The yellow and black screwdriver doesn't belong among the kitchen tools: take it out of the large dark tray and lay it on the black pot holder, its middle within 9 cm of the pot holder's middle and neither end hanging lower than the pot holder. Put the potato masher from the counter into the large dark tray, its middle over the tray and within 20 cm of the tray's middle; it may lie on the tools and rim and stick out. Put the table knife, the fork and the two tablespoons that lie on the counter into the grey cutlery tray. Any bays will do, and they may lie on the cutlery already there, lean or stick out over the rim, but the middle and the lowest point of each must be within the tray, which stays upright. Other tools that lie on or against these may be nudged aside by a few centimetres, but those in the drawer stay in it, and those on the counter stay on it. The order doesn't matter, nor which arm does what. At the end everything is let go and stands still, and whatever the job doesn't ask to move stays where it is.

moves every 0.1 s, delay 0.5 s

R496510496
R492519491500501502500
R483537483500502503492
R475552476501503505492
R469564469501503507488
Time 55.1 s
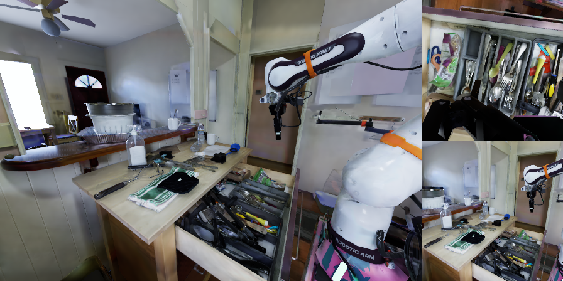C515 R585548426519598501458509410088e629470321

R466571464501504508495
R466573461502504508490
R465573460502505508494
R465573461502505508488
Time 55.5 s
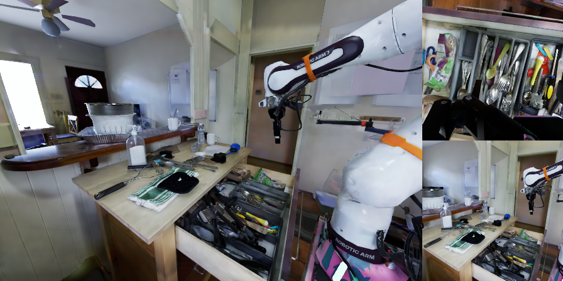C515 R583556423518598500458508410080e629470321

R465573462501505508494
R466572464500505508489
R467571466500505507495
R471564471500505506490
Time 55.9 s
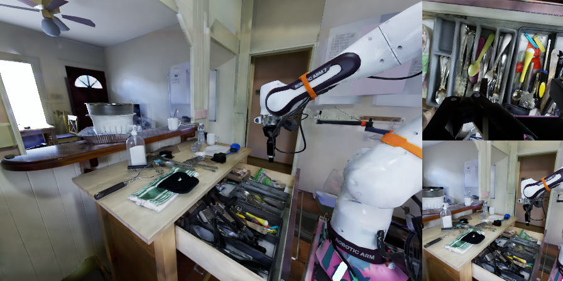C515 R574575415514599499456506411071e629470322

R474557475500504505495
R479545481500504504495
R483536486500503503500
R488523492500503502500
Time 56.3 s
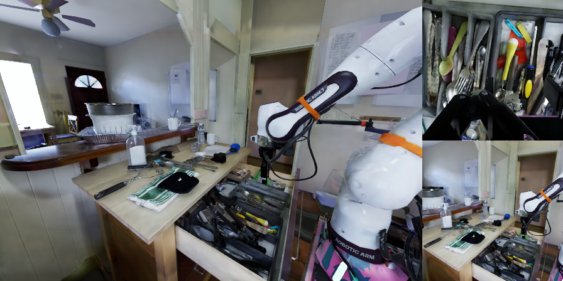C515 R565596403506600500453503412060e626468326

R491513496
R494505499
R494501500
R494500501
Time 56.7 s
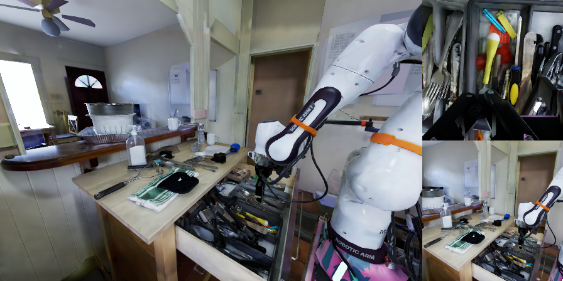C515 R558612395501600500451501413052e617466335

R494499501
R495500500
R497500500
hold
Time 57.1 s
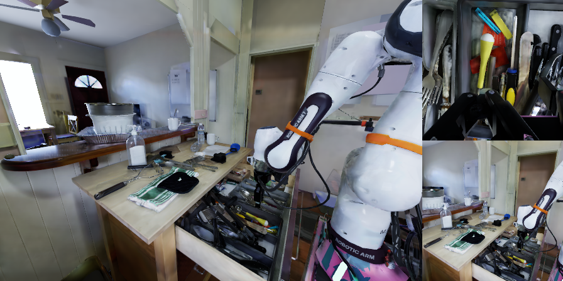C515 R557616394501600500450500414051e612465340

hold
hold
hold
R501511500500500499484
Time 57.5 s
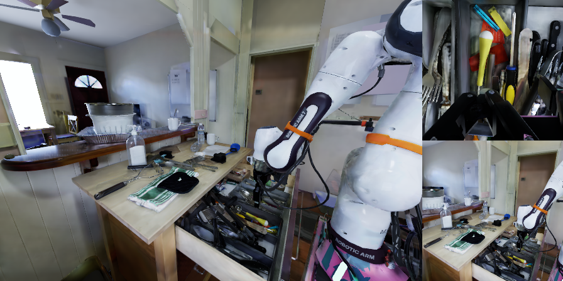C515 R556616394500600500449500414051e611465340

R503521500500500499484
R505537499500500499463
R508549498499500499473
R509552497499500499466
R509550499499499498473
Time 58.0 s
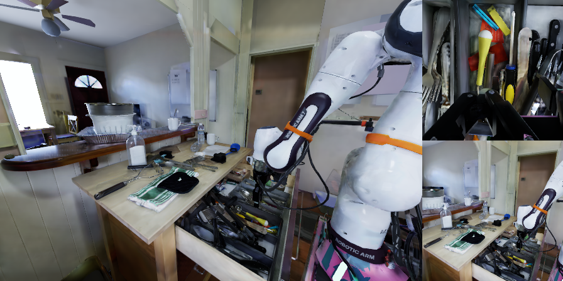C515 R556616394499600500448500414049e610465341

R508544502499498498482
R505538504500497498492
R502532506500496499500
R502527507499497499500
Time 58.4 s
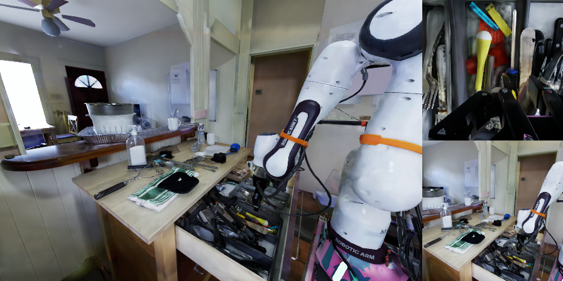C515 R556624393498600501447500415023e602466347

R503518508
R502510508
R501504508
R501501507
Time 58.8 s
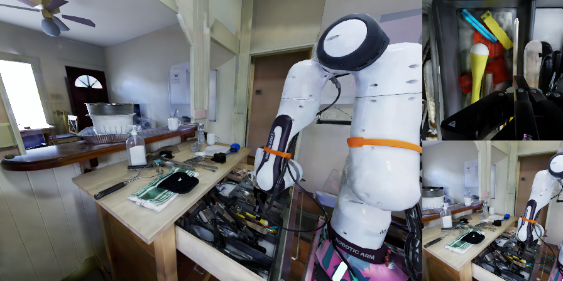C515 R557637392500600501446500416000e586471358

R498499505501498501516
R496499504501498501516
R494499504500498501529
R492500502500498500520
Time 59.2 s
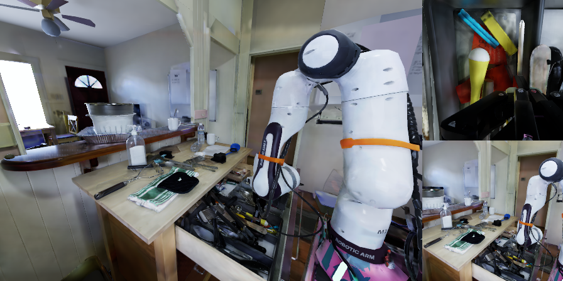C515 R558642392501600500446500416000e580475365

R487500506500498500516
R483501509500499500510
R479502512
R479503514
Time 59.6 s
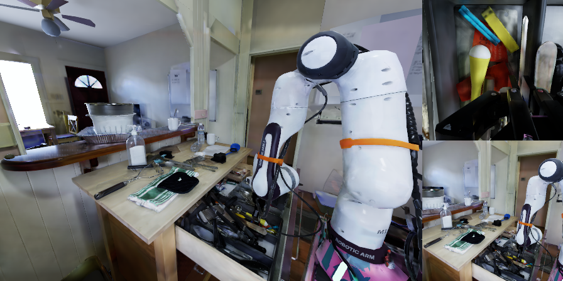C515 R557642393500600500447500415015e580475365

R483507511
R487509508498501498500
R493508504497501498500
R497506502497501498500
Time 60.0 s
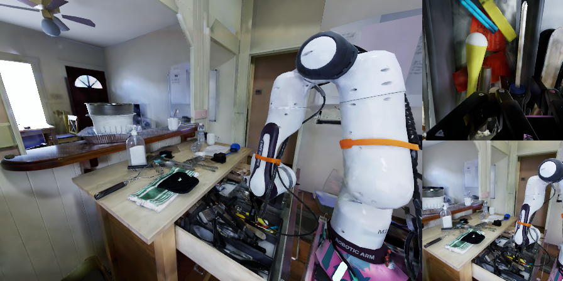C515 R553642394499600502448501415033e578476365

R499503501497501498500
hold
hold
hold
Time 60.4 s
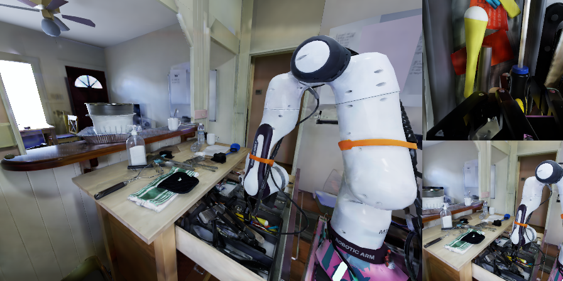C515 R548643397498600502449501414033e575477366

R500500499498500499468
R501500499499500499468
R501500498499500499471e497500496
R500500497499500499479
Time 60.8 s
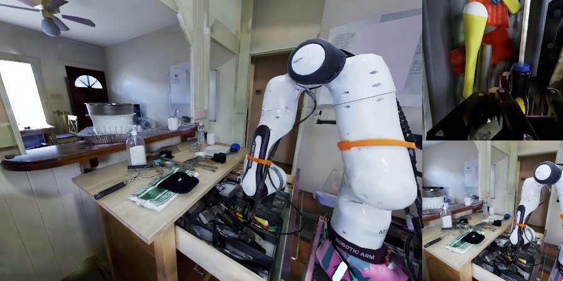C515 R547644398499600502449501414033e574478367

R501500497499499499480
R501500498500498499480
R501500498
R501500498
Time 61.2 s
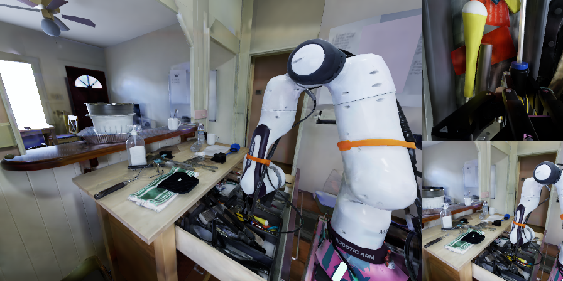C515 R547645399499600501448500415021e574478367

R501500498
R502500499
hold
hold
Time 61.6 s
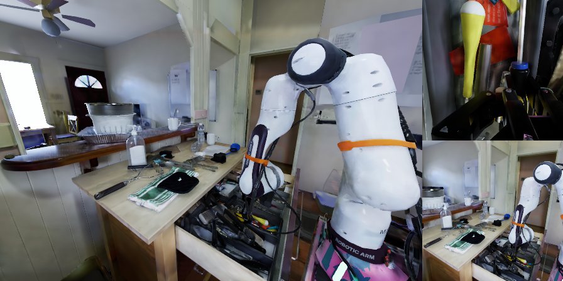C515 R547644398500600500447500415021e573478366

hold
hold
hold
hold
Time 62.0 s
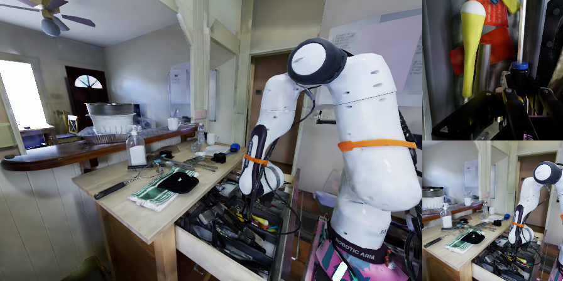C515 R547644398500600500448501414021e573478366

R501489499
R501478499
R499463500500499501490
R495449501501497502490
R490428502502493503490
R486413501502491504490
R484401498501489505490
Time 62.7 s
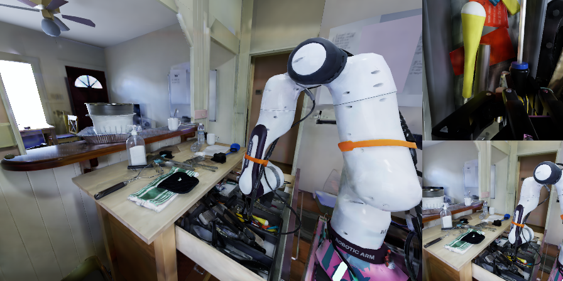C515 R547644398501600500449500414021e574478365

R483395497501488506490
R477395500502486506490
R471397505503484505490
R456409511504481504490
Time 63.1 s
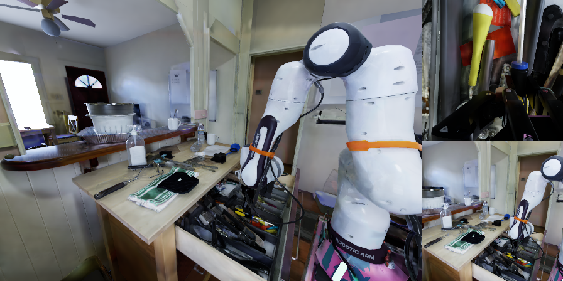C515 R547634399505600499454501411021e582472357

R443420515504479503490
R428440519505480501490
R417455521504481500490
R408473523503483499490
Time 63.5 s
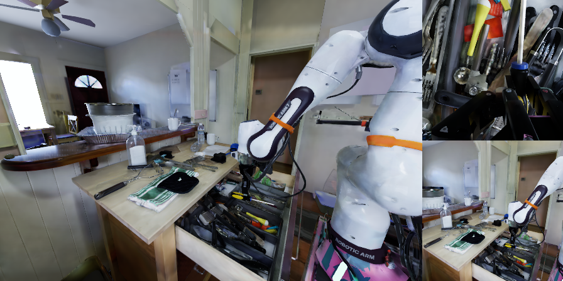C515 R541604397502600496469497405021e610466346

R403486526502484499490
R399497529502484498490
R397502531503484498490
R396503531503485498490
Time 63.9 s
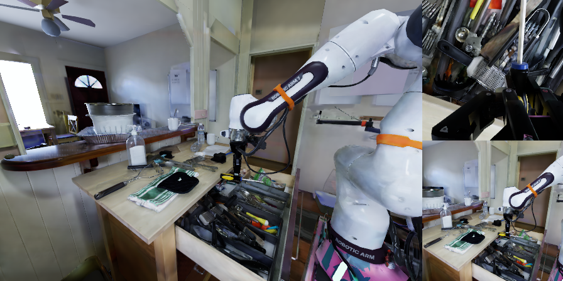C515 R527585398499600498488498401021e617466343

R395503530503486499490
R398508529502486499490
R402512529502486500490
R424526526502485500490
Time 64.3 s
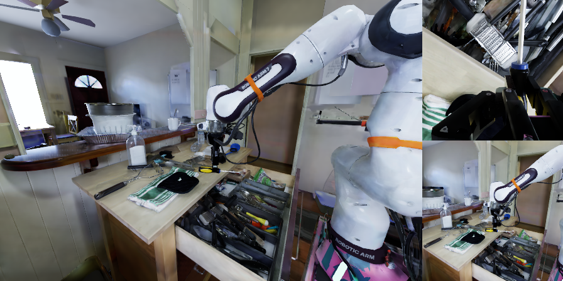C515 R503579401499600498505498400021e599467347

R445537524502486500490
R467539522502490501490
R480534521502494502490
R484524520502497504490
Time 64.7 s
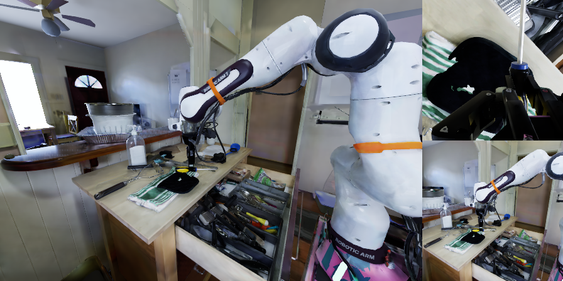C515 R476580405500600498521498402021e575473351

R485517518502499505490
R486508516502501505490
R486502515502501505490
R486498515502501505522
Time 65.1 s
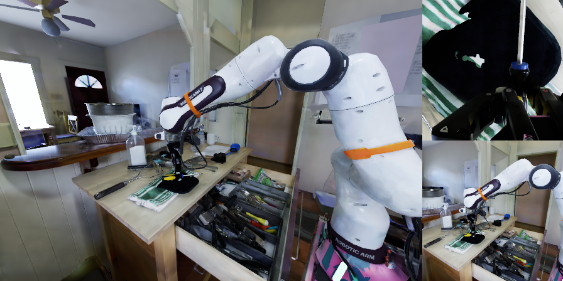C515 R463593407504600498536497407021e559483354

R486497515502501505522
R486498515502502505522
R487498514502502505513
R490500513502502504500
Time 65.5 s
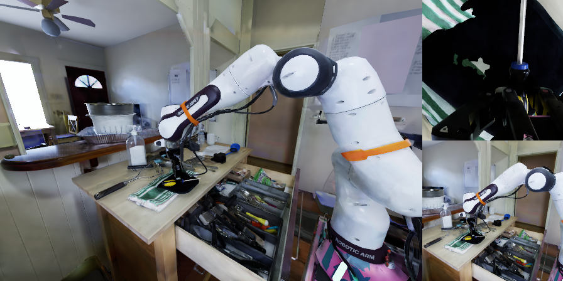C515 R463598407505600498538496408021e556486355

R493501509502501503500
R496501504
R498501501
hold
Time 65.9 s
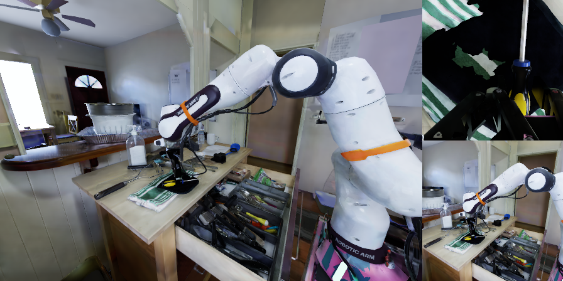C515 R461597409503600499538498407043e556486356

hold
hold
hold
hold
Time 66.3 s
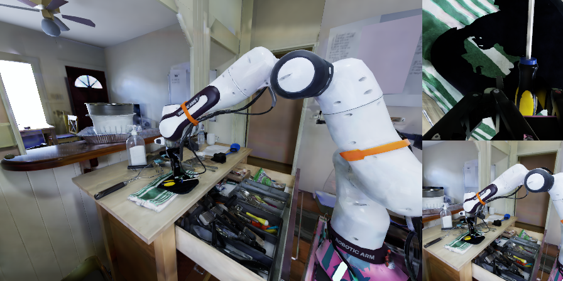C515 R459597411500600500537500407042e556487357

hold
hold
hold
hold
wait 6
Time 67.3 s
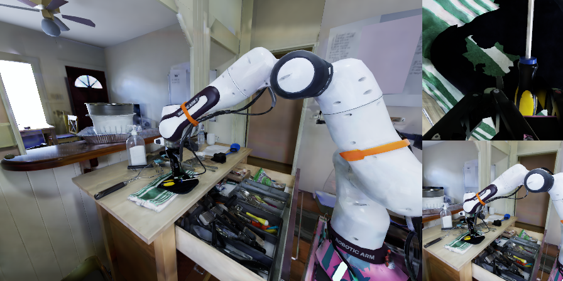C515 R459598411500600500537500407042e556487357

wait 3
R497488499
R494476499
R469469497504491504500
R448466494507482508500
R426471490509474511500
R412479490511469514500
R405488494512468514500
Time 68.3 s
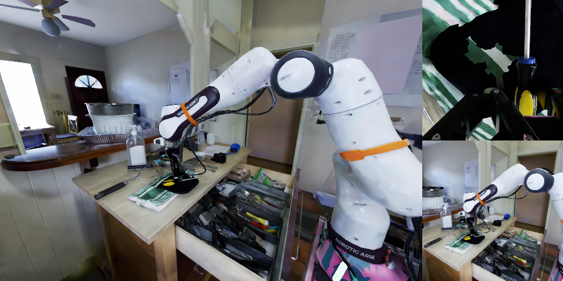C515 R459597411500600501537501407042e555487357

R402495498513468514500
R409498501512471512500
R417499502511474511500
R432499504508479509500
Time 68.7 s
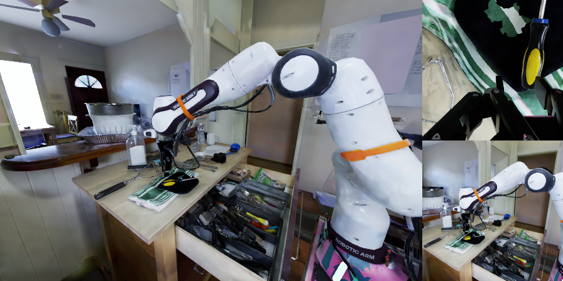C515 R445587409490599507550511414042e554487355

R444498506506483508500
R462499508504488505500
R475500510502492503500
R485500510501495502500
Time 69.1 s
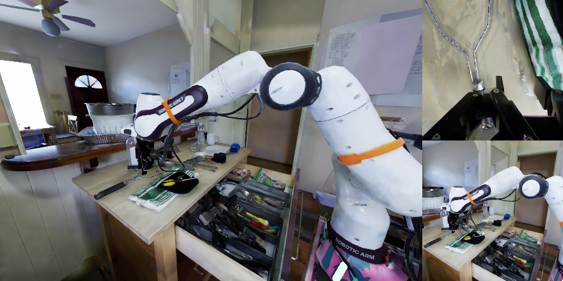C515 R420583405473595514570529434042e547495355

R490501509500497501500
R493501507500497501500
R494501506
R495501505
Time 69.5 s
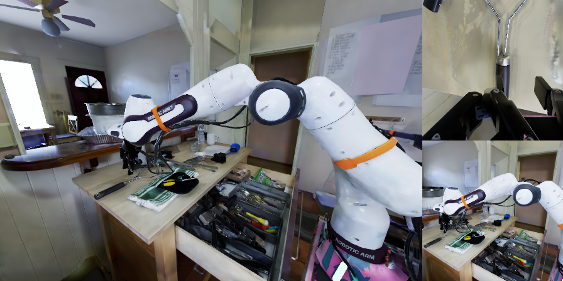C515 R407583404465592515576538447042e541503356

R496501504
R498501501
hold
R501500497
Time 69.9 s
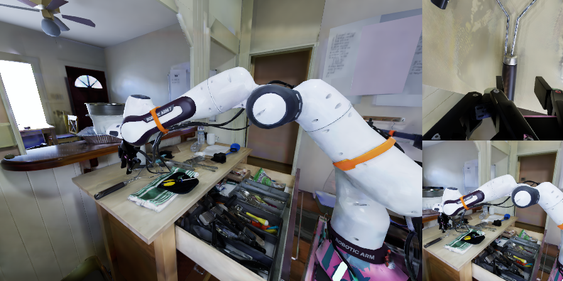C515 R404582405464592515577539450042e540506357

R502499497
R503499498
R503500499
R503500499
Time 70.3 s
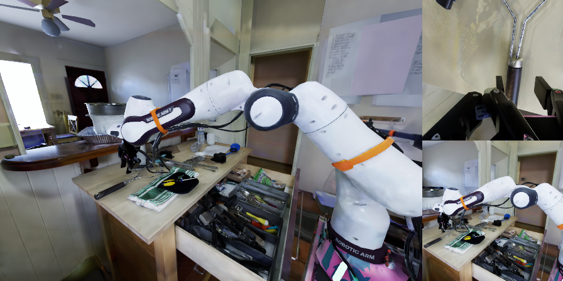C515 R403583407463592515577540451042e539507359

R503499499
R502499499
R502499499
R502499500
R502498500
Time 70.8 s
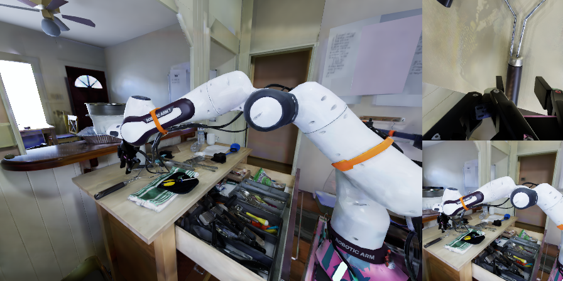C515 R403583406463592515578539451042e539508359

R502498500
R502498500
R501499500
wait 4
R498510501499502499500
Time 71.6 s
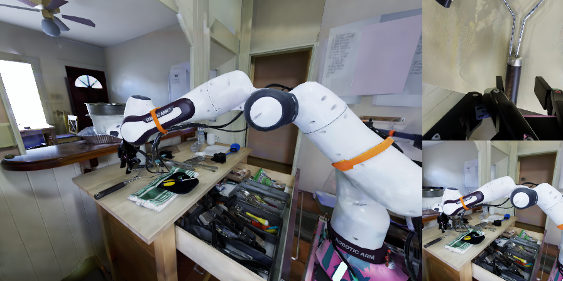C515 R403583406463592515578539451042e539508359

R495520501498503499500
R490533503498505499500
R484544505497507499500
R480545506497506500500
R477542506498505501500
R477533506499504502500
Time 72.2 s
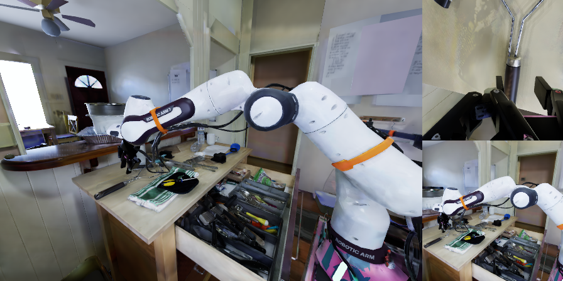C515 R404583406464592514578538450042e539508359

R479526506499503502500
R482518505499502502500
R484513505499502503500
R486511504499502503500
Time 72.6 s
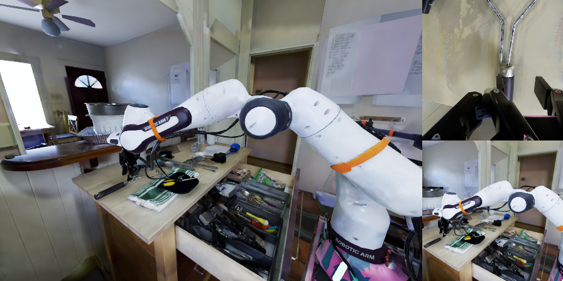C515 R403595407468594514577535446042e536515360

R488511504499502503500
R490509504498502502500
R491507504498502502500
R492505504498502502500
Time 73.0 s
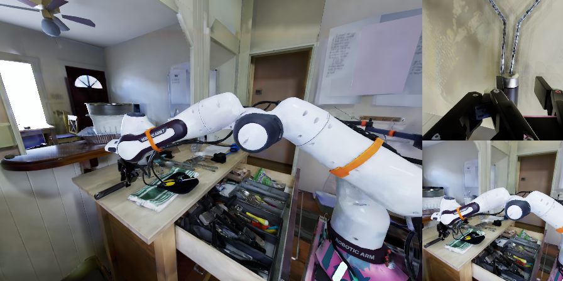C515 R400601407468594514577534446042e533523360

R493504504498502502500
R493504504498502502500
R494505504498502502500
R494504503499502503500
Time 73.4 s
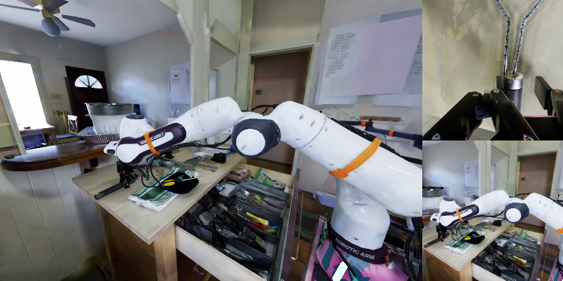C515 R399603407468594514577535446042e532526361

R494502502499502502500
R495499501499501502460
R496499500500500502460
R499499500500500501461
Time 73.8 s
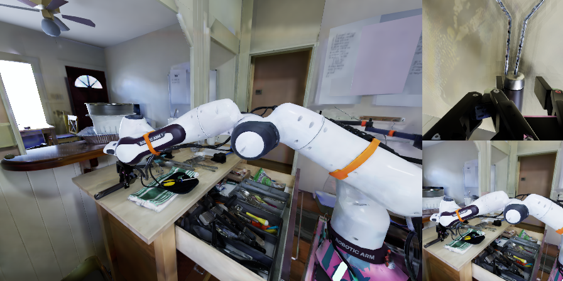C515 R398603408468594514577534446042e532528361

R500498499500500501471
R500498499500500501475
R500498499500500501475
R500498499500500501475
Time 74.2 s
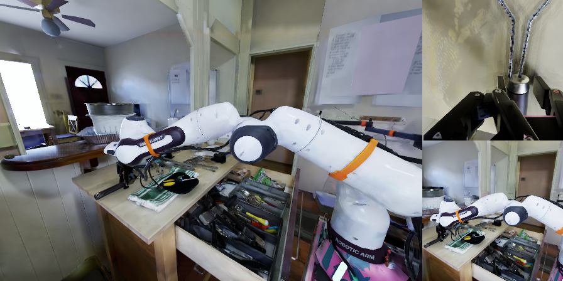C515 R397604409467593514575535444030e531530362

R500498499
hold
hold
R502499499
R502499498
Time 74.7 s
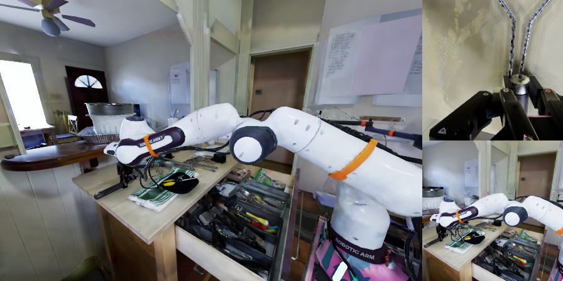C515 R397604409466593514575535444026e531531362

R502499498
R502498498
R502498499
R501498500
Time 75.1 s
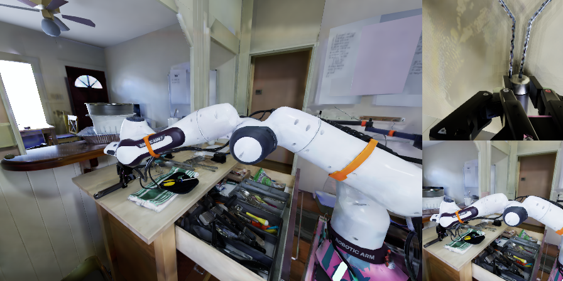C515 R396604409465593514575536444026e531531362

hold
hold
hold
hold
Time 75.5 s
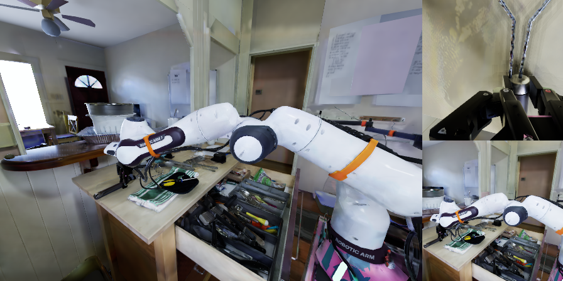C515 R397604408466593514575536444026e531530362

R503490499
R506478497
R515462491
R522450486
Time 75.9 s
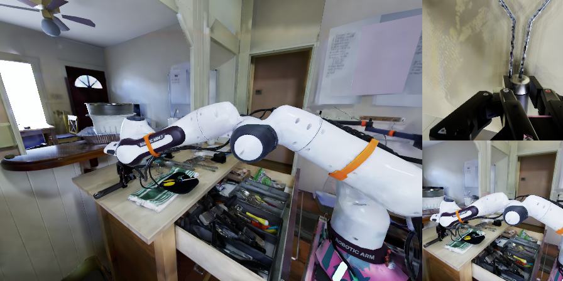C515 R397604408465593514575536444026e532529361

R538443476
R552442468
R572452469499504498490
R589463473498508497490
R607486485497515494490
R621510496495520492490
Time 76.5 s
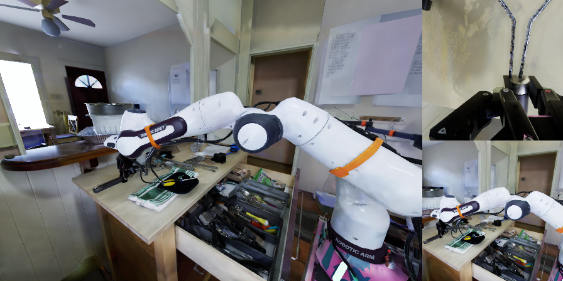C515 R399594407465593513574536444026e534519360

R626528503494523491490
R624531506495524492490
R614519507496524495490
R604504507496524498490
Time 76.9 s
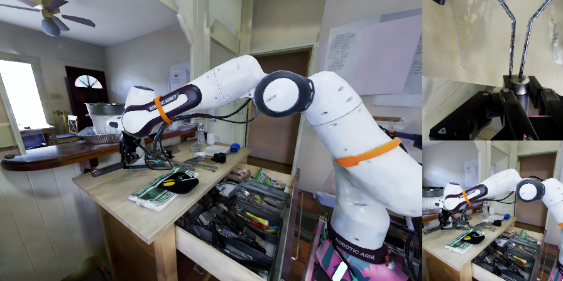C515 R409572399461591513570539440026e546496355

R598494507496524500490
R596490508497524500490
R594490509497524500490
R592491510497524500490
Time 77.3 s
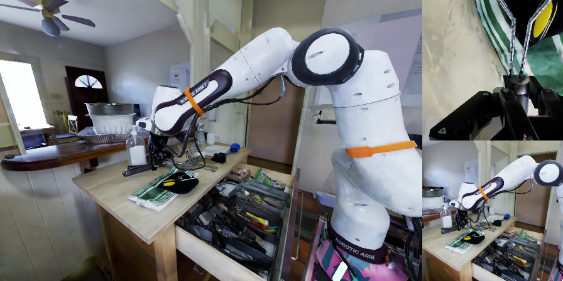C515 R442577400472595513558528423026e565479351

R591491512497524501490
R591491514497524500490
R592491515496524500490
R592491515496524499490
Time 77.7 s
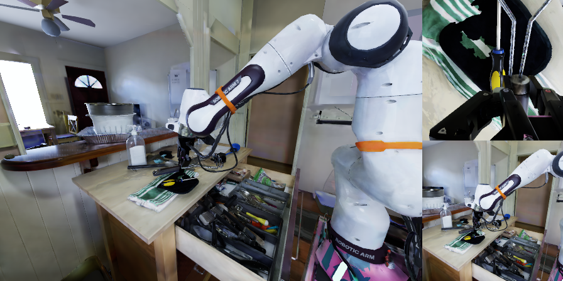C515 R471579402479597514537521410026e583470348

R592497515496525499490
R590502515496526498490
R580521514495529498490
R569538514494533498490
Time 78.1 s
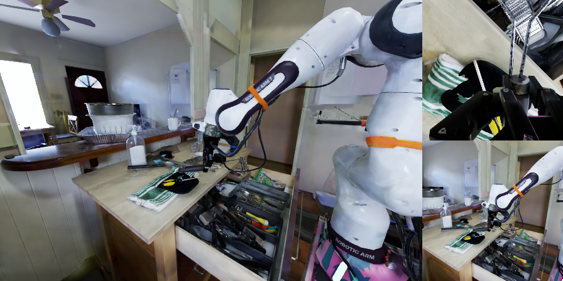C515 R501580404483598513511515402026e605466344

R544557514494532497490
R521571516495531497490
R502580519496527497490
R491587522496525497490
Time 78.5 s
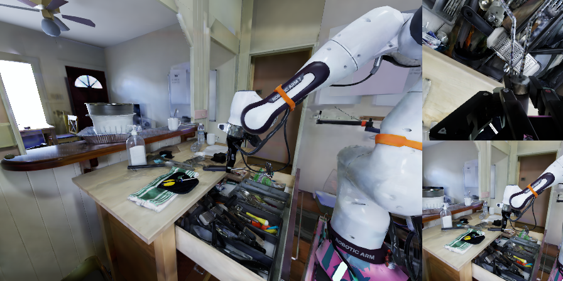C515 R525582406487599510488509401026e619466340

R484583528498517497490
R478578531500510496490
R476564533502503496490
R475553532503500497490
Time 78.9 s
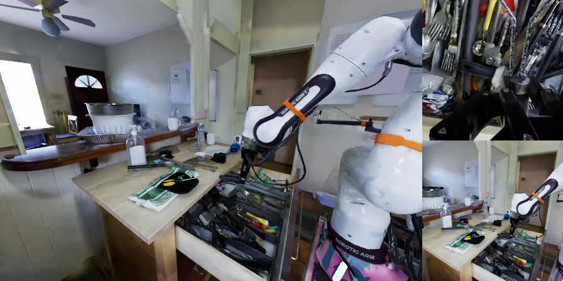C515 R540601405491599504456500410026e615466341

R477544528503498498490
R482538525502498499490
R486533523
R488529522
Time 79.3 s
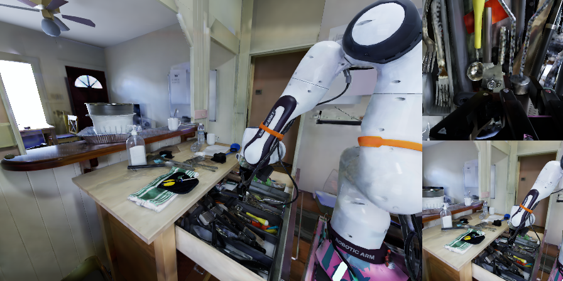C515 R539622406493600502442497419026e593468353

R488520521
R487513520
R487508519502498501517
R486505518502498501517
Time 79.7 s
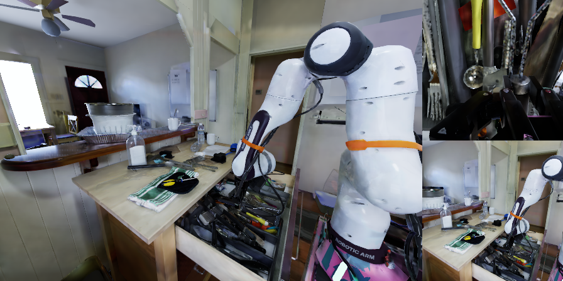C515 R537632408495600503441499419026e579473359

R487504517502498501517
R488504516501498501509
R490505514
R494505510
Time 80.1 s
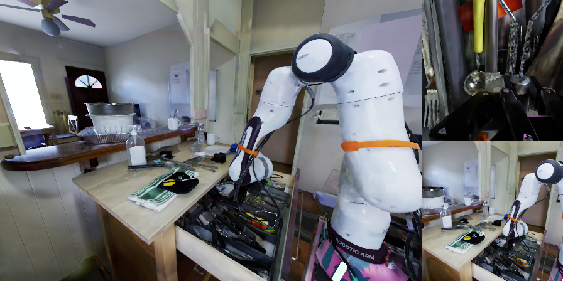C515 R537638409496600503441500419026e574477363

R497505505
R499503501
hold
R500498498
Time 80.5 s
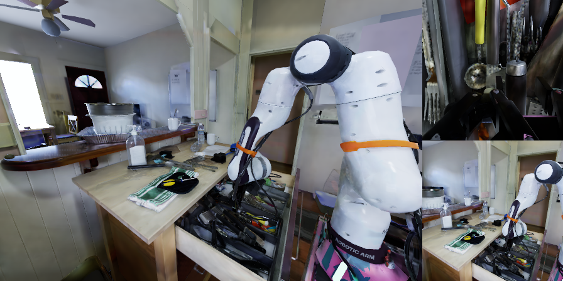C515 R535637411495600504442500418043e573477364

R500497498
R501497499
R501497499
R501497499
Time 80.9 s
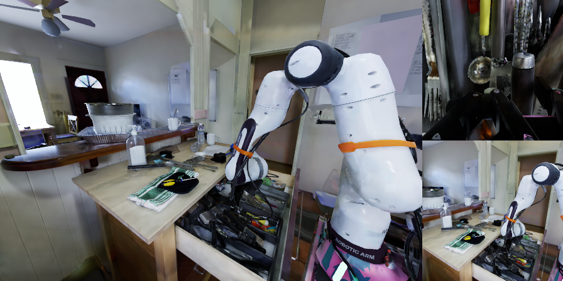C515 R534639414495600504443500418042e571479366

R501497499
R501497499
R501497499
R501497499
R501498498
R502499498
R502499497
R502500497
R502500498
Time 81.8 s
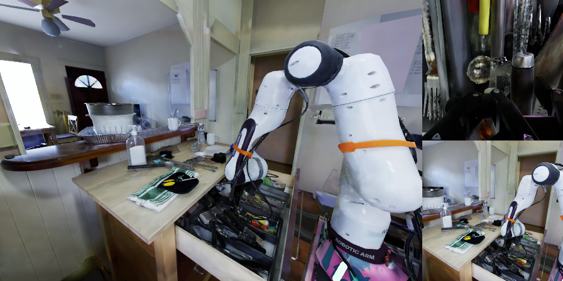C515 R533639414495600504443500418042e571479366

hold
hold
hold
hold
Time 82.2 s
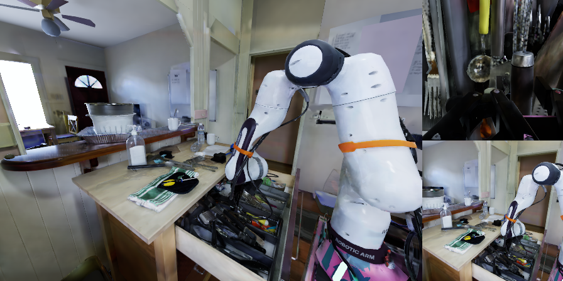C515 R534639414495600504443500418042e572479365

R500488499
R501476499
R500453499
R498434499501499500500
R492417499502497500500
R488409499502496500500
R482407502503494500500
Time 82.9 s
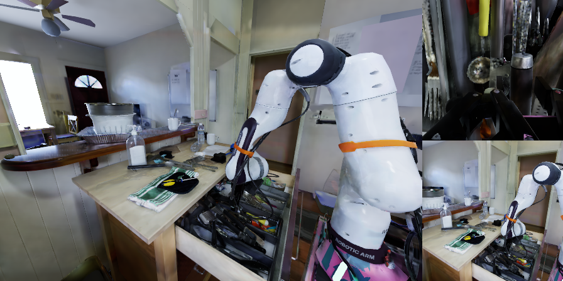C515 R534638414495600504443500418042e573478364

R477409508503493500500
R462422520504492499500
R449434530505492497500
R434454540506492496500
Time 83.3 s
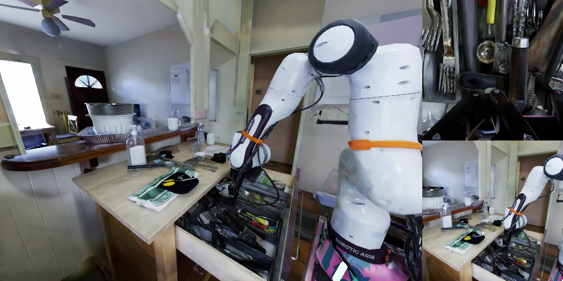C515 R532621416495600505445501416042e585471356

R424471546506491495500
R417488551505492494505
R412500554504492494505
R408509556503492494500
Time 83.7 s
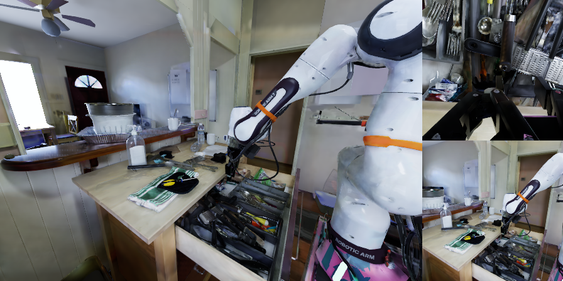C515 R525595418492600506452502412042e603466348

R406513556503492494500
R406515555503492494500
R408515555503493495500
R416515550503493496500
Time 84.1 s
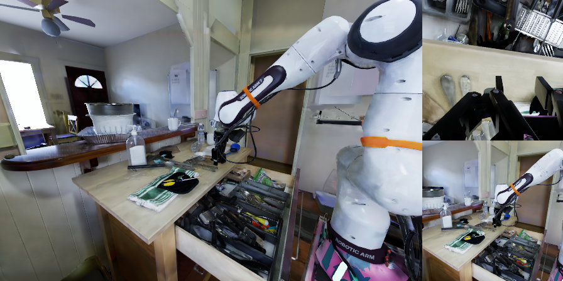C515 R505580429491599511459507409047e592468351

R424514547503494497500
R438514538502495497500
R448513531501496497500
R463512522501497498500
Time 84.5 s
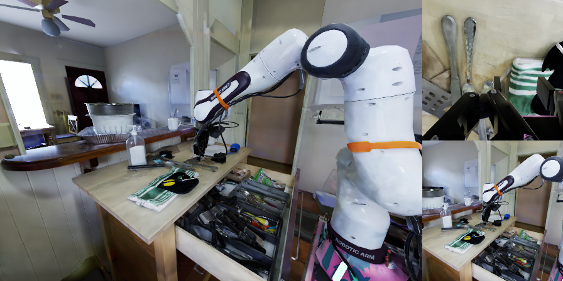C515 R482580442493599513466510407047e572477359

R474511514
R482510509
R486509505
R488509503
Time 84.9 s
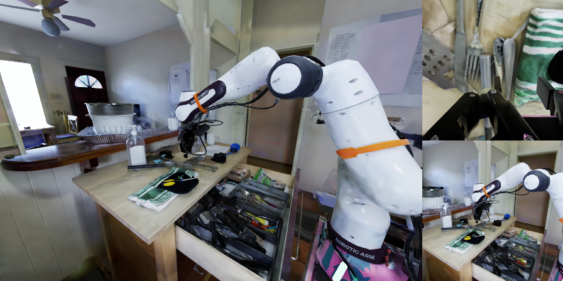C515 R467581451494599515470513405047e559487366

R489509502
R490509502
R492506502
R495502502
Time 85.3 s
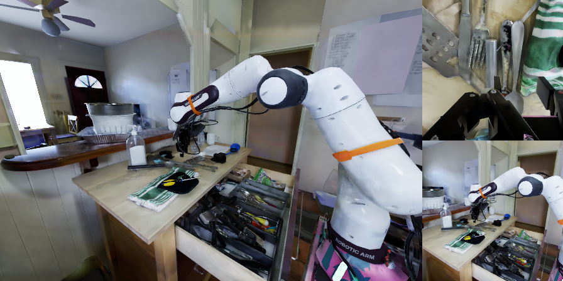C515 R462581455495599516471514405047e555493369

R498499502
R500497501
R501497499
R502498498
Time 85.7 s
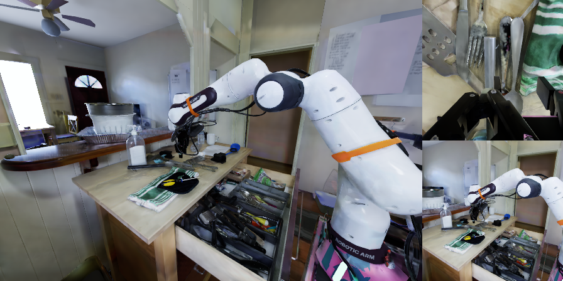C515 R460584455496599516472514405047e553495370

R502499498
R502499498
R502499498
R502499498
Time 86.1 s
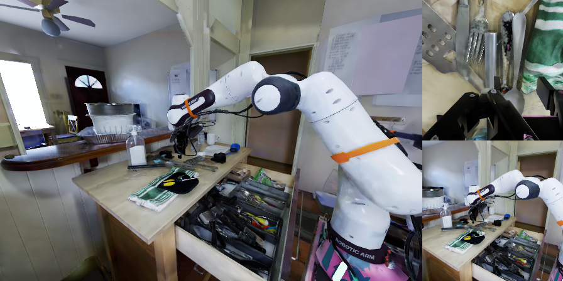C515 R459584456496599516472514405047e552497370

R502499498
R502499498
R502499498
R502499498
R502500498
R502500498
R502501498
R502501498
R501500499
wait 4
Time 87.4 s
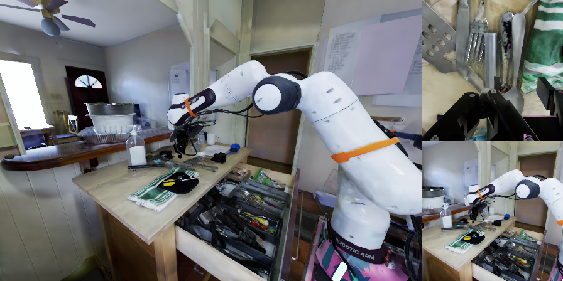C515 R459584456496599516472514405047e552496370

hold
R492511503500500500474
R486522506500500500474
R481533508500500500477
R476542512501501500486
R477543514
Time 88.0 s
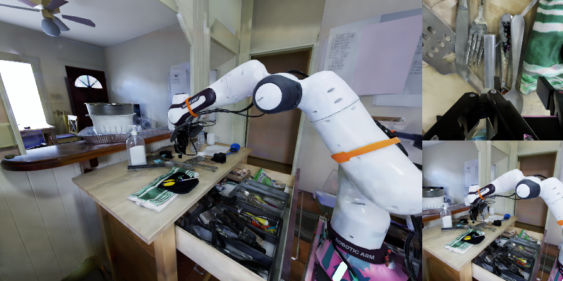C515 R459584456496599515472514405047e552496370

R479541515502501502500
R483532514502502502500
R486522513502502502500
R487514512502502503500
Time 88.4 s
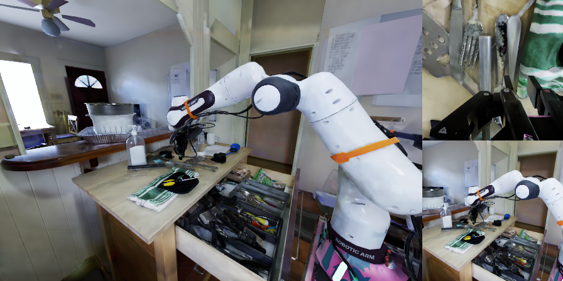C515 R458589454497599514473513405021e551499371

R487510511502502503500
R488507511501502503500
R489506510501502502500
R489505510501502502500
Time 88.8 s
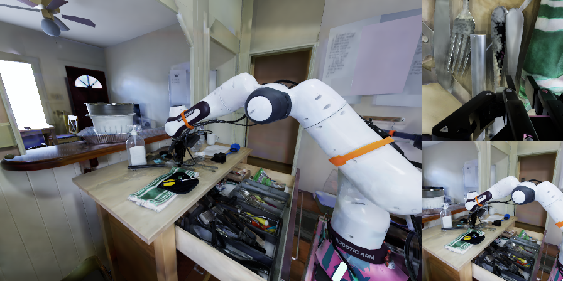C515 R456599455498599514474513404020e547504372

R489505510501502502500
R489505509501502502500
R490505509501502502500
R490505509501502502500
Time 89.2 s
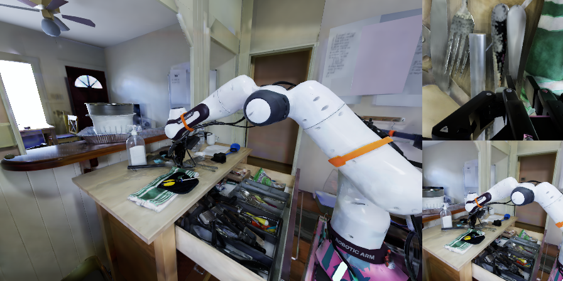C515 R456601456497599515474513404020e547505373

R491502507
R493500505501501502480
R495498502501500501480
R498497500501500501483
R500497499501500500491
R501498499501500500491
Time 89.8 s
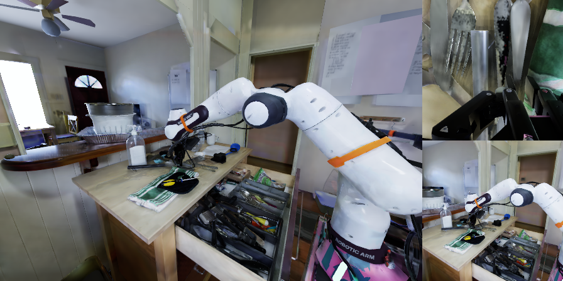C515 R454602457497599515473513405020e546507374

R502498499500500500491
R502498499
R503498499
R503498499
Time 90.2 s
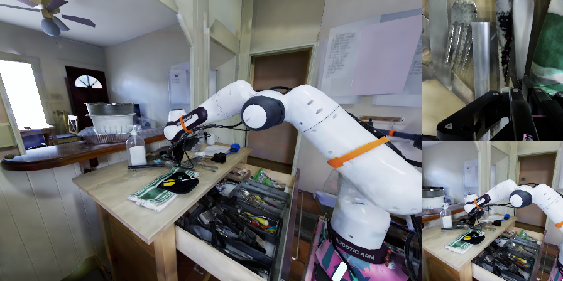C515 R453603458496599515472514405009e545509375

R503498499
R503498499
R503498499
R503498498
R503499498
R503500498
R503501498
R502501499
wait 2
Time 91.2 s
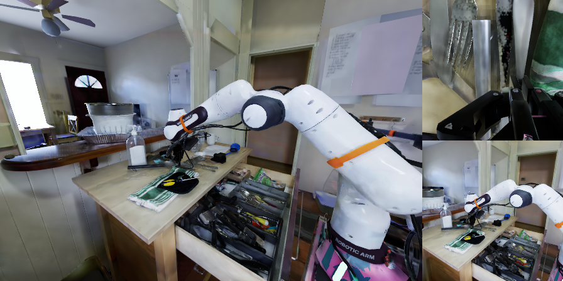C515 R452602458495599516472514405009e546509375

hold
R502491499
R505482499
R521469497500501500491
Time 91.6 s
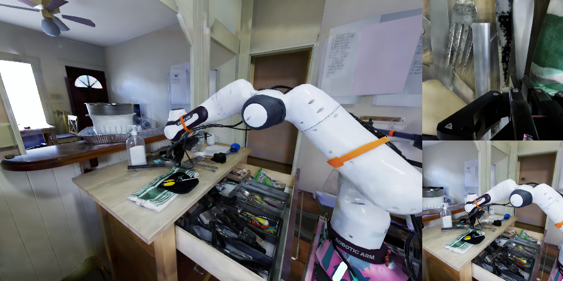C515 R453602458495599515471513405009e546508375

R537459494499503500491
R561462491499504499491
R579468486498504499491
R592481482498504499491
R598491479498504500491
R601497478499503500491
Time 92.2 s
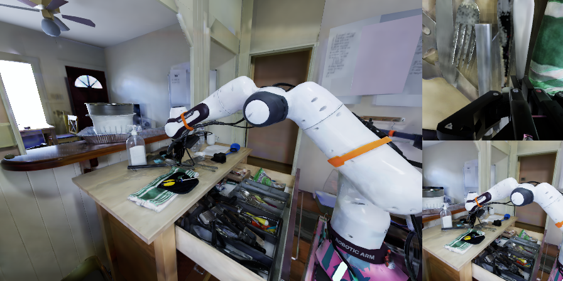C515 R455598458494599515470513405009e548504374

R600499477499503500491
R598498478499502500491
R596496479499502501491
R595494482500503502491
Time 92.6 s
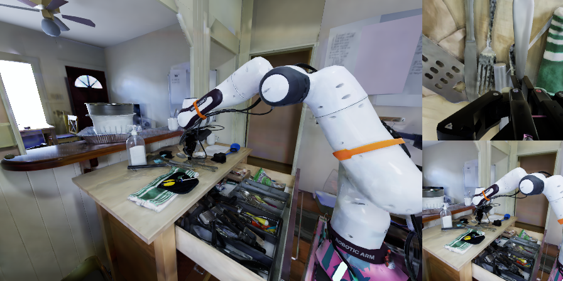C515 R474589457495599513464511407009e559489369

R594493484500503502491
R593493485500503502491
R592492486500502502491
R591494487501502502491
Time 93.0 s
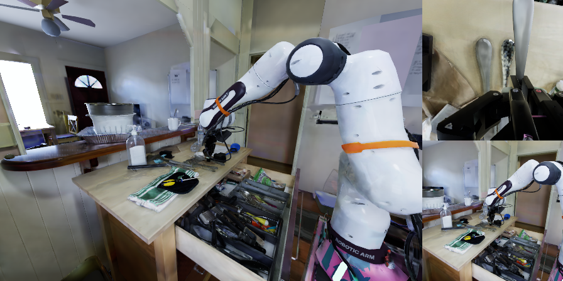C515 R502590452496599511459509409009e575476363

R590496489501502502491
R589504490501503502491
R587511491501504502491
R578528494501505502491
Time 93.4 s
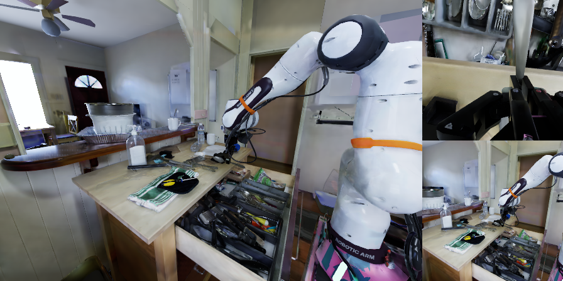C515 R534590446496600508453505412009e595468355

R570542497501505501491
R549560502501505500491
R531574506500506500491
R517579512500505499491
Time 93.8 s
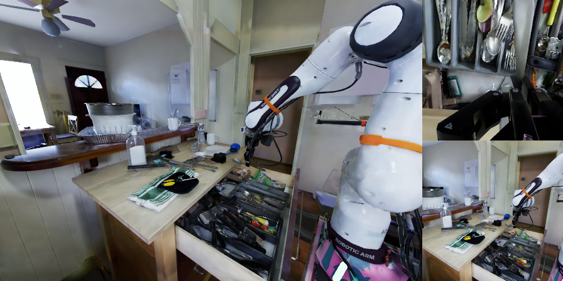C515 R557592442495600506449503414009e608466350

R510582518500504496491
R508574522501502493491
R505566524501501493491
R503554526501499495491
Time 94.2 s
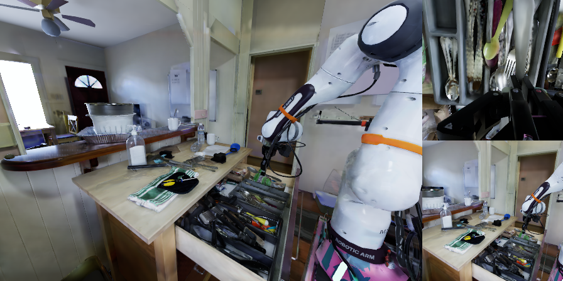C515 R576605436491599505444499417009e612466349

R501546526501499497491
R500537526
R498531525
R496522523
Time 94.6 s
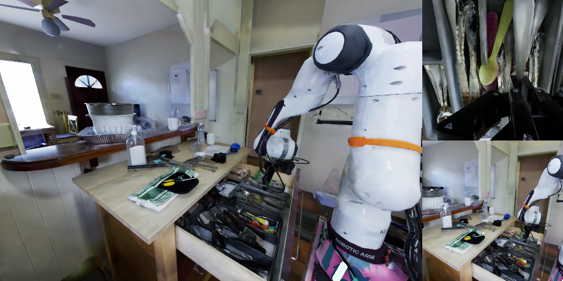C515 R579628434491599504438498421009e593471364

R495515522
R495509521502499501514
R494506520502499501512
R495504519502499501512
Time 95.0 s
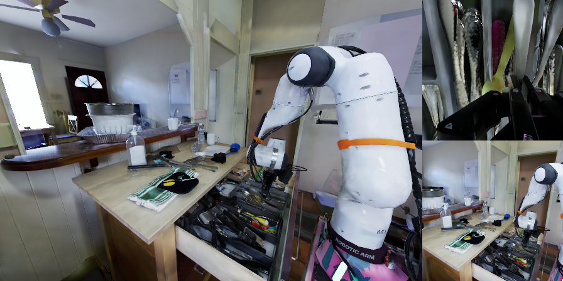C515 R580638434494600504438499421009e584478374

R495504519
R496505516
R497505511
R499504506
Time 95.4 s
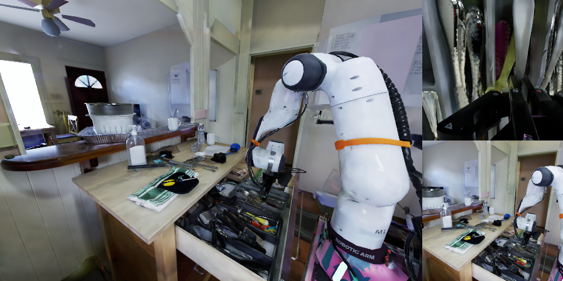C515 R581641435494600504438499421014e582480378

R499503502
hold
R499498499
R500497498
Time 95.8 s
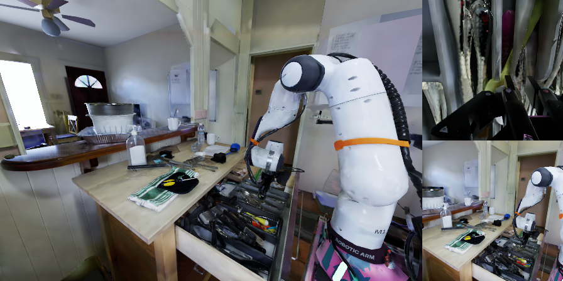C515 R579642440493600505439500421022e582482380

R500497498
R500497498
R500497498
R500497498
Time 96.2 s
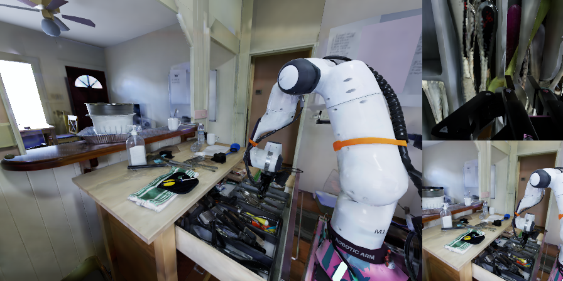C515 R579643440494600505439500421022e581483381

R500497498
R500497498
R500497498
R501498498
R501498498
R501499498
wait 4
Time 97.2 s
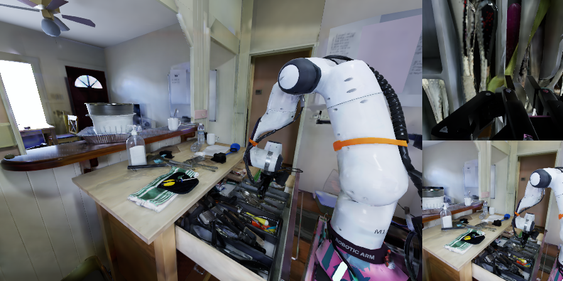C515 R579642440493600505439500421022e581482381

hold
R501489500
R502478499
R500456498
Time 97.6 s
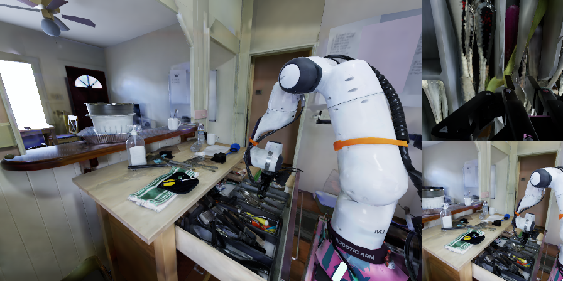C515 R579642440493600505439500421022e582482380

R496438495
R486422493497498501500
R479413490497497502500
R474410489496496502500e586468436
R473409491496496502500
R465414497497495501500
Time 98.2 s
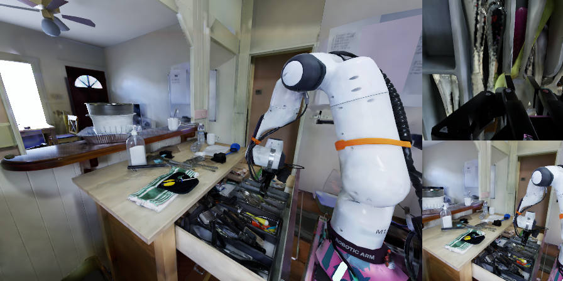C515 R581636443496600507440503420022e584479376

R458421507497495499500
R446437516498494497500
R436452522498494494500
R428470527498494493500
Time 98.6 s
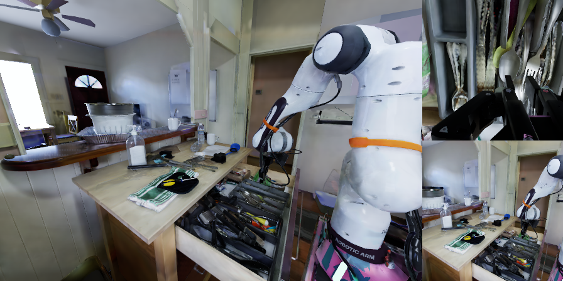C515 R576614443496600506444503417022e598469360

R422483530497496492500
R419495534497496492500
R417503537497497491500
R415508539497496491500
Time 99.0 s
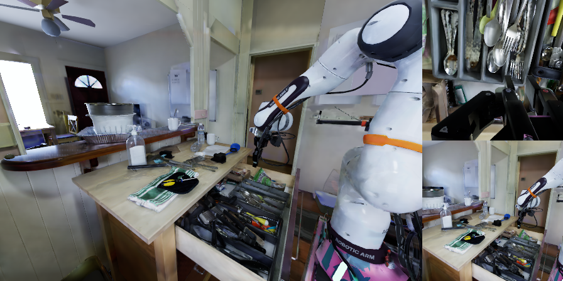C515 R563590444491599505450499413022e612466350

R414510539497495492500
R415510538497494492500
R417510537497494493500
R425510534497494493500
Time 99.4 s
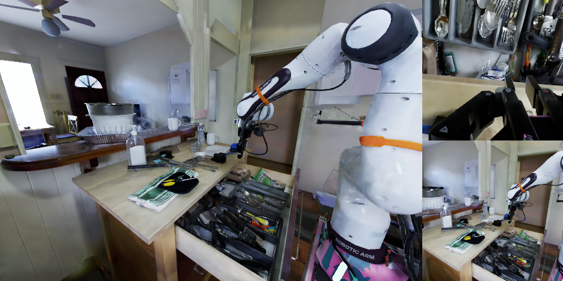C515 R537581451492600504456500410022e599468355

R433510531498494494500
R447510526498495495500
R458510522497496496500
R473509516497498496500
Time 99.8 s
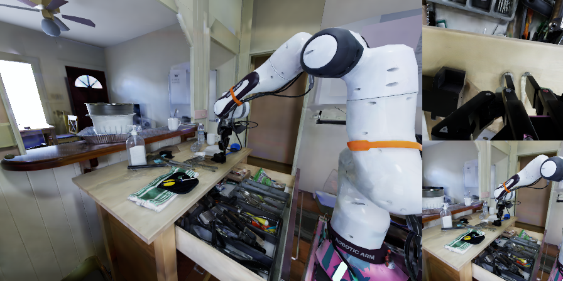C515 R517581458494600503459500409022e581474362

R484508511497499497500
R490508507497499497500
R493507503497499497500
R494507501497499498500
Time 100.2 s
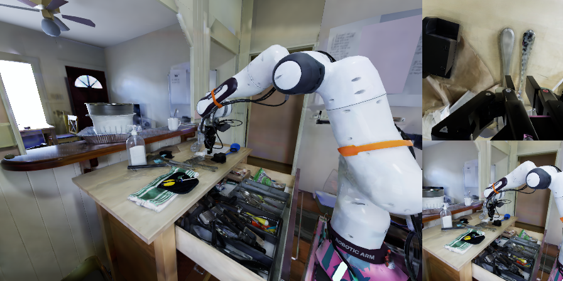C515 R497582465497600502464501407022e567483369

R494507501498499498500
R495506502
R496504503
R497501502
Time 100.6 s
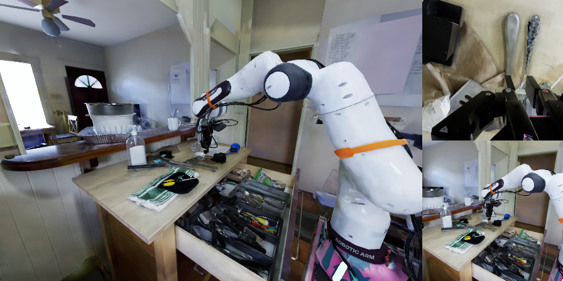C515 R495582467498600502464501407022e563487371

R498499501
R499497500
R500497499
R501498499
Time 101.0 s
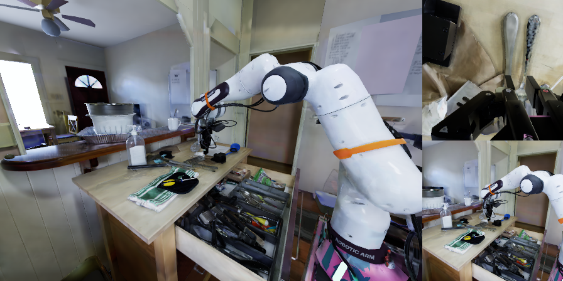C515 R494584467500600500465500406022e562489372

R502499498
R502500498
R502500498
R502500498
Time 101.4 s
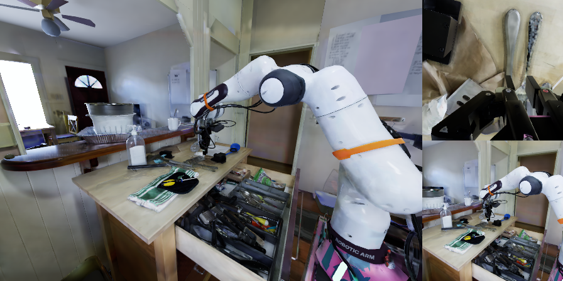C515 R493584468500600500465500406022e561490373

R502500498
R502500498
R501500498
R501500498
R501500498
R501499498
R501499498
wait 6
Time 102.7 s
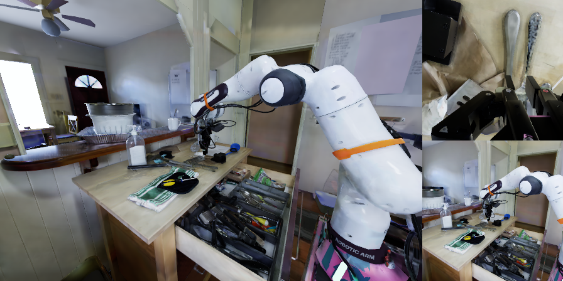C515 R493584468500600500465500406022e561490373

hold
hold
R498511502
R497521503
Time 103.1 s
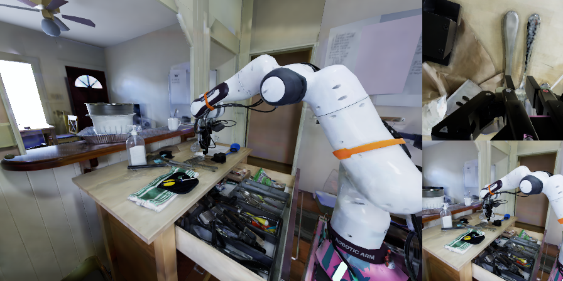C515 R493584467500600500465500406022e561489373

R495534505500501500500
R493544507
R493546509
R494545510
R495538510
R496531509
R497522509
R497516508
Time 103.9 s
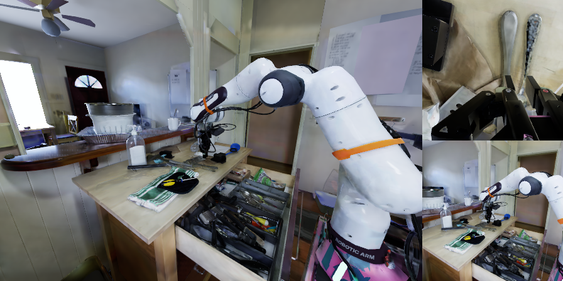C515 R493593466501600499465499406022e559492374

R497512508
R497511508
R497509507
R497508507
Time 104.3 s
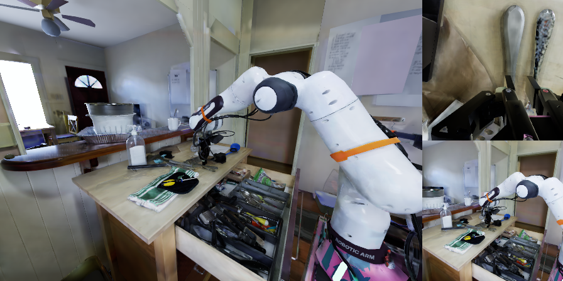C515 R492601467501600499464500407022e557495375

R497508507
R497508507
R497508507
R498508507
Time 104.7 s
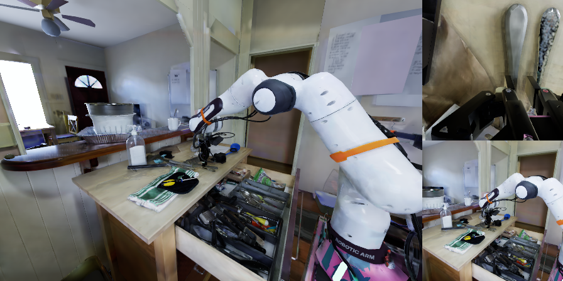C515 R492603467501600499464500407022e556496376

R498507505
R498503504
R500500500
hold
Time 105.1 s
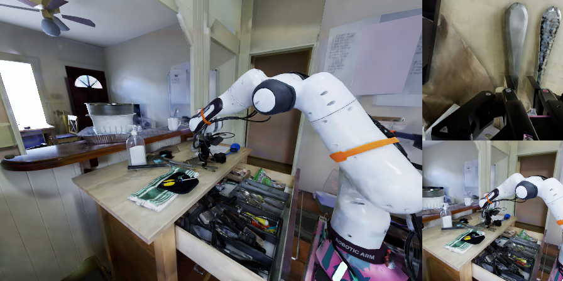C515 R492604467500600499464500407022e556496376

hold
hold
R500500500500500500479
R500500500500500500479
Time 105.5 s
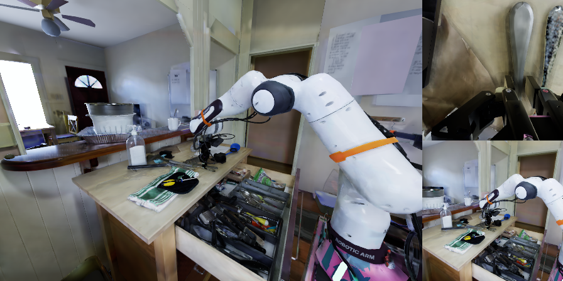C515 R492606468500600499464499407022e556497377

R500500499500500500482
R500500499500500500488
R500500499500500500488
R500500499500500500488
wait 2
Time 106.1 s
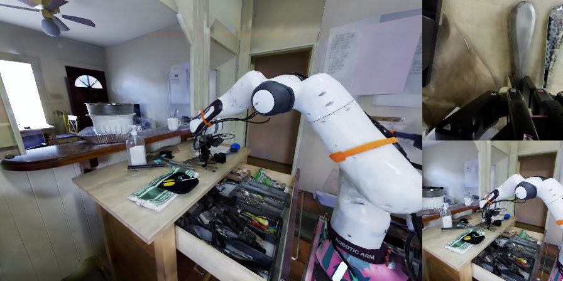C515 R492606468500600500464500407013e556496376

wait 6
R502490498
R505480498
R517462496500502500490
R529445493500503500490
R555441487499505499490
R578445480499505498490
R595460472498506497490
R603474467498505497490
R603485465499504498490
R601490466500504499490
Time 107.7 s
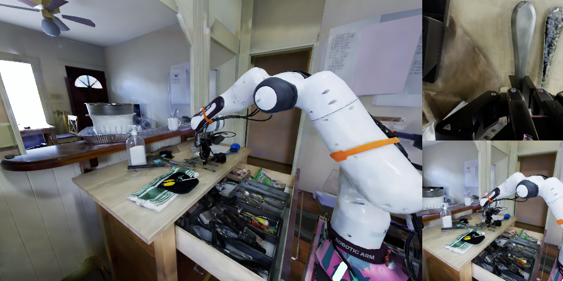C515 R494600469498600501463500407013e559493375

R599491466500504500490
R597491467500503501490
R595493468501503502490
R595495470501503502490
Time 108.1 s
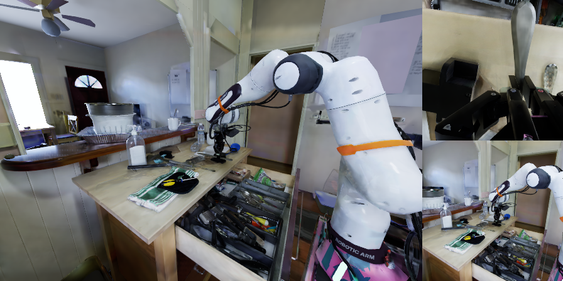C515 R518590466500600499457500410013e572481369

R593505472501504502490
R590513473501504502490
R579532477501505502490
R569548480501505501490
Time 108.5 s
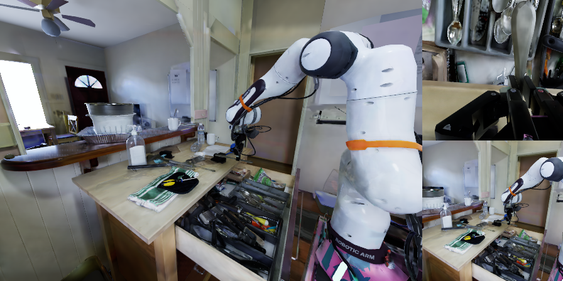C515 R547590459502600499452500412013e588472362

R547566487501505500490
R529579493501506500490
R515583501501505498490
R512586507501504495490
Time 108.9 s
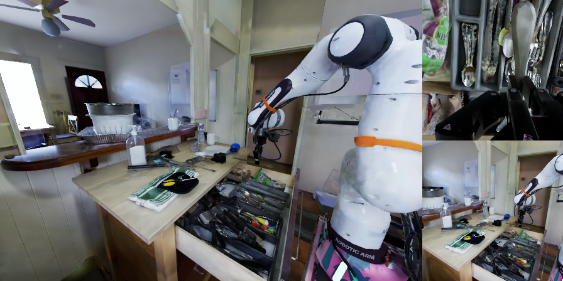C515 R574594452501600499447499415013e603468357

R510576510500503494490
R508566511499502495490e459539556
R506551515e476534547
R503540517
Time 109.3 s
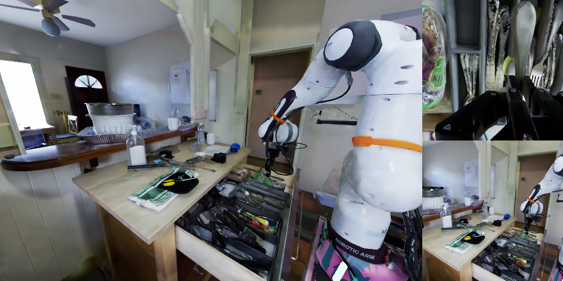C515 R587615446495600500441497419013e599470362

R501530517
R499525516
R498516515
R498508515
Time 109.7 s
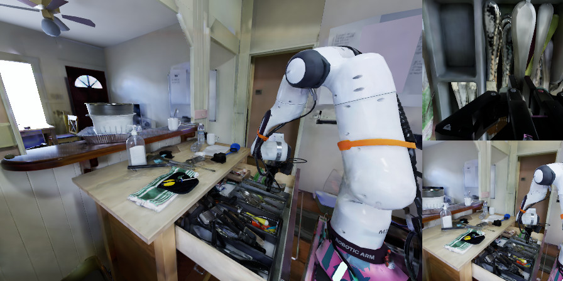C515 R589636444501600499439500421013e584479376

R498503515502500501514
R497499514502500502510
R497498513501500502510
R498498512501500502508
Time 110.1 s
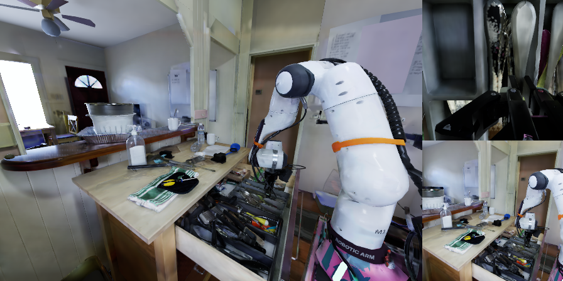C515 R590644444502600499439500421013e581485384

R496499508
R497500504
R499501501
R500502499
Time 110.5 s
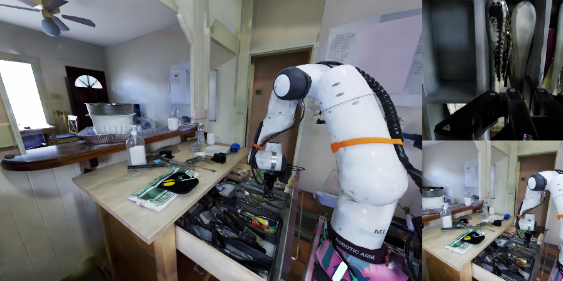C515 R590646446502600500439501421023e581486386

R500502498
hold
hold
hold
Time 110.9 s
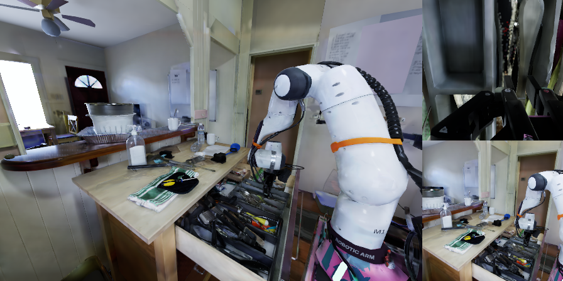C515 R589645448500600501439501421023e581486386

hold
hold
hold
R500487500
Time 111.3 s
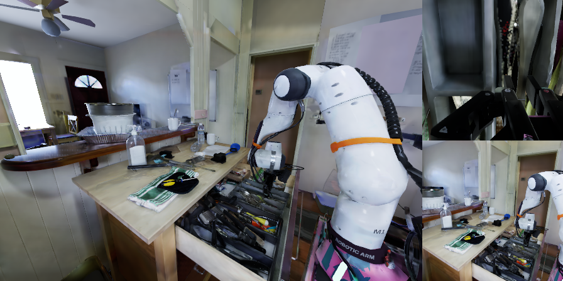C515 R590646448500600500439500421023e581487387

R500474500
R498449500
R494427499
R485410496500499500500
R478401489500498501500
R472401483500498502500
R470403481499498502500
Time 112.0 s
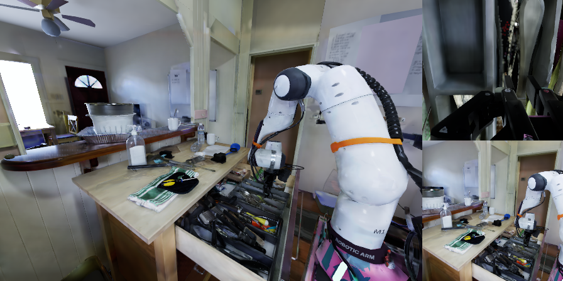C515 R590644449500600500439500421023e582485385

R459413482499498503500
R449421487500497502500
R435436495500497501500
R424450500501497499500
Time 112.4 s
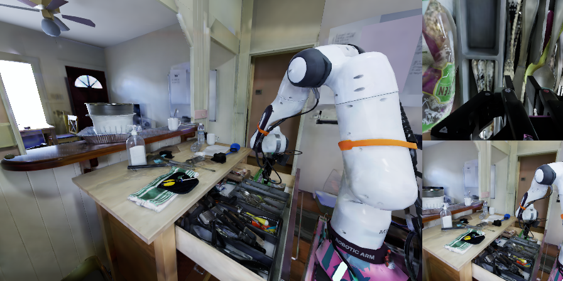C515 R587621454503600500442502418023e588475371

R417468504501497497500
R412481507500497496500
R410494510500498496500
R409502514499499496500
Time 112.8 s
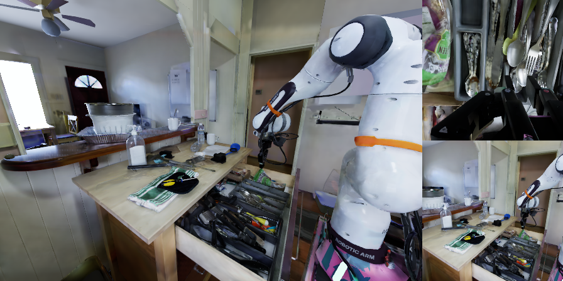C515 R573592452498600500446498416023e604467356

R409507516500499495500
R408508518500499495500
R409508518500499495500
R409506519500499496500
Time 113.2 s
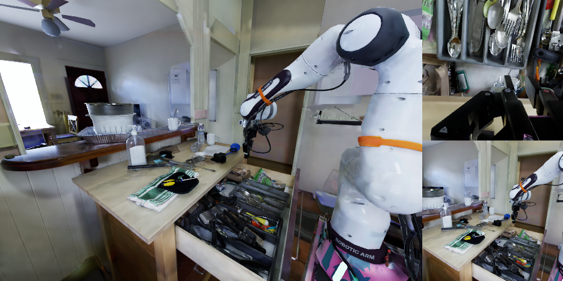C515 R547581452496600500451498413023e599468356

R419506518501500496500
R427505517501500496500
R443504514501501496500
R454503512501502497500
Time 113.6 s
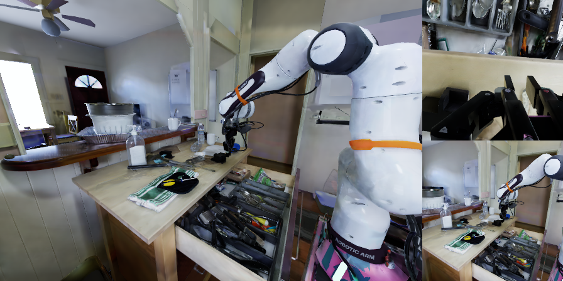C515 R520582455497600499455498411023e583473361

R471502510501502497500
R483501507501503497500
R492500505501503498500
R496499503501504498500
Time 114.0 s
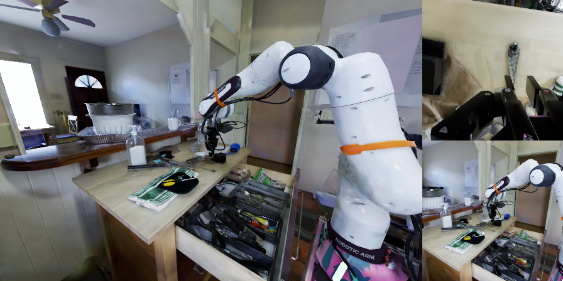C515 R501583458498600499458498409023e570480366

R498499502501504498500
R499499502501504498500
R499500502501503498500
R500501502
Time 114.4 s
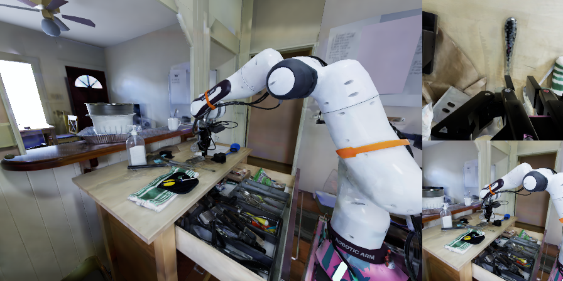C515 R492583460499600499459499409023e563485369

R501501502
R501501501
R502500501
R502499501
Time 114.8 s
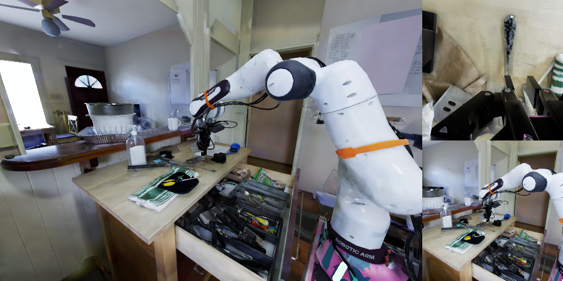C515 R491583460499600499457499410023e563486369

R502499500
hold
hold
hold
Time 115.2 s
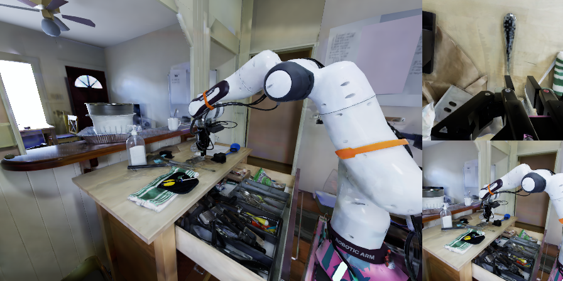C515 R491584460500600499456499410023e562487369

hold
hold
hold
hold
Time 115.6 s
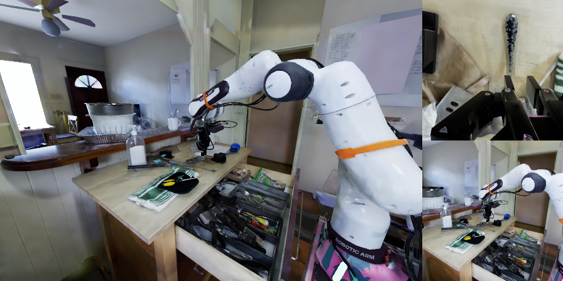C515 R491583461501600500456500410023e562487369

R499510500
R497520501
R494533502
R491544503
R489545504
R488543504501499504500
R488535503501500505500
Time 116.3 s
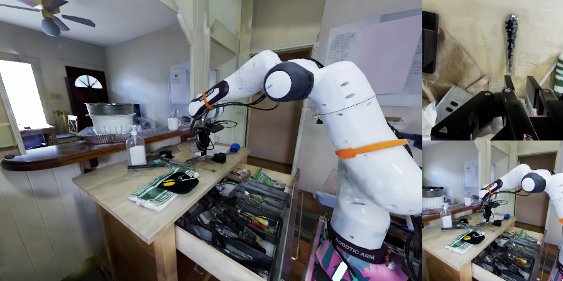C515 R491584460501600500456501410023e561487369

R490529502500500506500
R492520501500500506500
R493514501499500506500
R493511501499500506500
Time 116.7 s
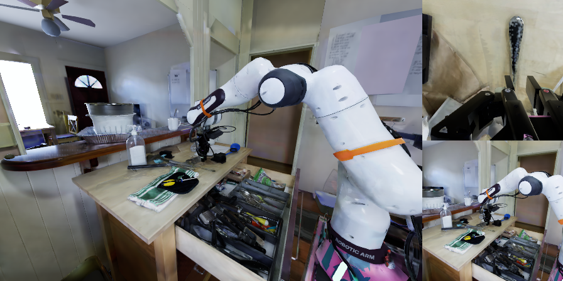C515 R491594461505600500456502410023e558491370

R493509501499500506500
R493508501500499506500
R493507501500499506500
R493506501499499506500
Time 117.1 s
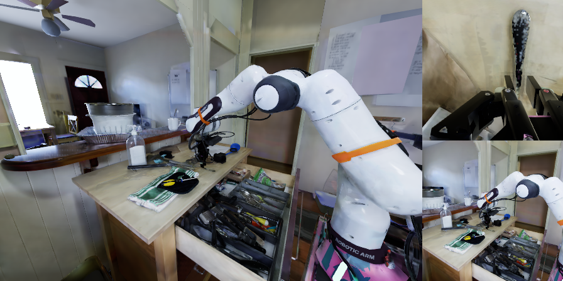C515 R491603461506600501456503410023e555494372

R493505500499499506500
R493504501499499506500
R495504501499499505500
R498502500499499503500
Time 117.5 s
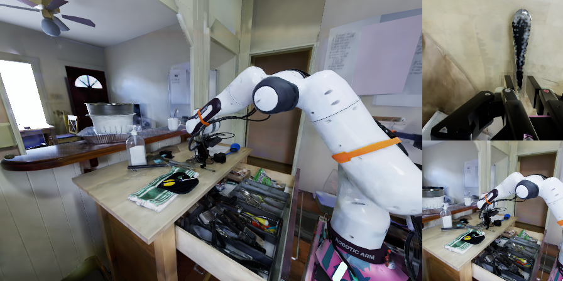C515 R490604461506600501456503410023e555495372

hold
R499499499500500501478
R499498498500500501478
R500498498500500500481
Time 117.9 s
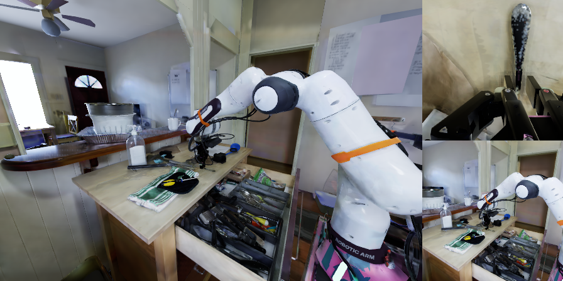C515 R489604461503600501456502410023e555495372

R501498498500500500491
R501498498500500500493
R501498498500500500493
R501498498500500500493
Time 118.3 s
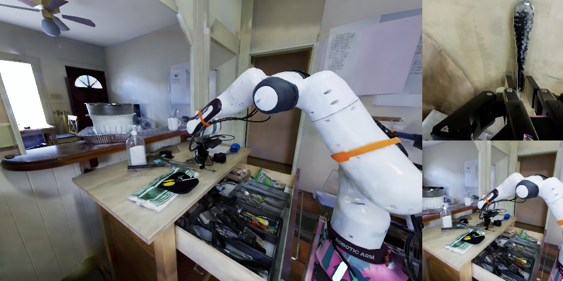C515 R489605462500600500457500410015e555495373

R501498499
hold
hold
hold
hold
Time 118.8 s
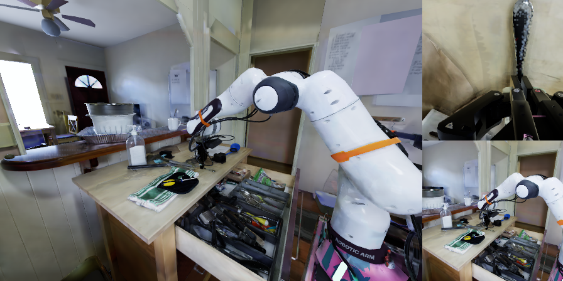C515 R489605461500600500457500410008e555495373

hold
hold
hold
R507495502
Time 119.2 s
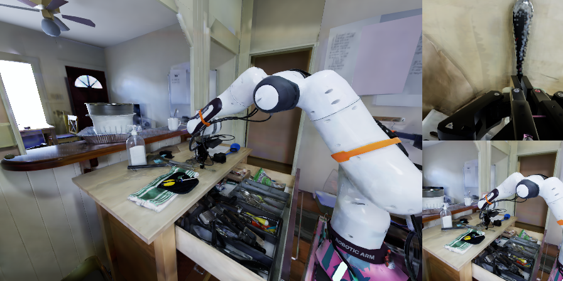C515 R489605461500600500457500410008e556494373

R513489503
R520474501
R525461499500502499493
R542453488500503499493
R559451476500504498493
R577463463499504497493
R588476454498505497493
R592488451499506498493
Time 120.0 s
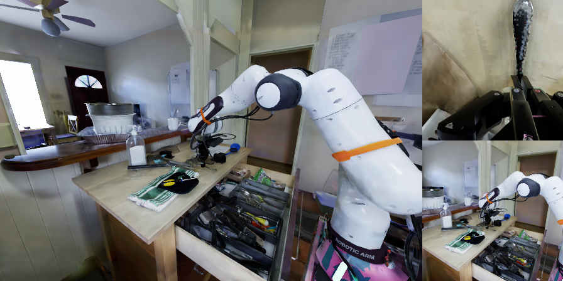C515 R491602462499600500457500410008e558492372

R593495451500506499493
R591499451501506500493
R589501451501506501493
R586508452501506502493
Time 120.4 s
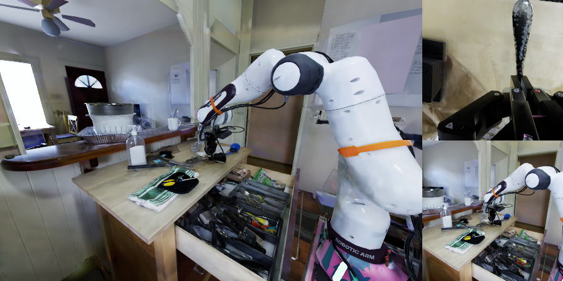C515 R505590459499600501455500411008e569481366

R583515455501506502493
R575532462501507502493
R566547469502508502493
R546565481502509501493
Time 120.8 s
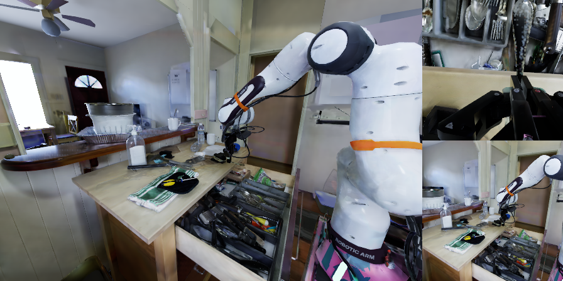C515 R535589445502600500451501413008e591470357

R530578492502508500493
R517582502502507498493
R511584512502506496493
R509576518502504494493
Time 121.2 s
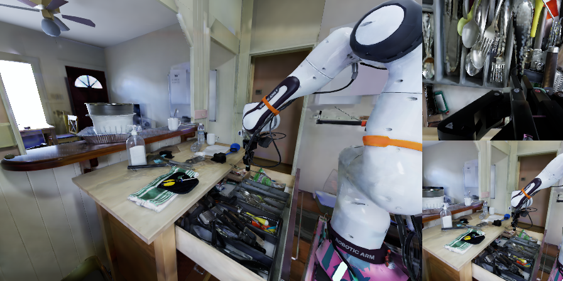C515 R557598432500600499447499415008e607466352

R506568519502502493493
R505557520501501494493
R503548521501501496493
R501539521
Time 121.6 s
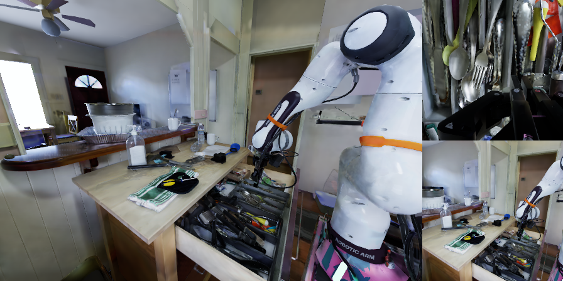C515 R563616425494600499442495419008e602468355

R499533520
R498523518
R497516517
R496510516500501500514
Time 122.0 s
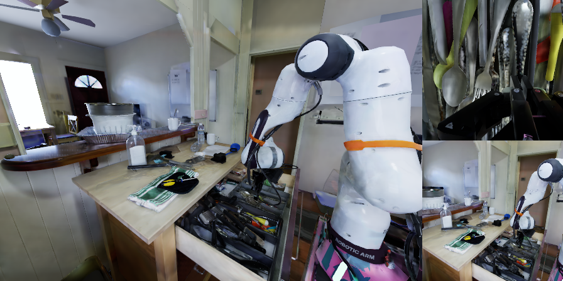C515 R564634424499600500440499420008e581474365

R496506515500501501513
R496505514500501501513
R497505513
R498506511
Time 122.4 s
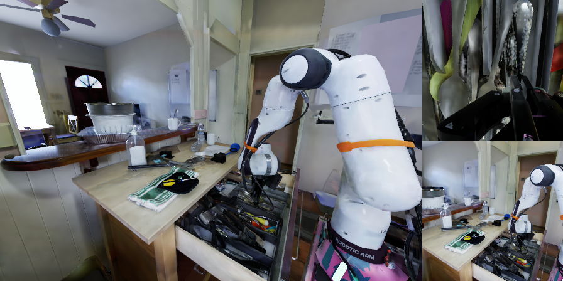C515 R566642426501600500440501420008e575480372

R499506507
R499505503
R498502499
R498500498
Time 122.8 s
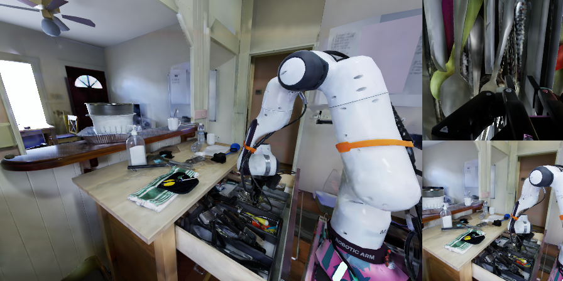C515 R565643427500600501440501420021e575481373

R498499497
R499499497
R499499497
R499499497
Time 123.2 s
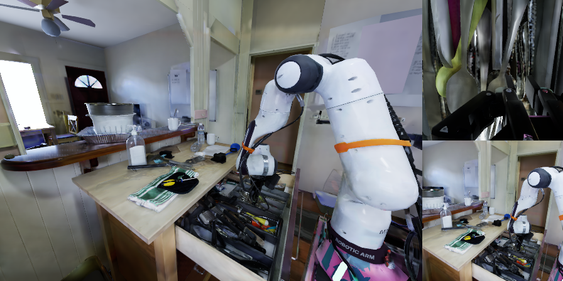C515 R565644430500600501439501420021e574482375

R500499497
R500499498
R500499498
R500499498
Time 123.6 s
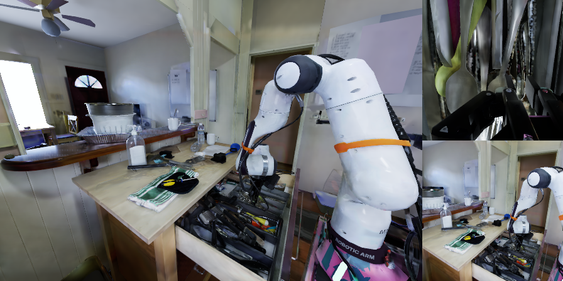C515 R565644430500600501440501420021e574483375

R500498498
R500498498
R500498499
R500498499
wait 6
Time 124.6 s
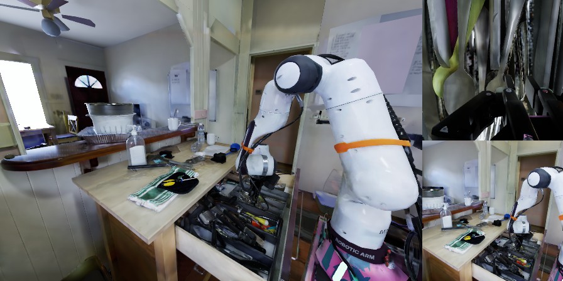C515 R564644430500600500440500420021e574483375

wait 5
R500489500
R500478500
R497455500
R494437500
R487421499500497501500
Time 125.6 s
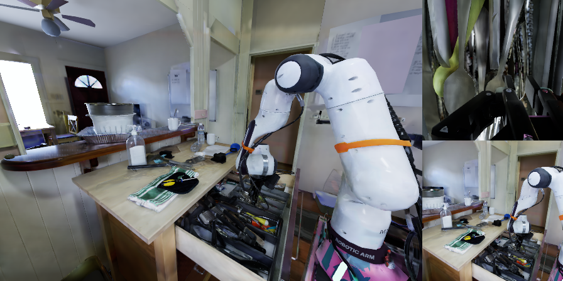C515 R564644429500600500440500420021e574482374

R481412497500496503500
R477409497500495504500
R475409499500494505500
R465414506501493504500
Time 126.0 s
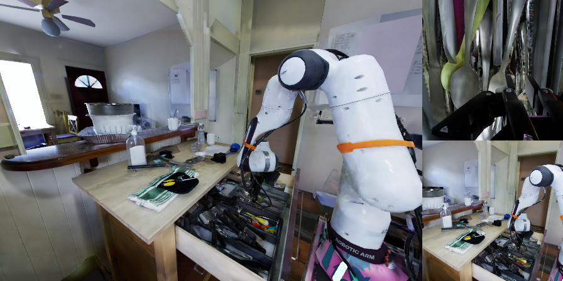C515 R565638431501600500440501420021e577479369

R456419515502492503500
R442433523503492501506
R432446529504492499506
R422464533504493497508
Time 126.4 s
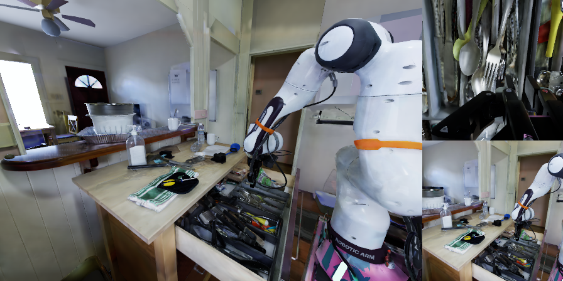C515 R559611431501600499445500417021e598468356

R416477536503494497500
R412490539503493496507
R410500542503492495500
R408506544503492495507
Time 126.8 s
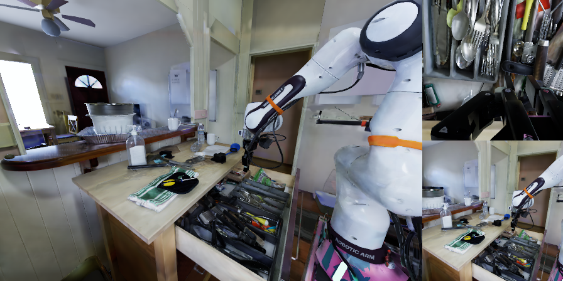C515 R547591432494600499451496413025e611466351

R407510544502492495505
R405511544502491496508
R405512544502491496505
R407513544502491497507
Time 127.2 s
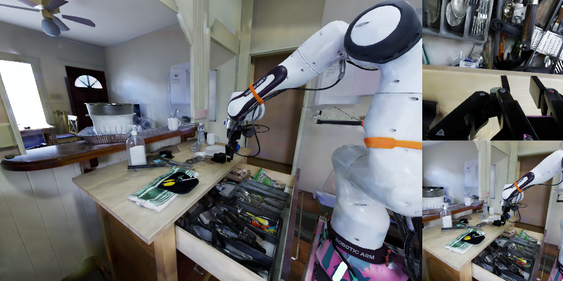C515 R524581437491600500456496410033e599467353

R410514543502491497500
R419515540501492498505
R426516537501493498500
R440516532500494499500
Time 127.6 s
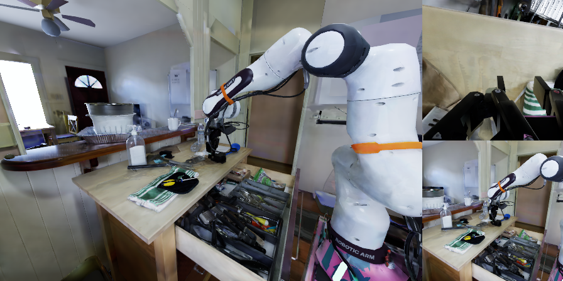C515 R496580446492600501462498407043e574476358

R450516527500495499500
R466516521500496499500
R477515517499497499500
R485514513
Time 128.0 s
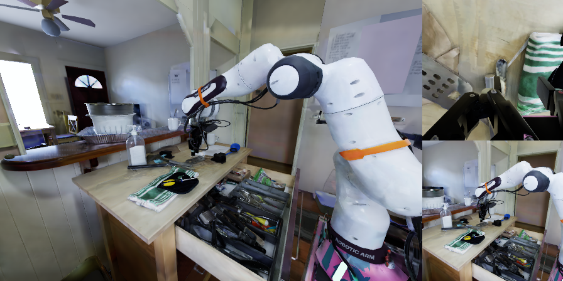C515 R474579453493600503468500405049e558488364

R489513510
R491512509
R492513507
R493511507
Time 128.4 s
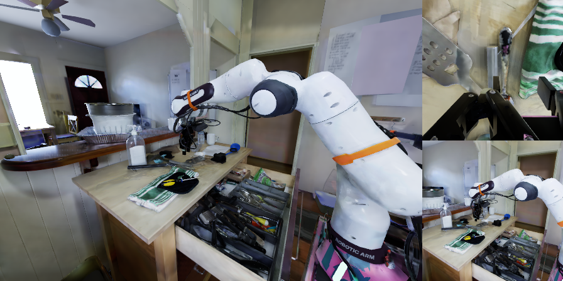C515 R465580457494600503471501404049e551497369

R493507506
R494501503
R496496501
R498495499
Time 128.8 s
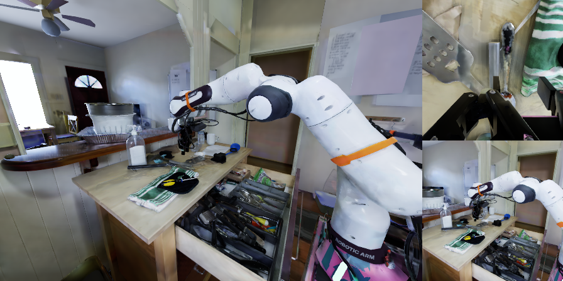C515 R463581459494600502471501404049e550500371

R500496498
R502498498
R503500498
R503500498
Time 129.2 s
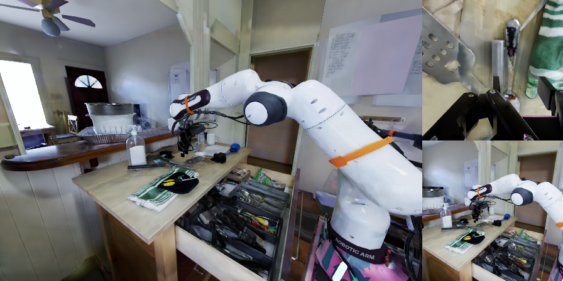C515 R462585461494600502472500404049e548504374

R503500498
R503500498
R503500498
R503500498
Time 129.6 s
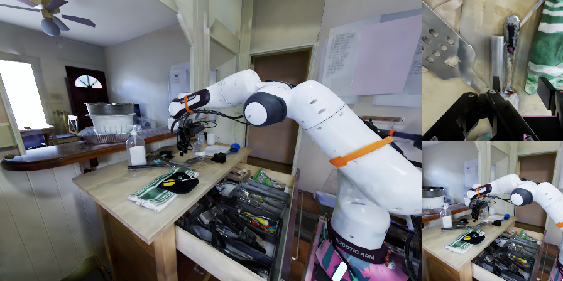C515 R461584461494600502472500404049e548504374

R503500498
R502499498
R501498499
R501498499
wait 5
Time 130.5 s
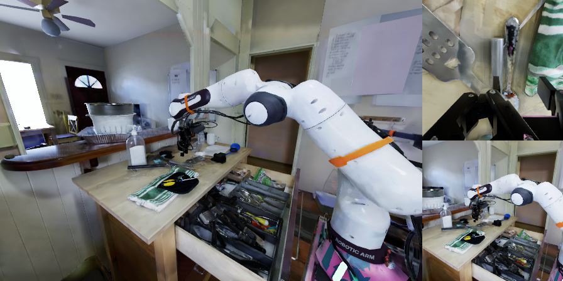C515 R462584460494600502472500404049e549504374

hold
hold
R499500502
R494510502501500501467
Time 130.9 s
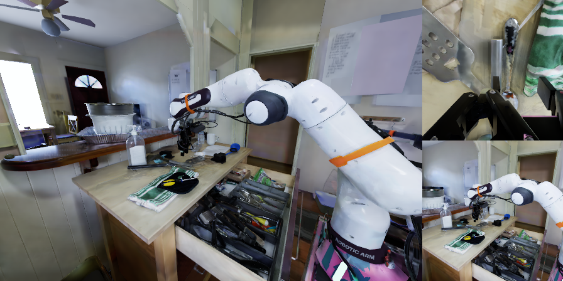C515 R462583460494600501472500404049e549503374

R488520501501500501467
R481533501501500501470
R474543501501500501479
R476546503501501501489
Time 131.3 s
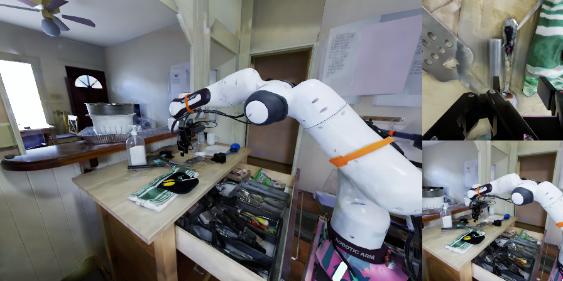C515 R462583460494600501473500404049e549503374

R479544506
R484533510
R487523513
R489514515
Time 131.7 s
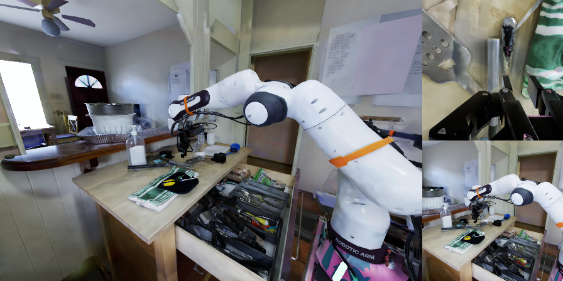C515 R460587459494600501473499404022e548504374

R491510518
R491511516
R490515513
R489514510
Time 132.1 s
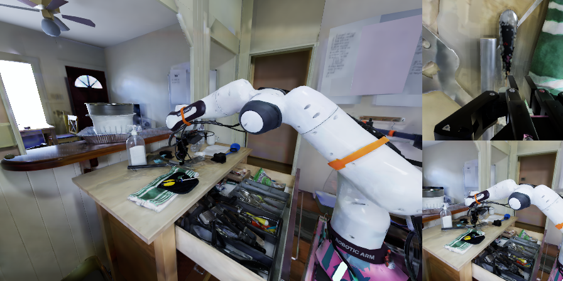C515 R458599458495600501474500403015e545510375

R489511508
R489508508
R489507508
R489507508
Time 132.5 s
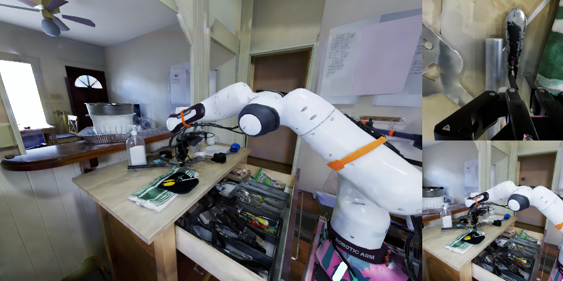C515 R458601460495600502473500404015e544512376

R489507508
R490507507
R491506505
R493501504
R500500500500500500500
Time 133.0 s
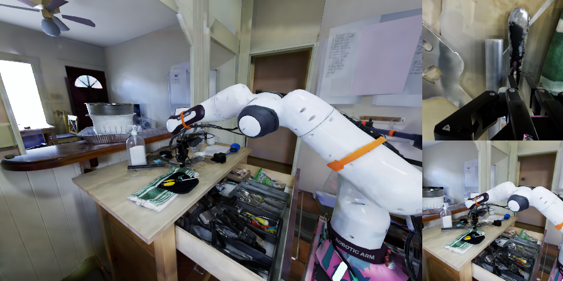C515 R458603460495600502473500404015e544513376

R500500500
hold
hold
hold
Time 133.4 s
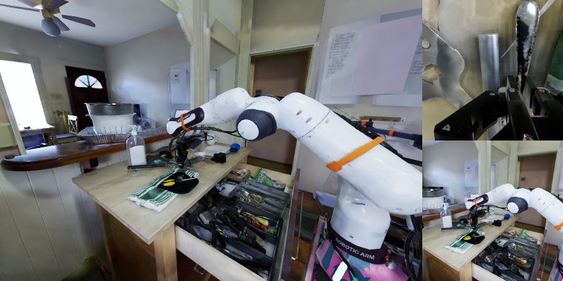C515 R456606462494600501473500404015e543516378

hold
hold
R501499499500500500485
R501498499500500500485
R501498499500500500488
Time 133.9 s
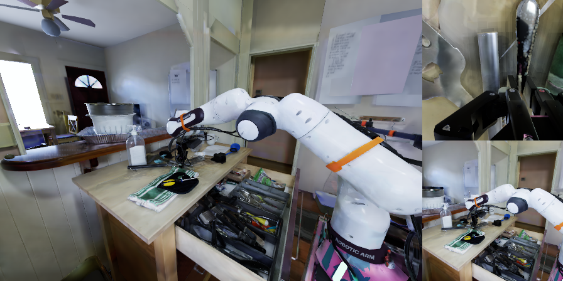C515 R456606462494600502473500404015e543516378

R501498498500500500490
R501498498500500500490
R501498499500500500490
R501498498
R501498498
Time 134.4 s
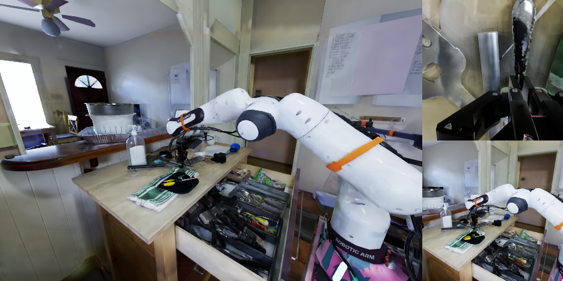C515 R456606462494600502473500404010e543516378

R501498498
R501498498
R501498498
R501498499
R501498499
R501498499
R501498498
R501498498
R501498499
R501498498
R501498499
R501498499
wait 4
R500491497
R501483493
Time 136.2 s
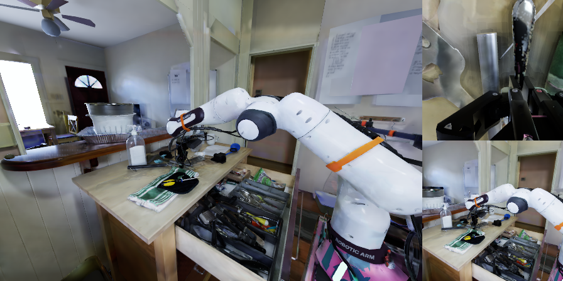C515 R456606462494600501472500404010e543516378

R512468491500501500490
R525456491500503499490
R551454490500505498490
R572456487500506498490
R589471483500506498490
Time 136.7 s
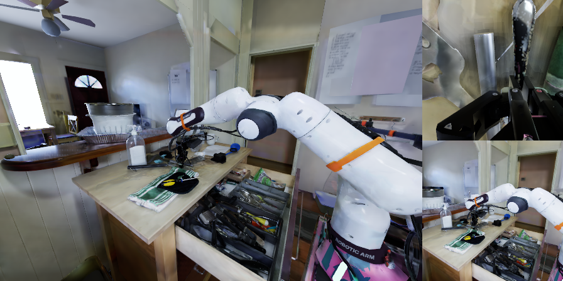C515 R456604461493600501473499404010e544513377

R598484479500505498491
R602494475500504498490
R602499474500504499490
R600499474500503499490
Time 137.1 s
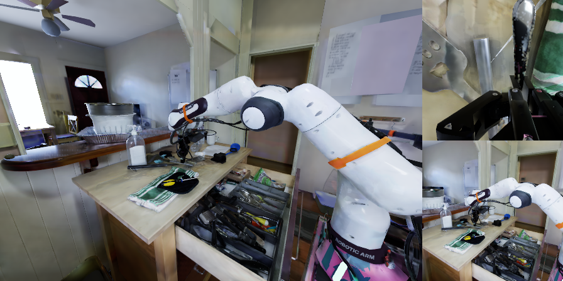C515 R461594460492600502470499405010e548505373

R598497475500503500490
R596495477501503501491
R594493479501503501490
R592492480502503501490
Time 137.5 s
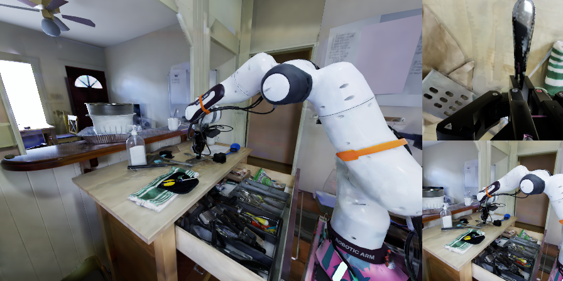C515 R491588457494600502462500408010e563485365

R590491481502504502490
R589493483502505502490
R589495485502506502490
R589502488502507502490
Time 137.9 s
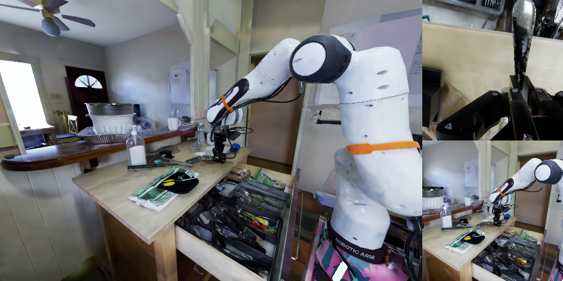C515 R516590451495600501458499409010e578474360

R588509491503508502490
R579526494503509502491
R571540497503510502490
R550559502503509500491
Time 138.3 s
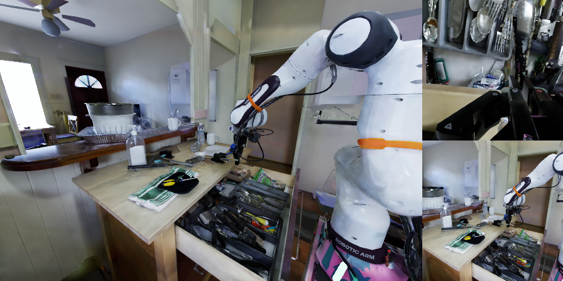C515 R543591445496600501455499411010e598468355

R535572508503508498491
R521577514503507497491
R516579522503505493490
R515573527504503491491e394534557
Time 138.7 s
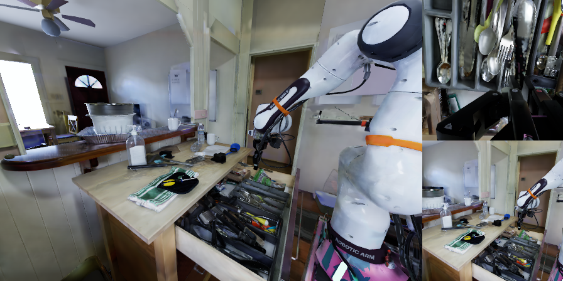C515 R567597439494600501449498414010e614466351

R513567527503502491490e411539556
R511559527502501492491
R508549527501500495491
R504537528
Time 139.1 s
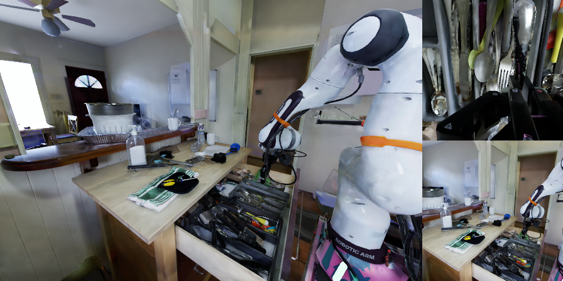C515 R575617433487599501441493420010e603469357

R501530528
R499520527
R498513526
R497508524502500501514
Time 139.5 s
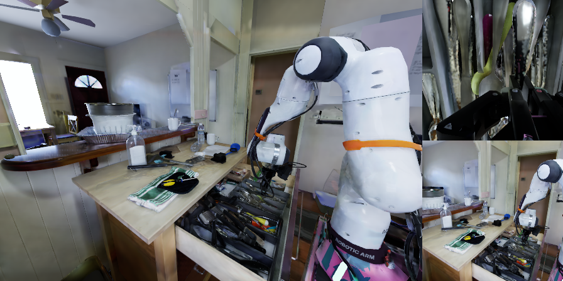C515 R577633433494600503439498421010e584475367

R497505523502500501513
R497504522502500501512
R497504522
R498504519
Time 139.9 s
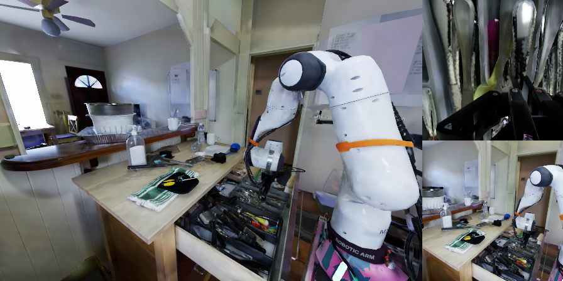C515 R579641434496600502439499421010e578480374

R498504514
R498503508
R498502502
R498500499
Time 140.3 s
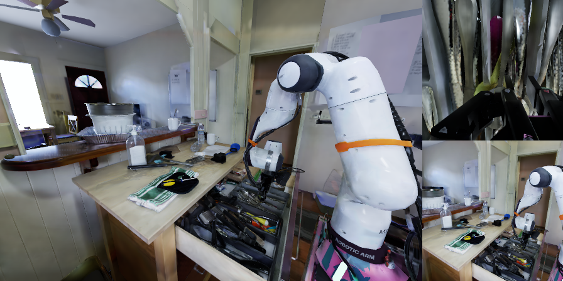C515 R578641436495600503439499421022e577481376

R498498498
R499497498
R499497498
R499497498
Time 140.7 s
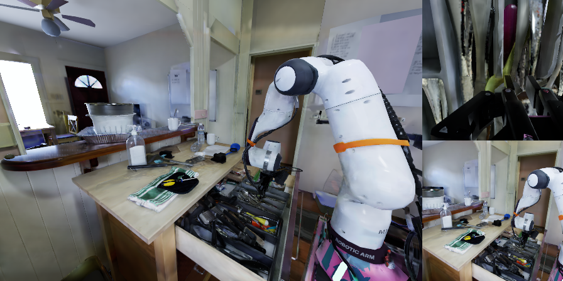C515 R579642440495600504439501421022e576483378

R499497498
R499497498
R499497498
R499497498
R499497498
R500498498
R501499498
R502499497
R502500497
R502500497
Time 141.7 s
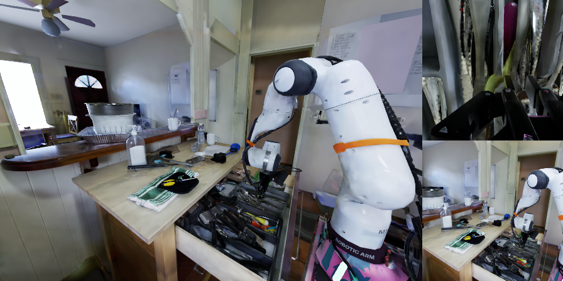C515 R578642440495600504439500421022e576483378

hold
hold
hold
hold
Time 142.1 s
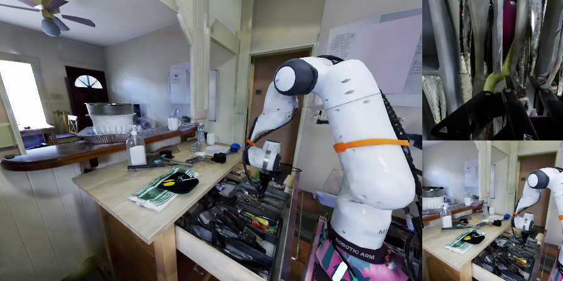C515 R578642440494600504439500421022e576483378

hold
R500490500
R501480500
R501461499
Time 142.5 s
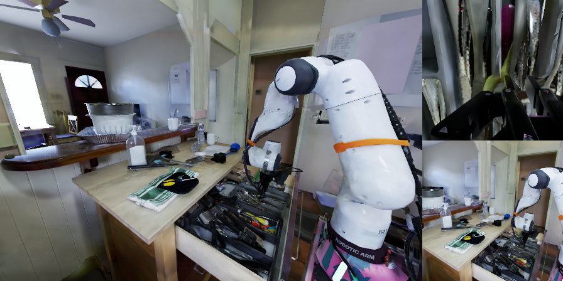C515 R578642440494600504438499421022e577482377

R500446496
R497430494500501501523
R494421492500502502523
R491419490500502504540
R490418489500503505532e621476447
R491423492500503505537e611487451
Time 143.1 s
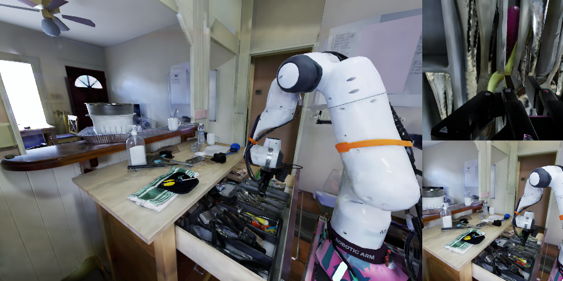C515 R580636441496600504440501420022e579479373

R493425496501504505528
R496438501502504504527
R499450504502503502518
R501467506502503500509
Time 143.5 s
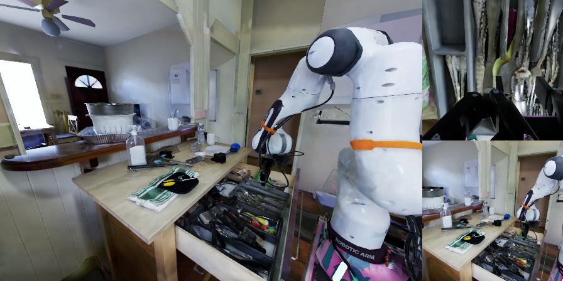C515 R580617441499600504441502419048e596470360

R502480508502503498500
R503489509502503497500
R504493510502502496500
R505495511502502496500
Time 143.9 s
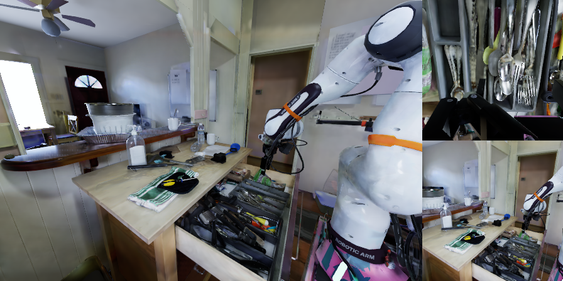C515 R577597438493600502441498419088e622467348

R505495511502502496500
R505495510502502496500
R504497508501501497500
R503500506
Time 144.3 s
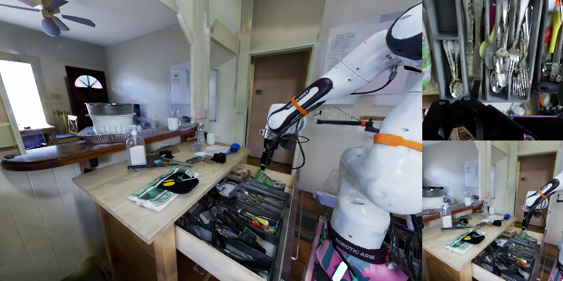C515 R577594437491600502440497420088e628468345

R502502503
R501502502
hold
hold
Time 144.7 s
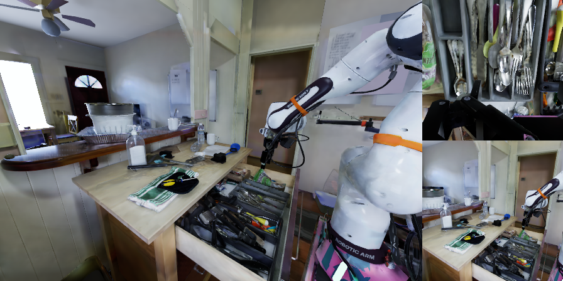C515 R577592439493600504439499420088e627468345

hold
R498499499
R498499499
R498499499
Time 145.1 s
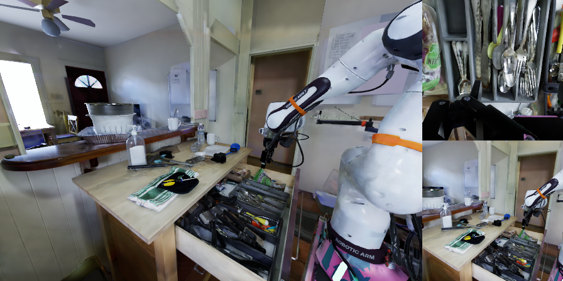C515 R578593440495600504439500421088e626468345

R498499499
R498499499
R498499499
R498499499
R498499499
R498499499
R498499499
R498500499
R499500498
R499501498
R499501498
R499501498
R499501498
R499501498
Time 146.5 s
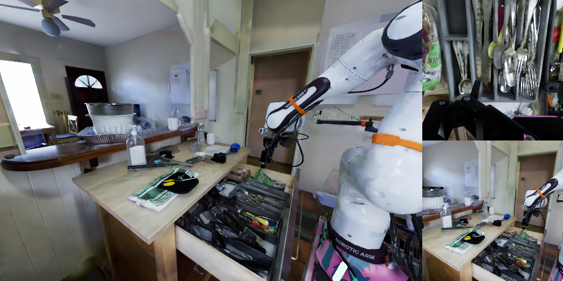C515 R578592440495600504439500421088e626467345

R499501498
R499501498
hold
hold
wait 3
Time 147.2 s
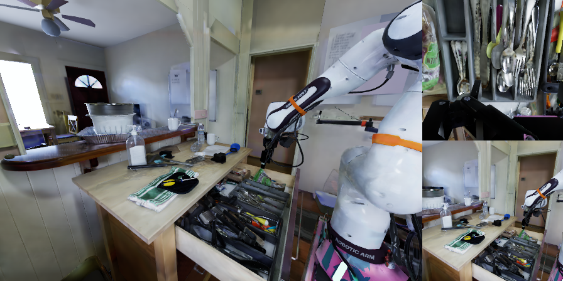C515 R578592440495600504439500421088e626468345

done
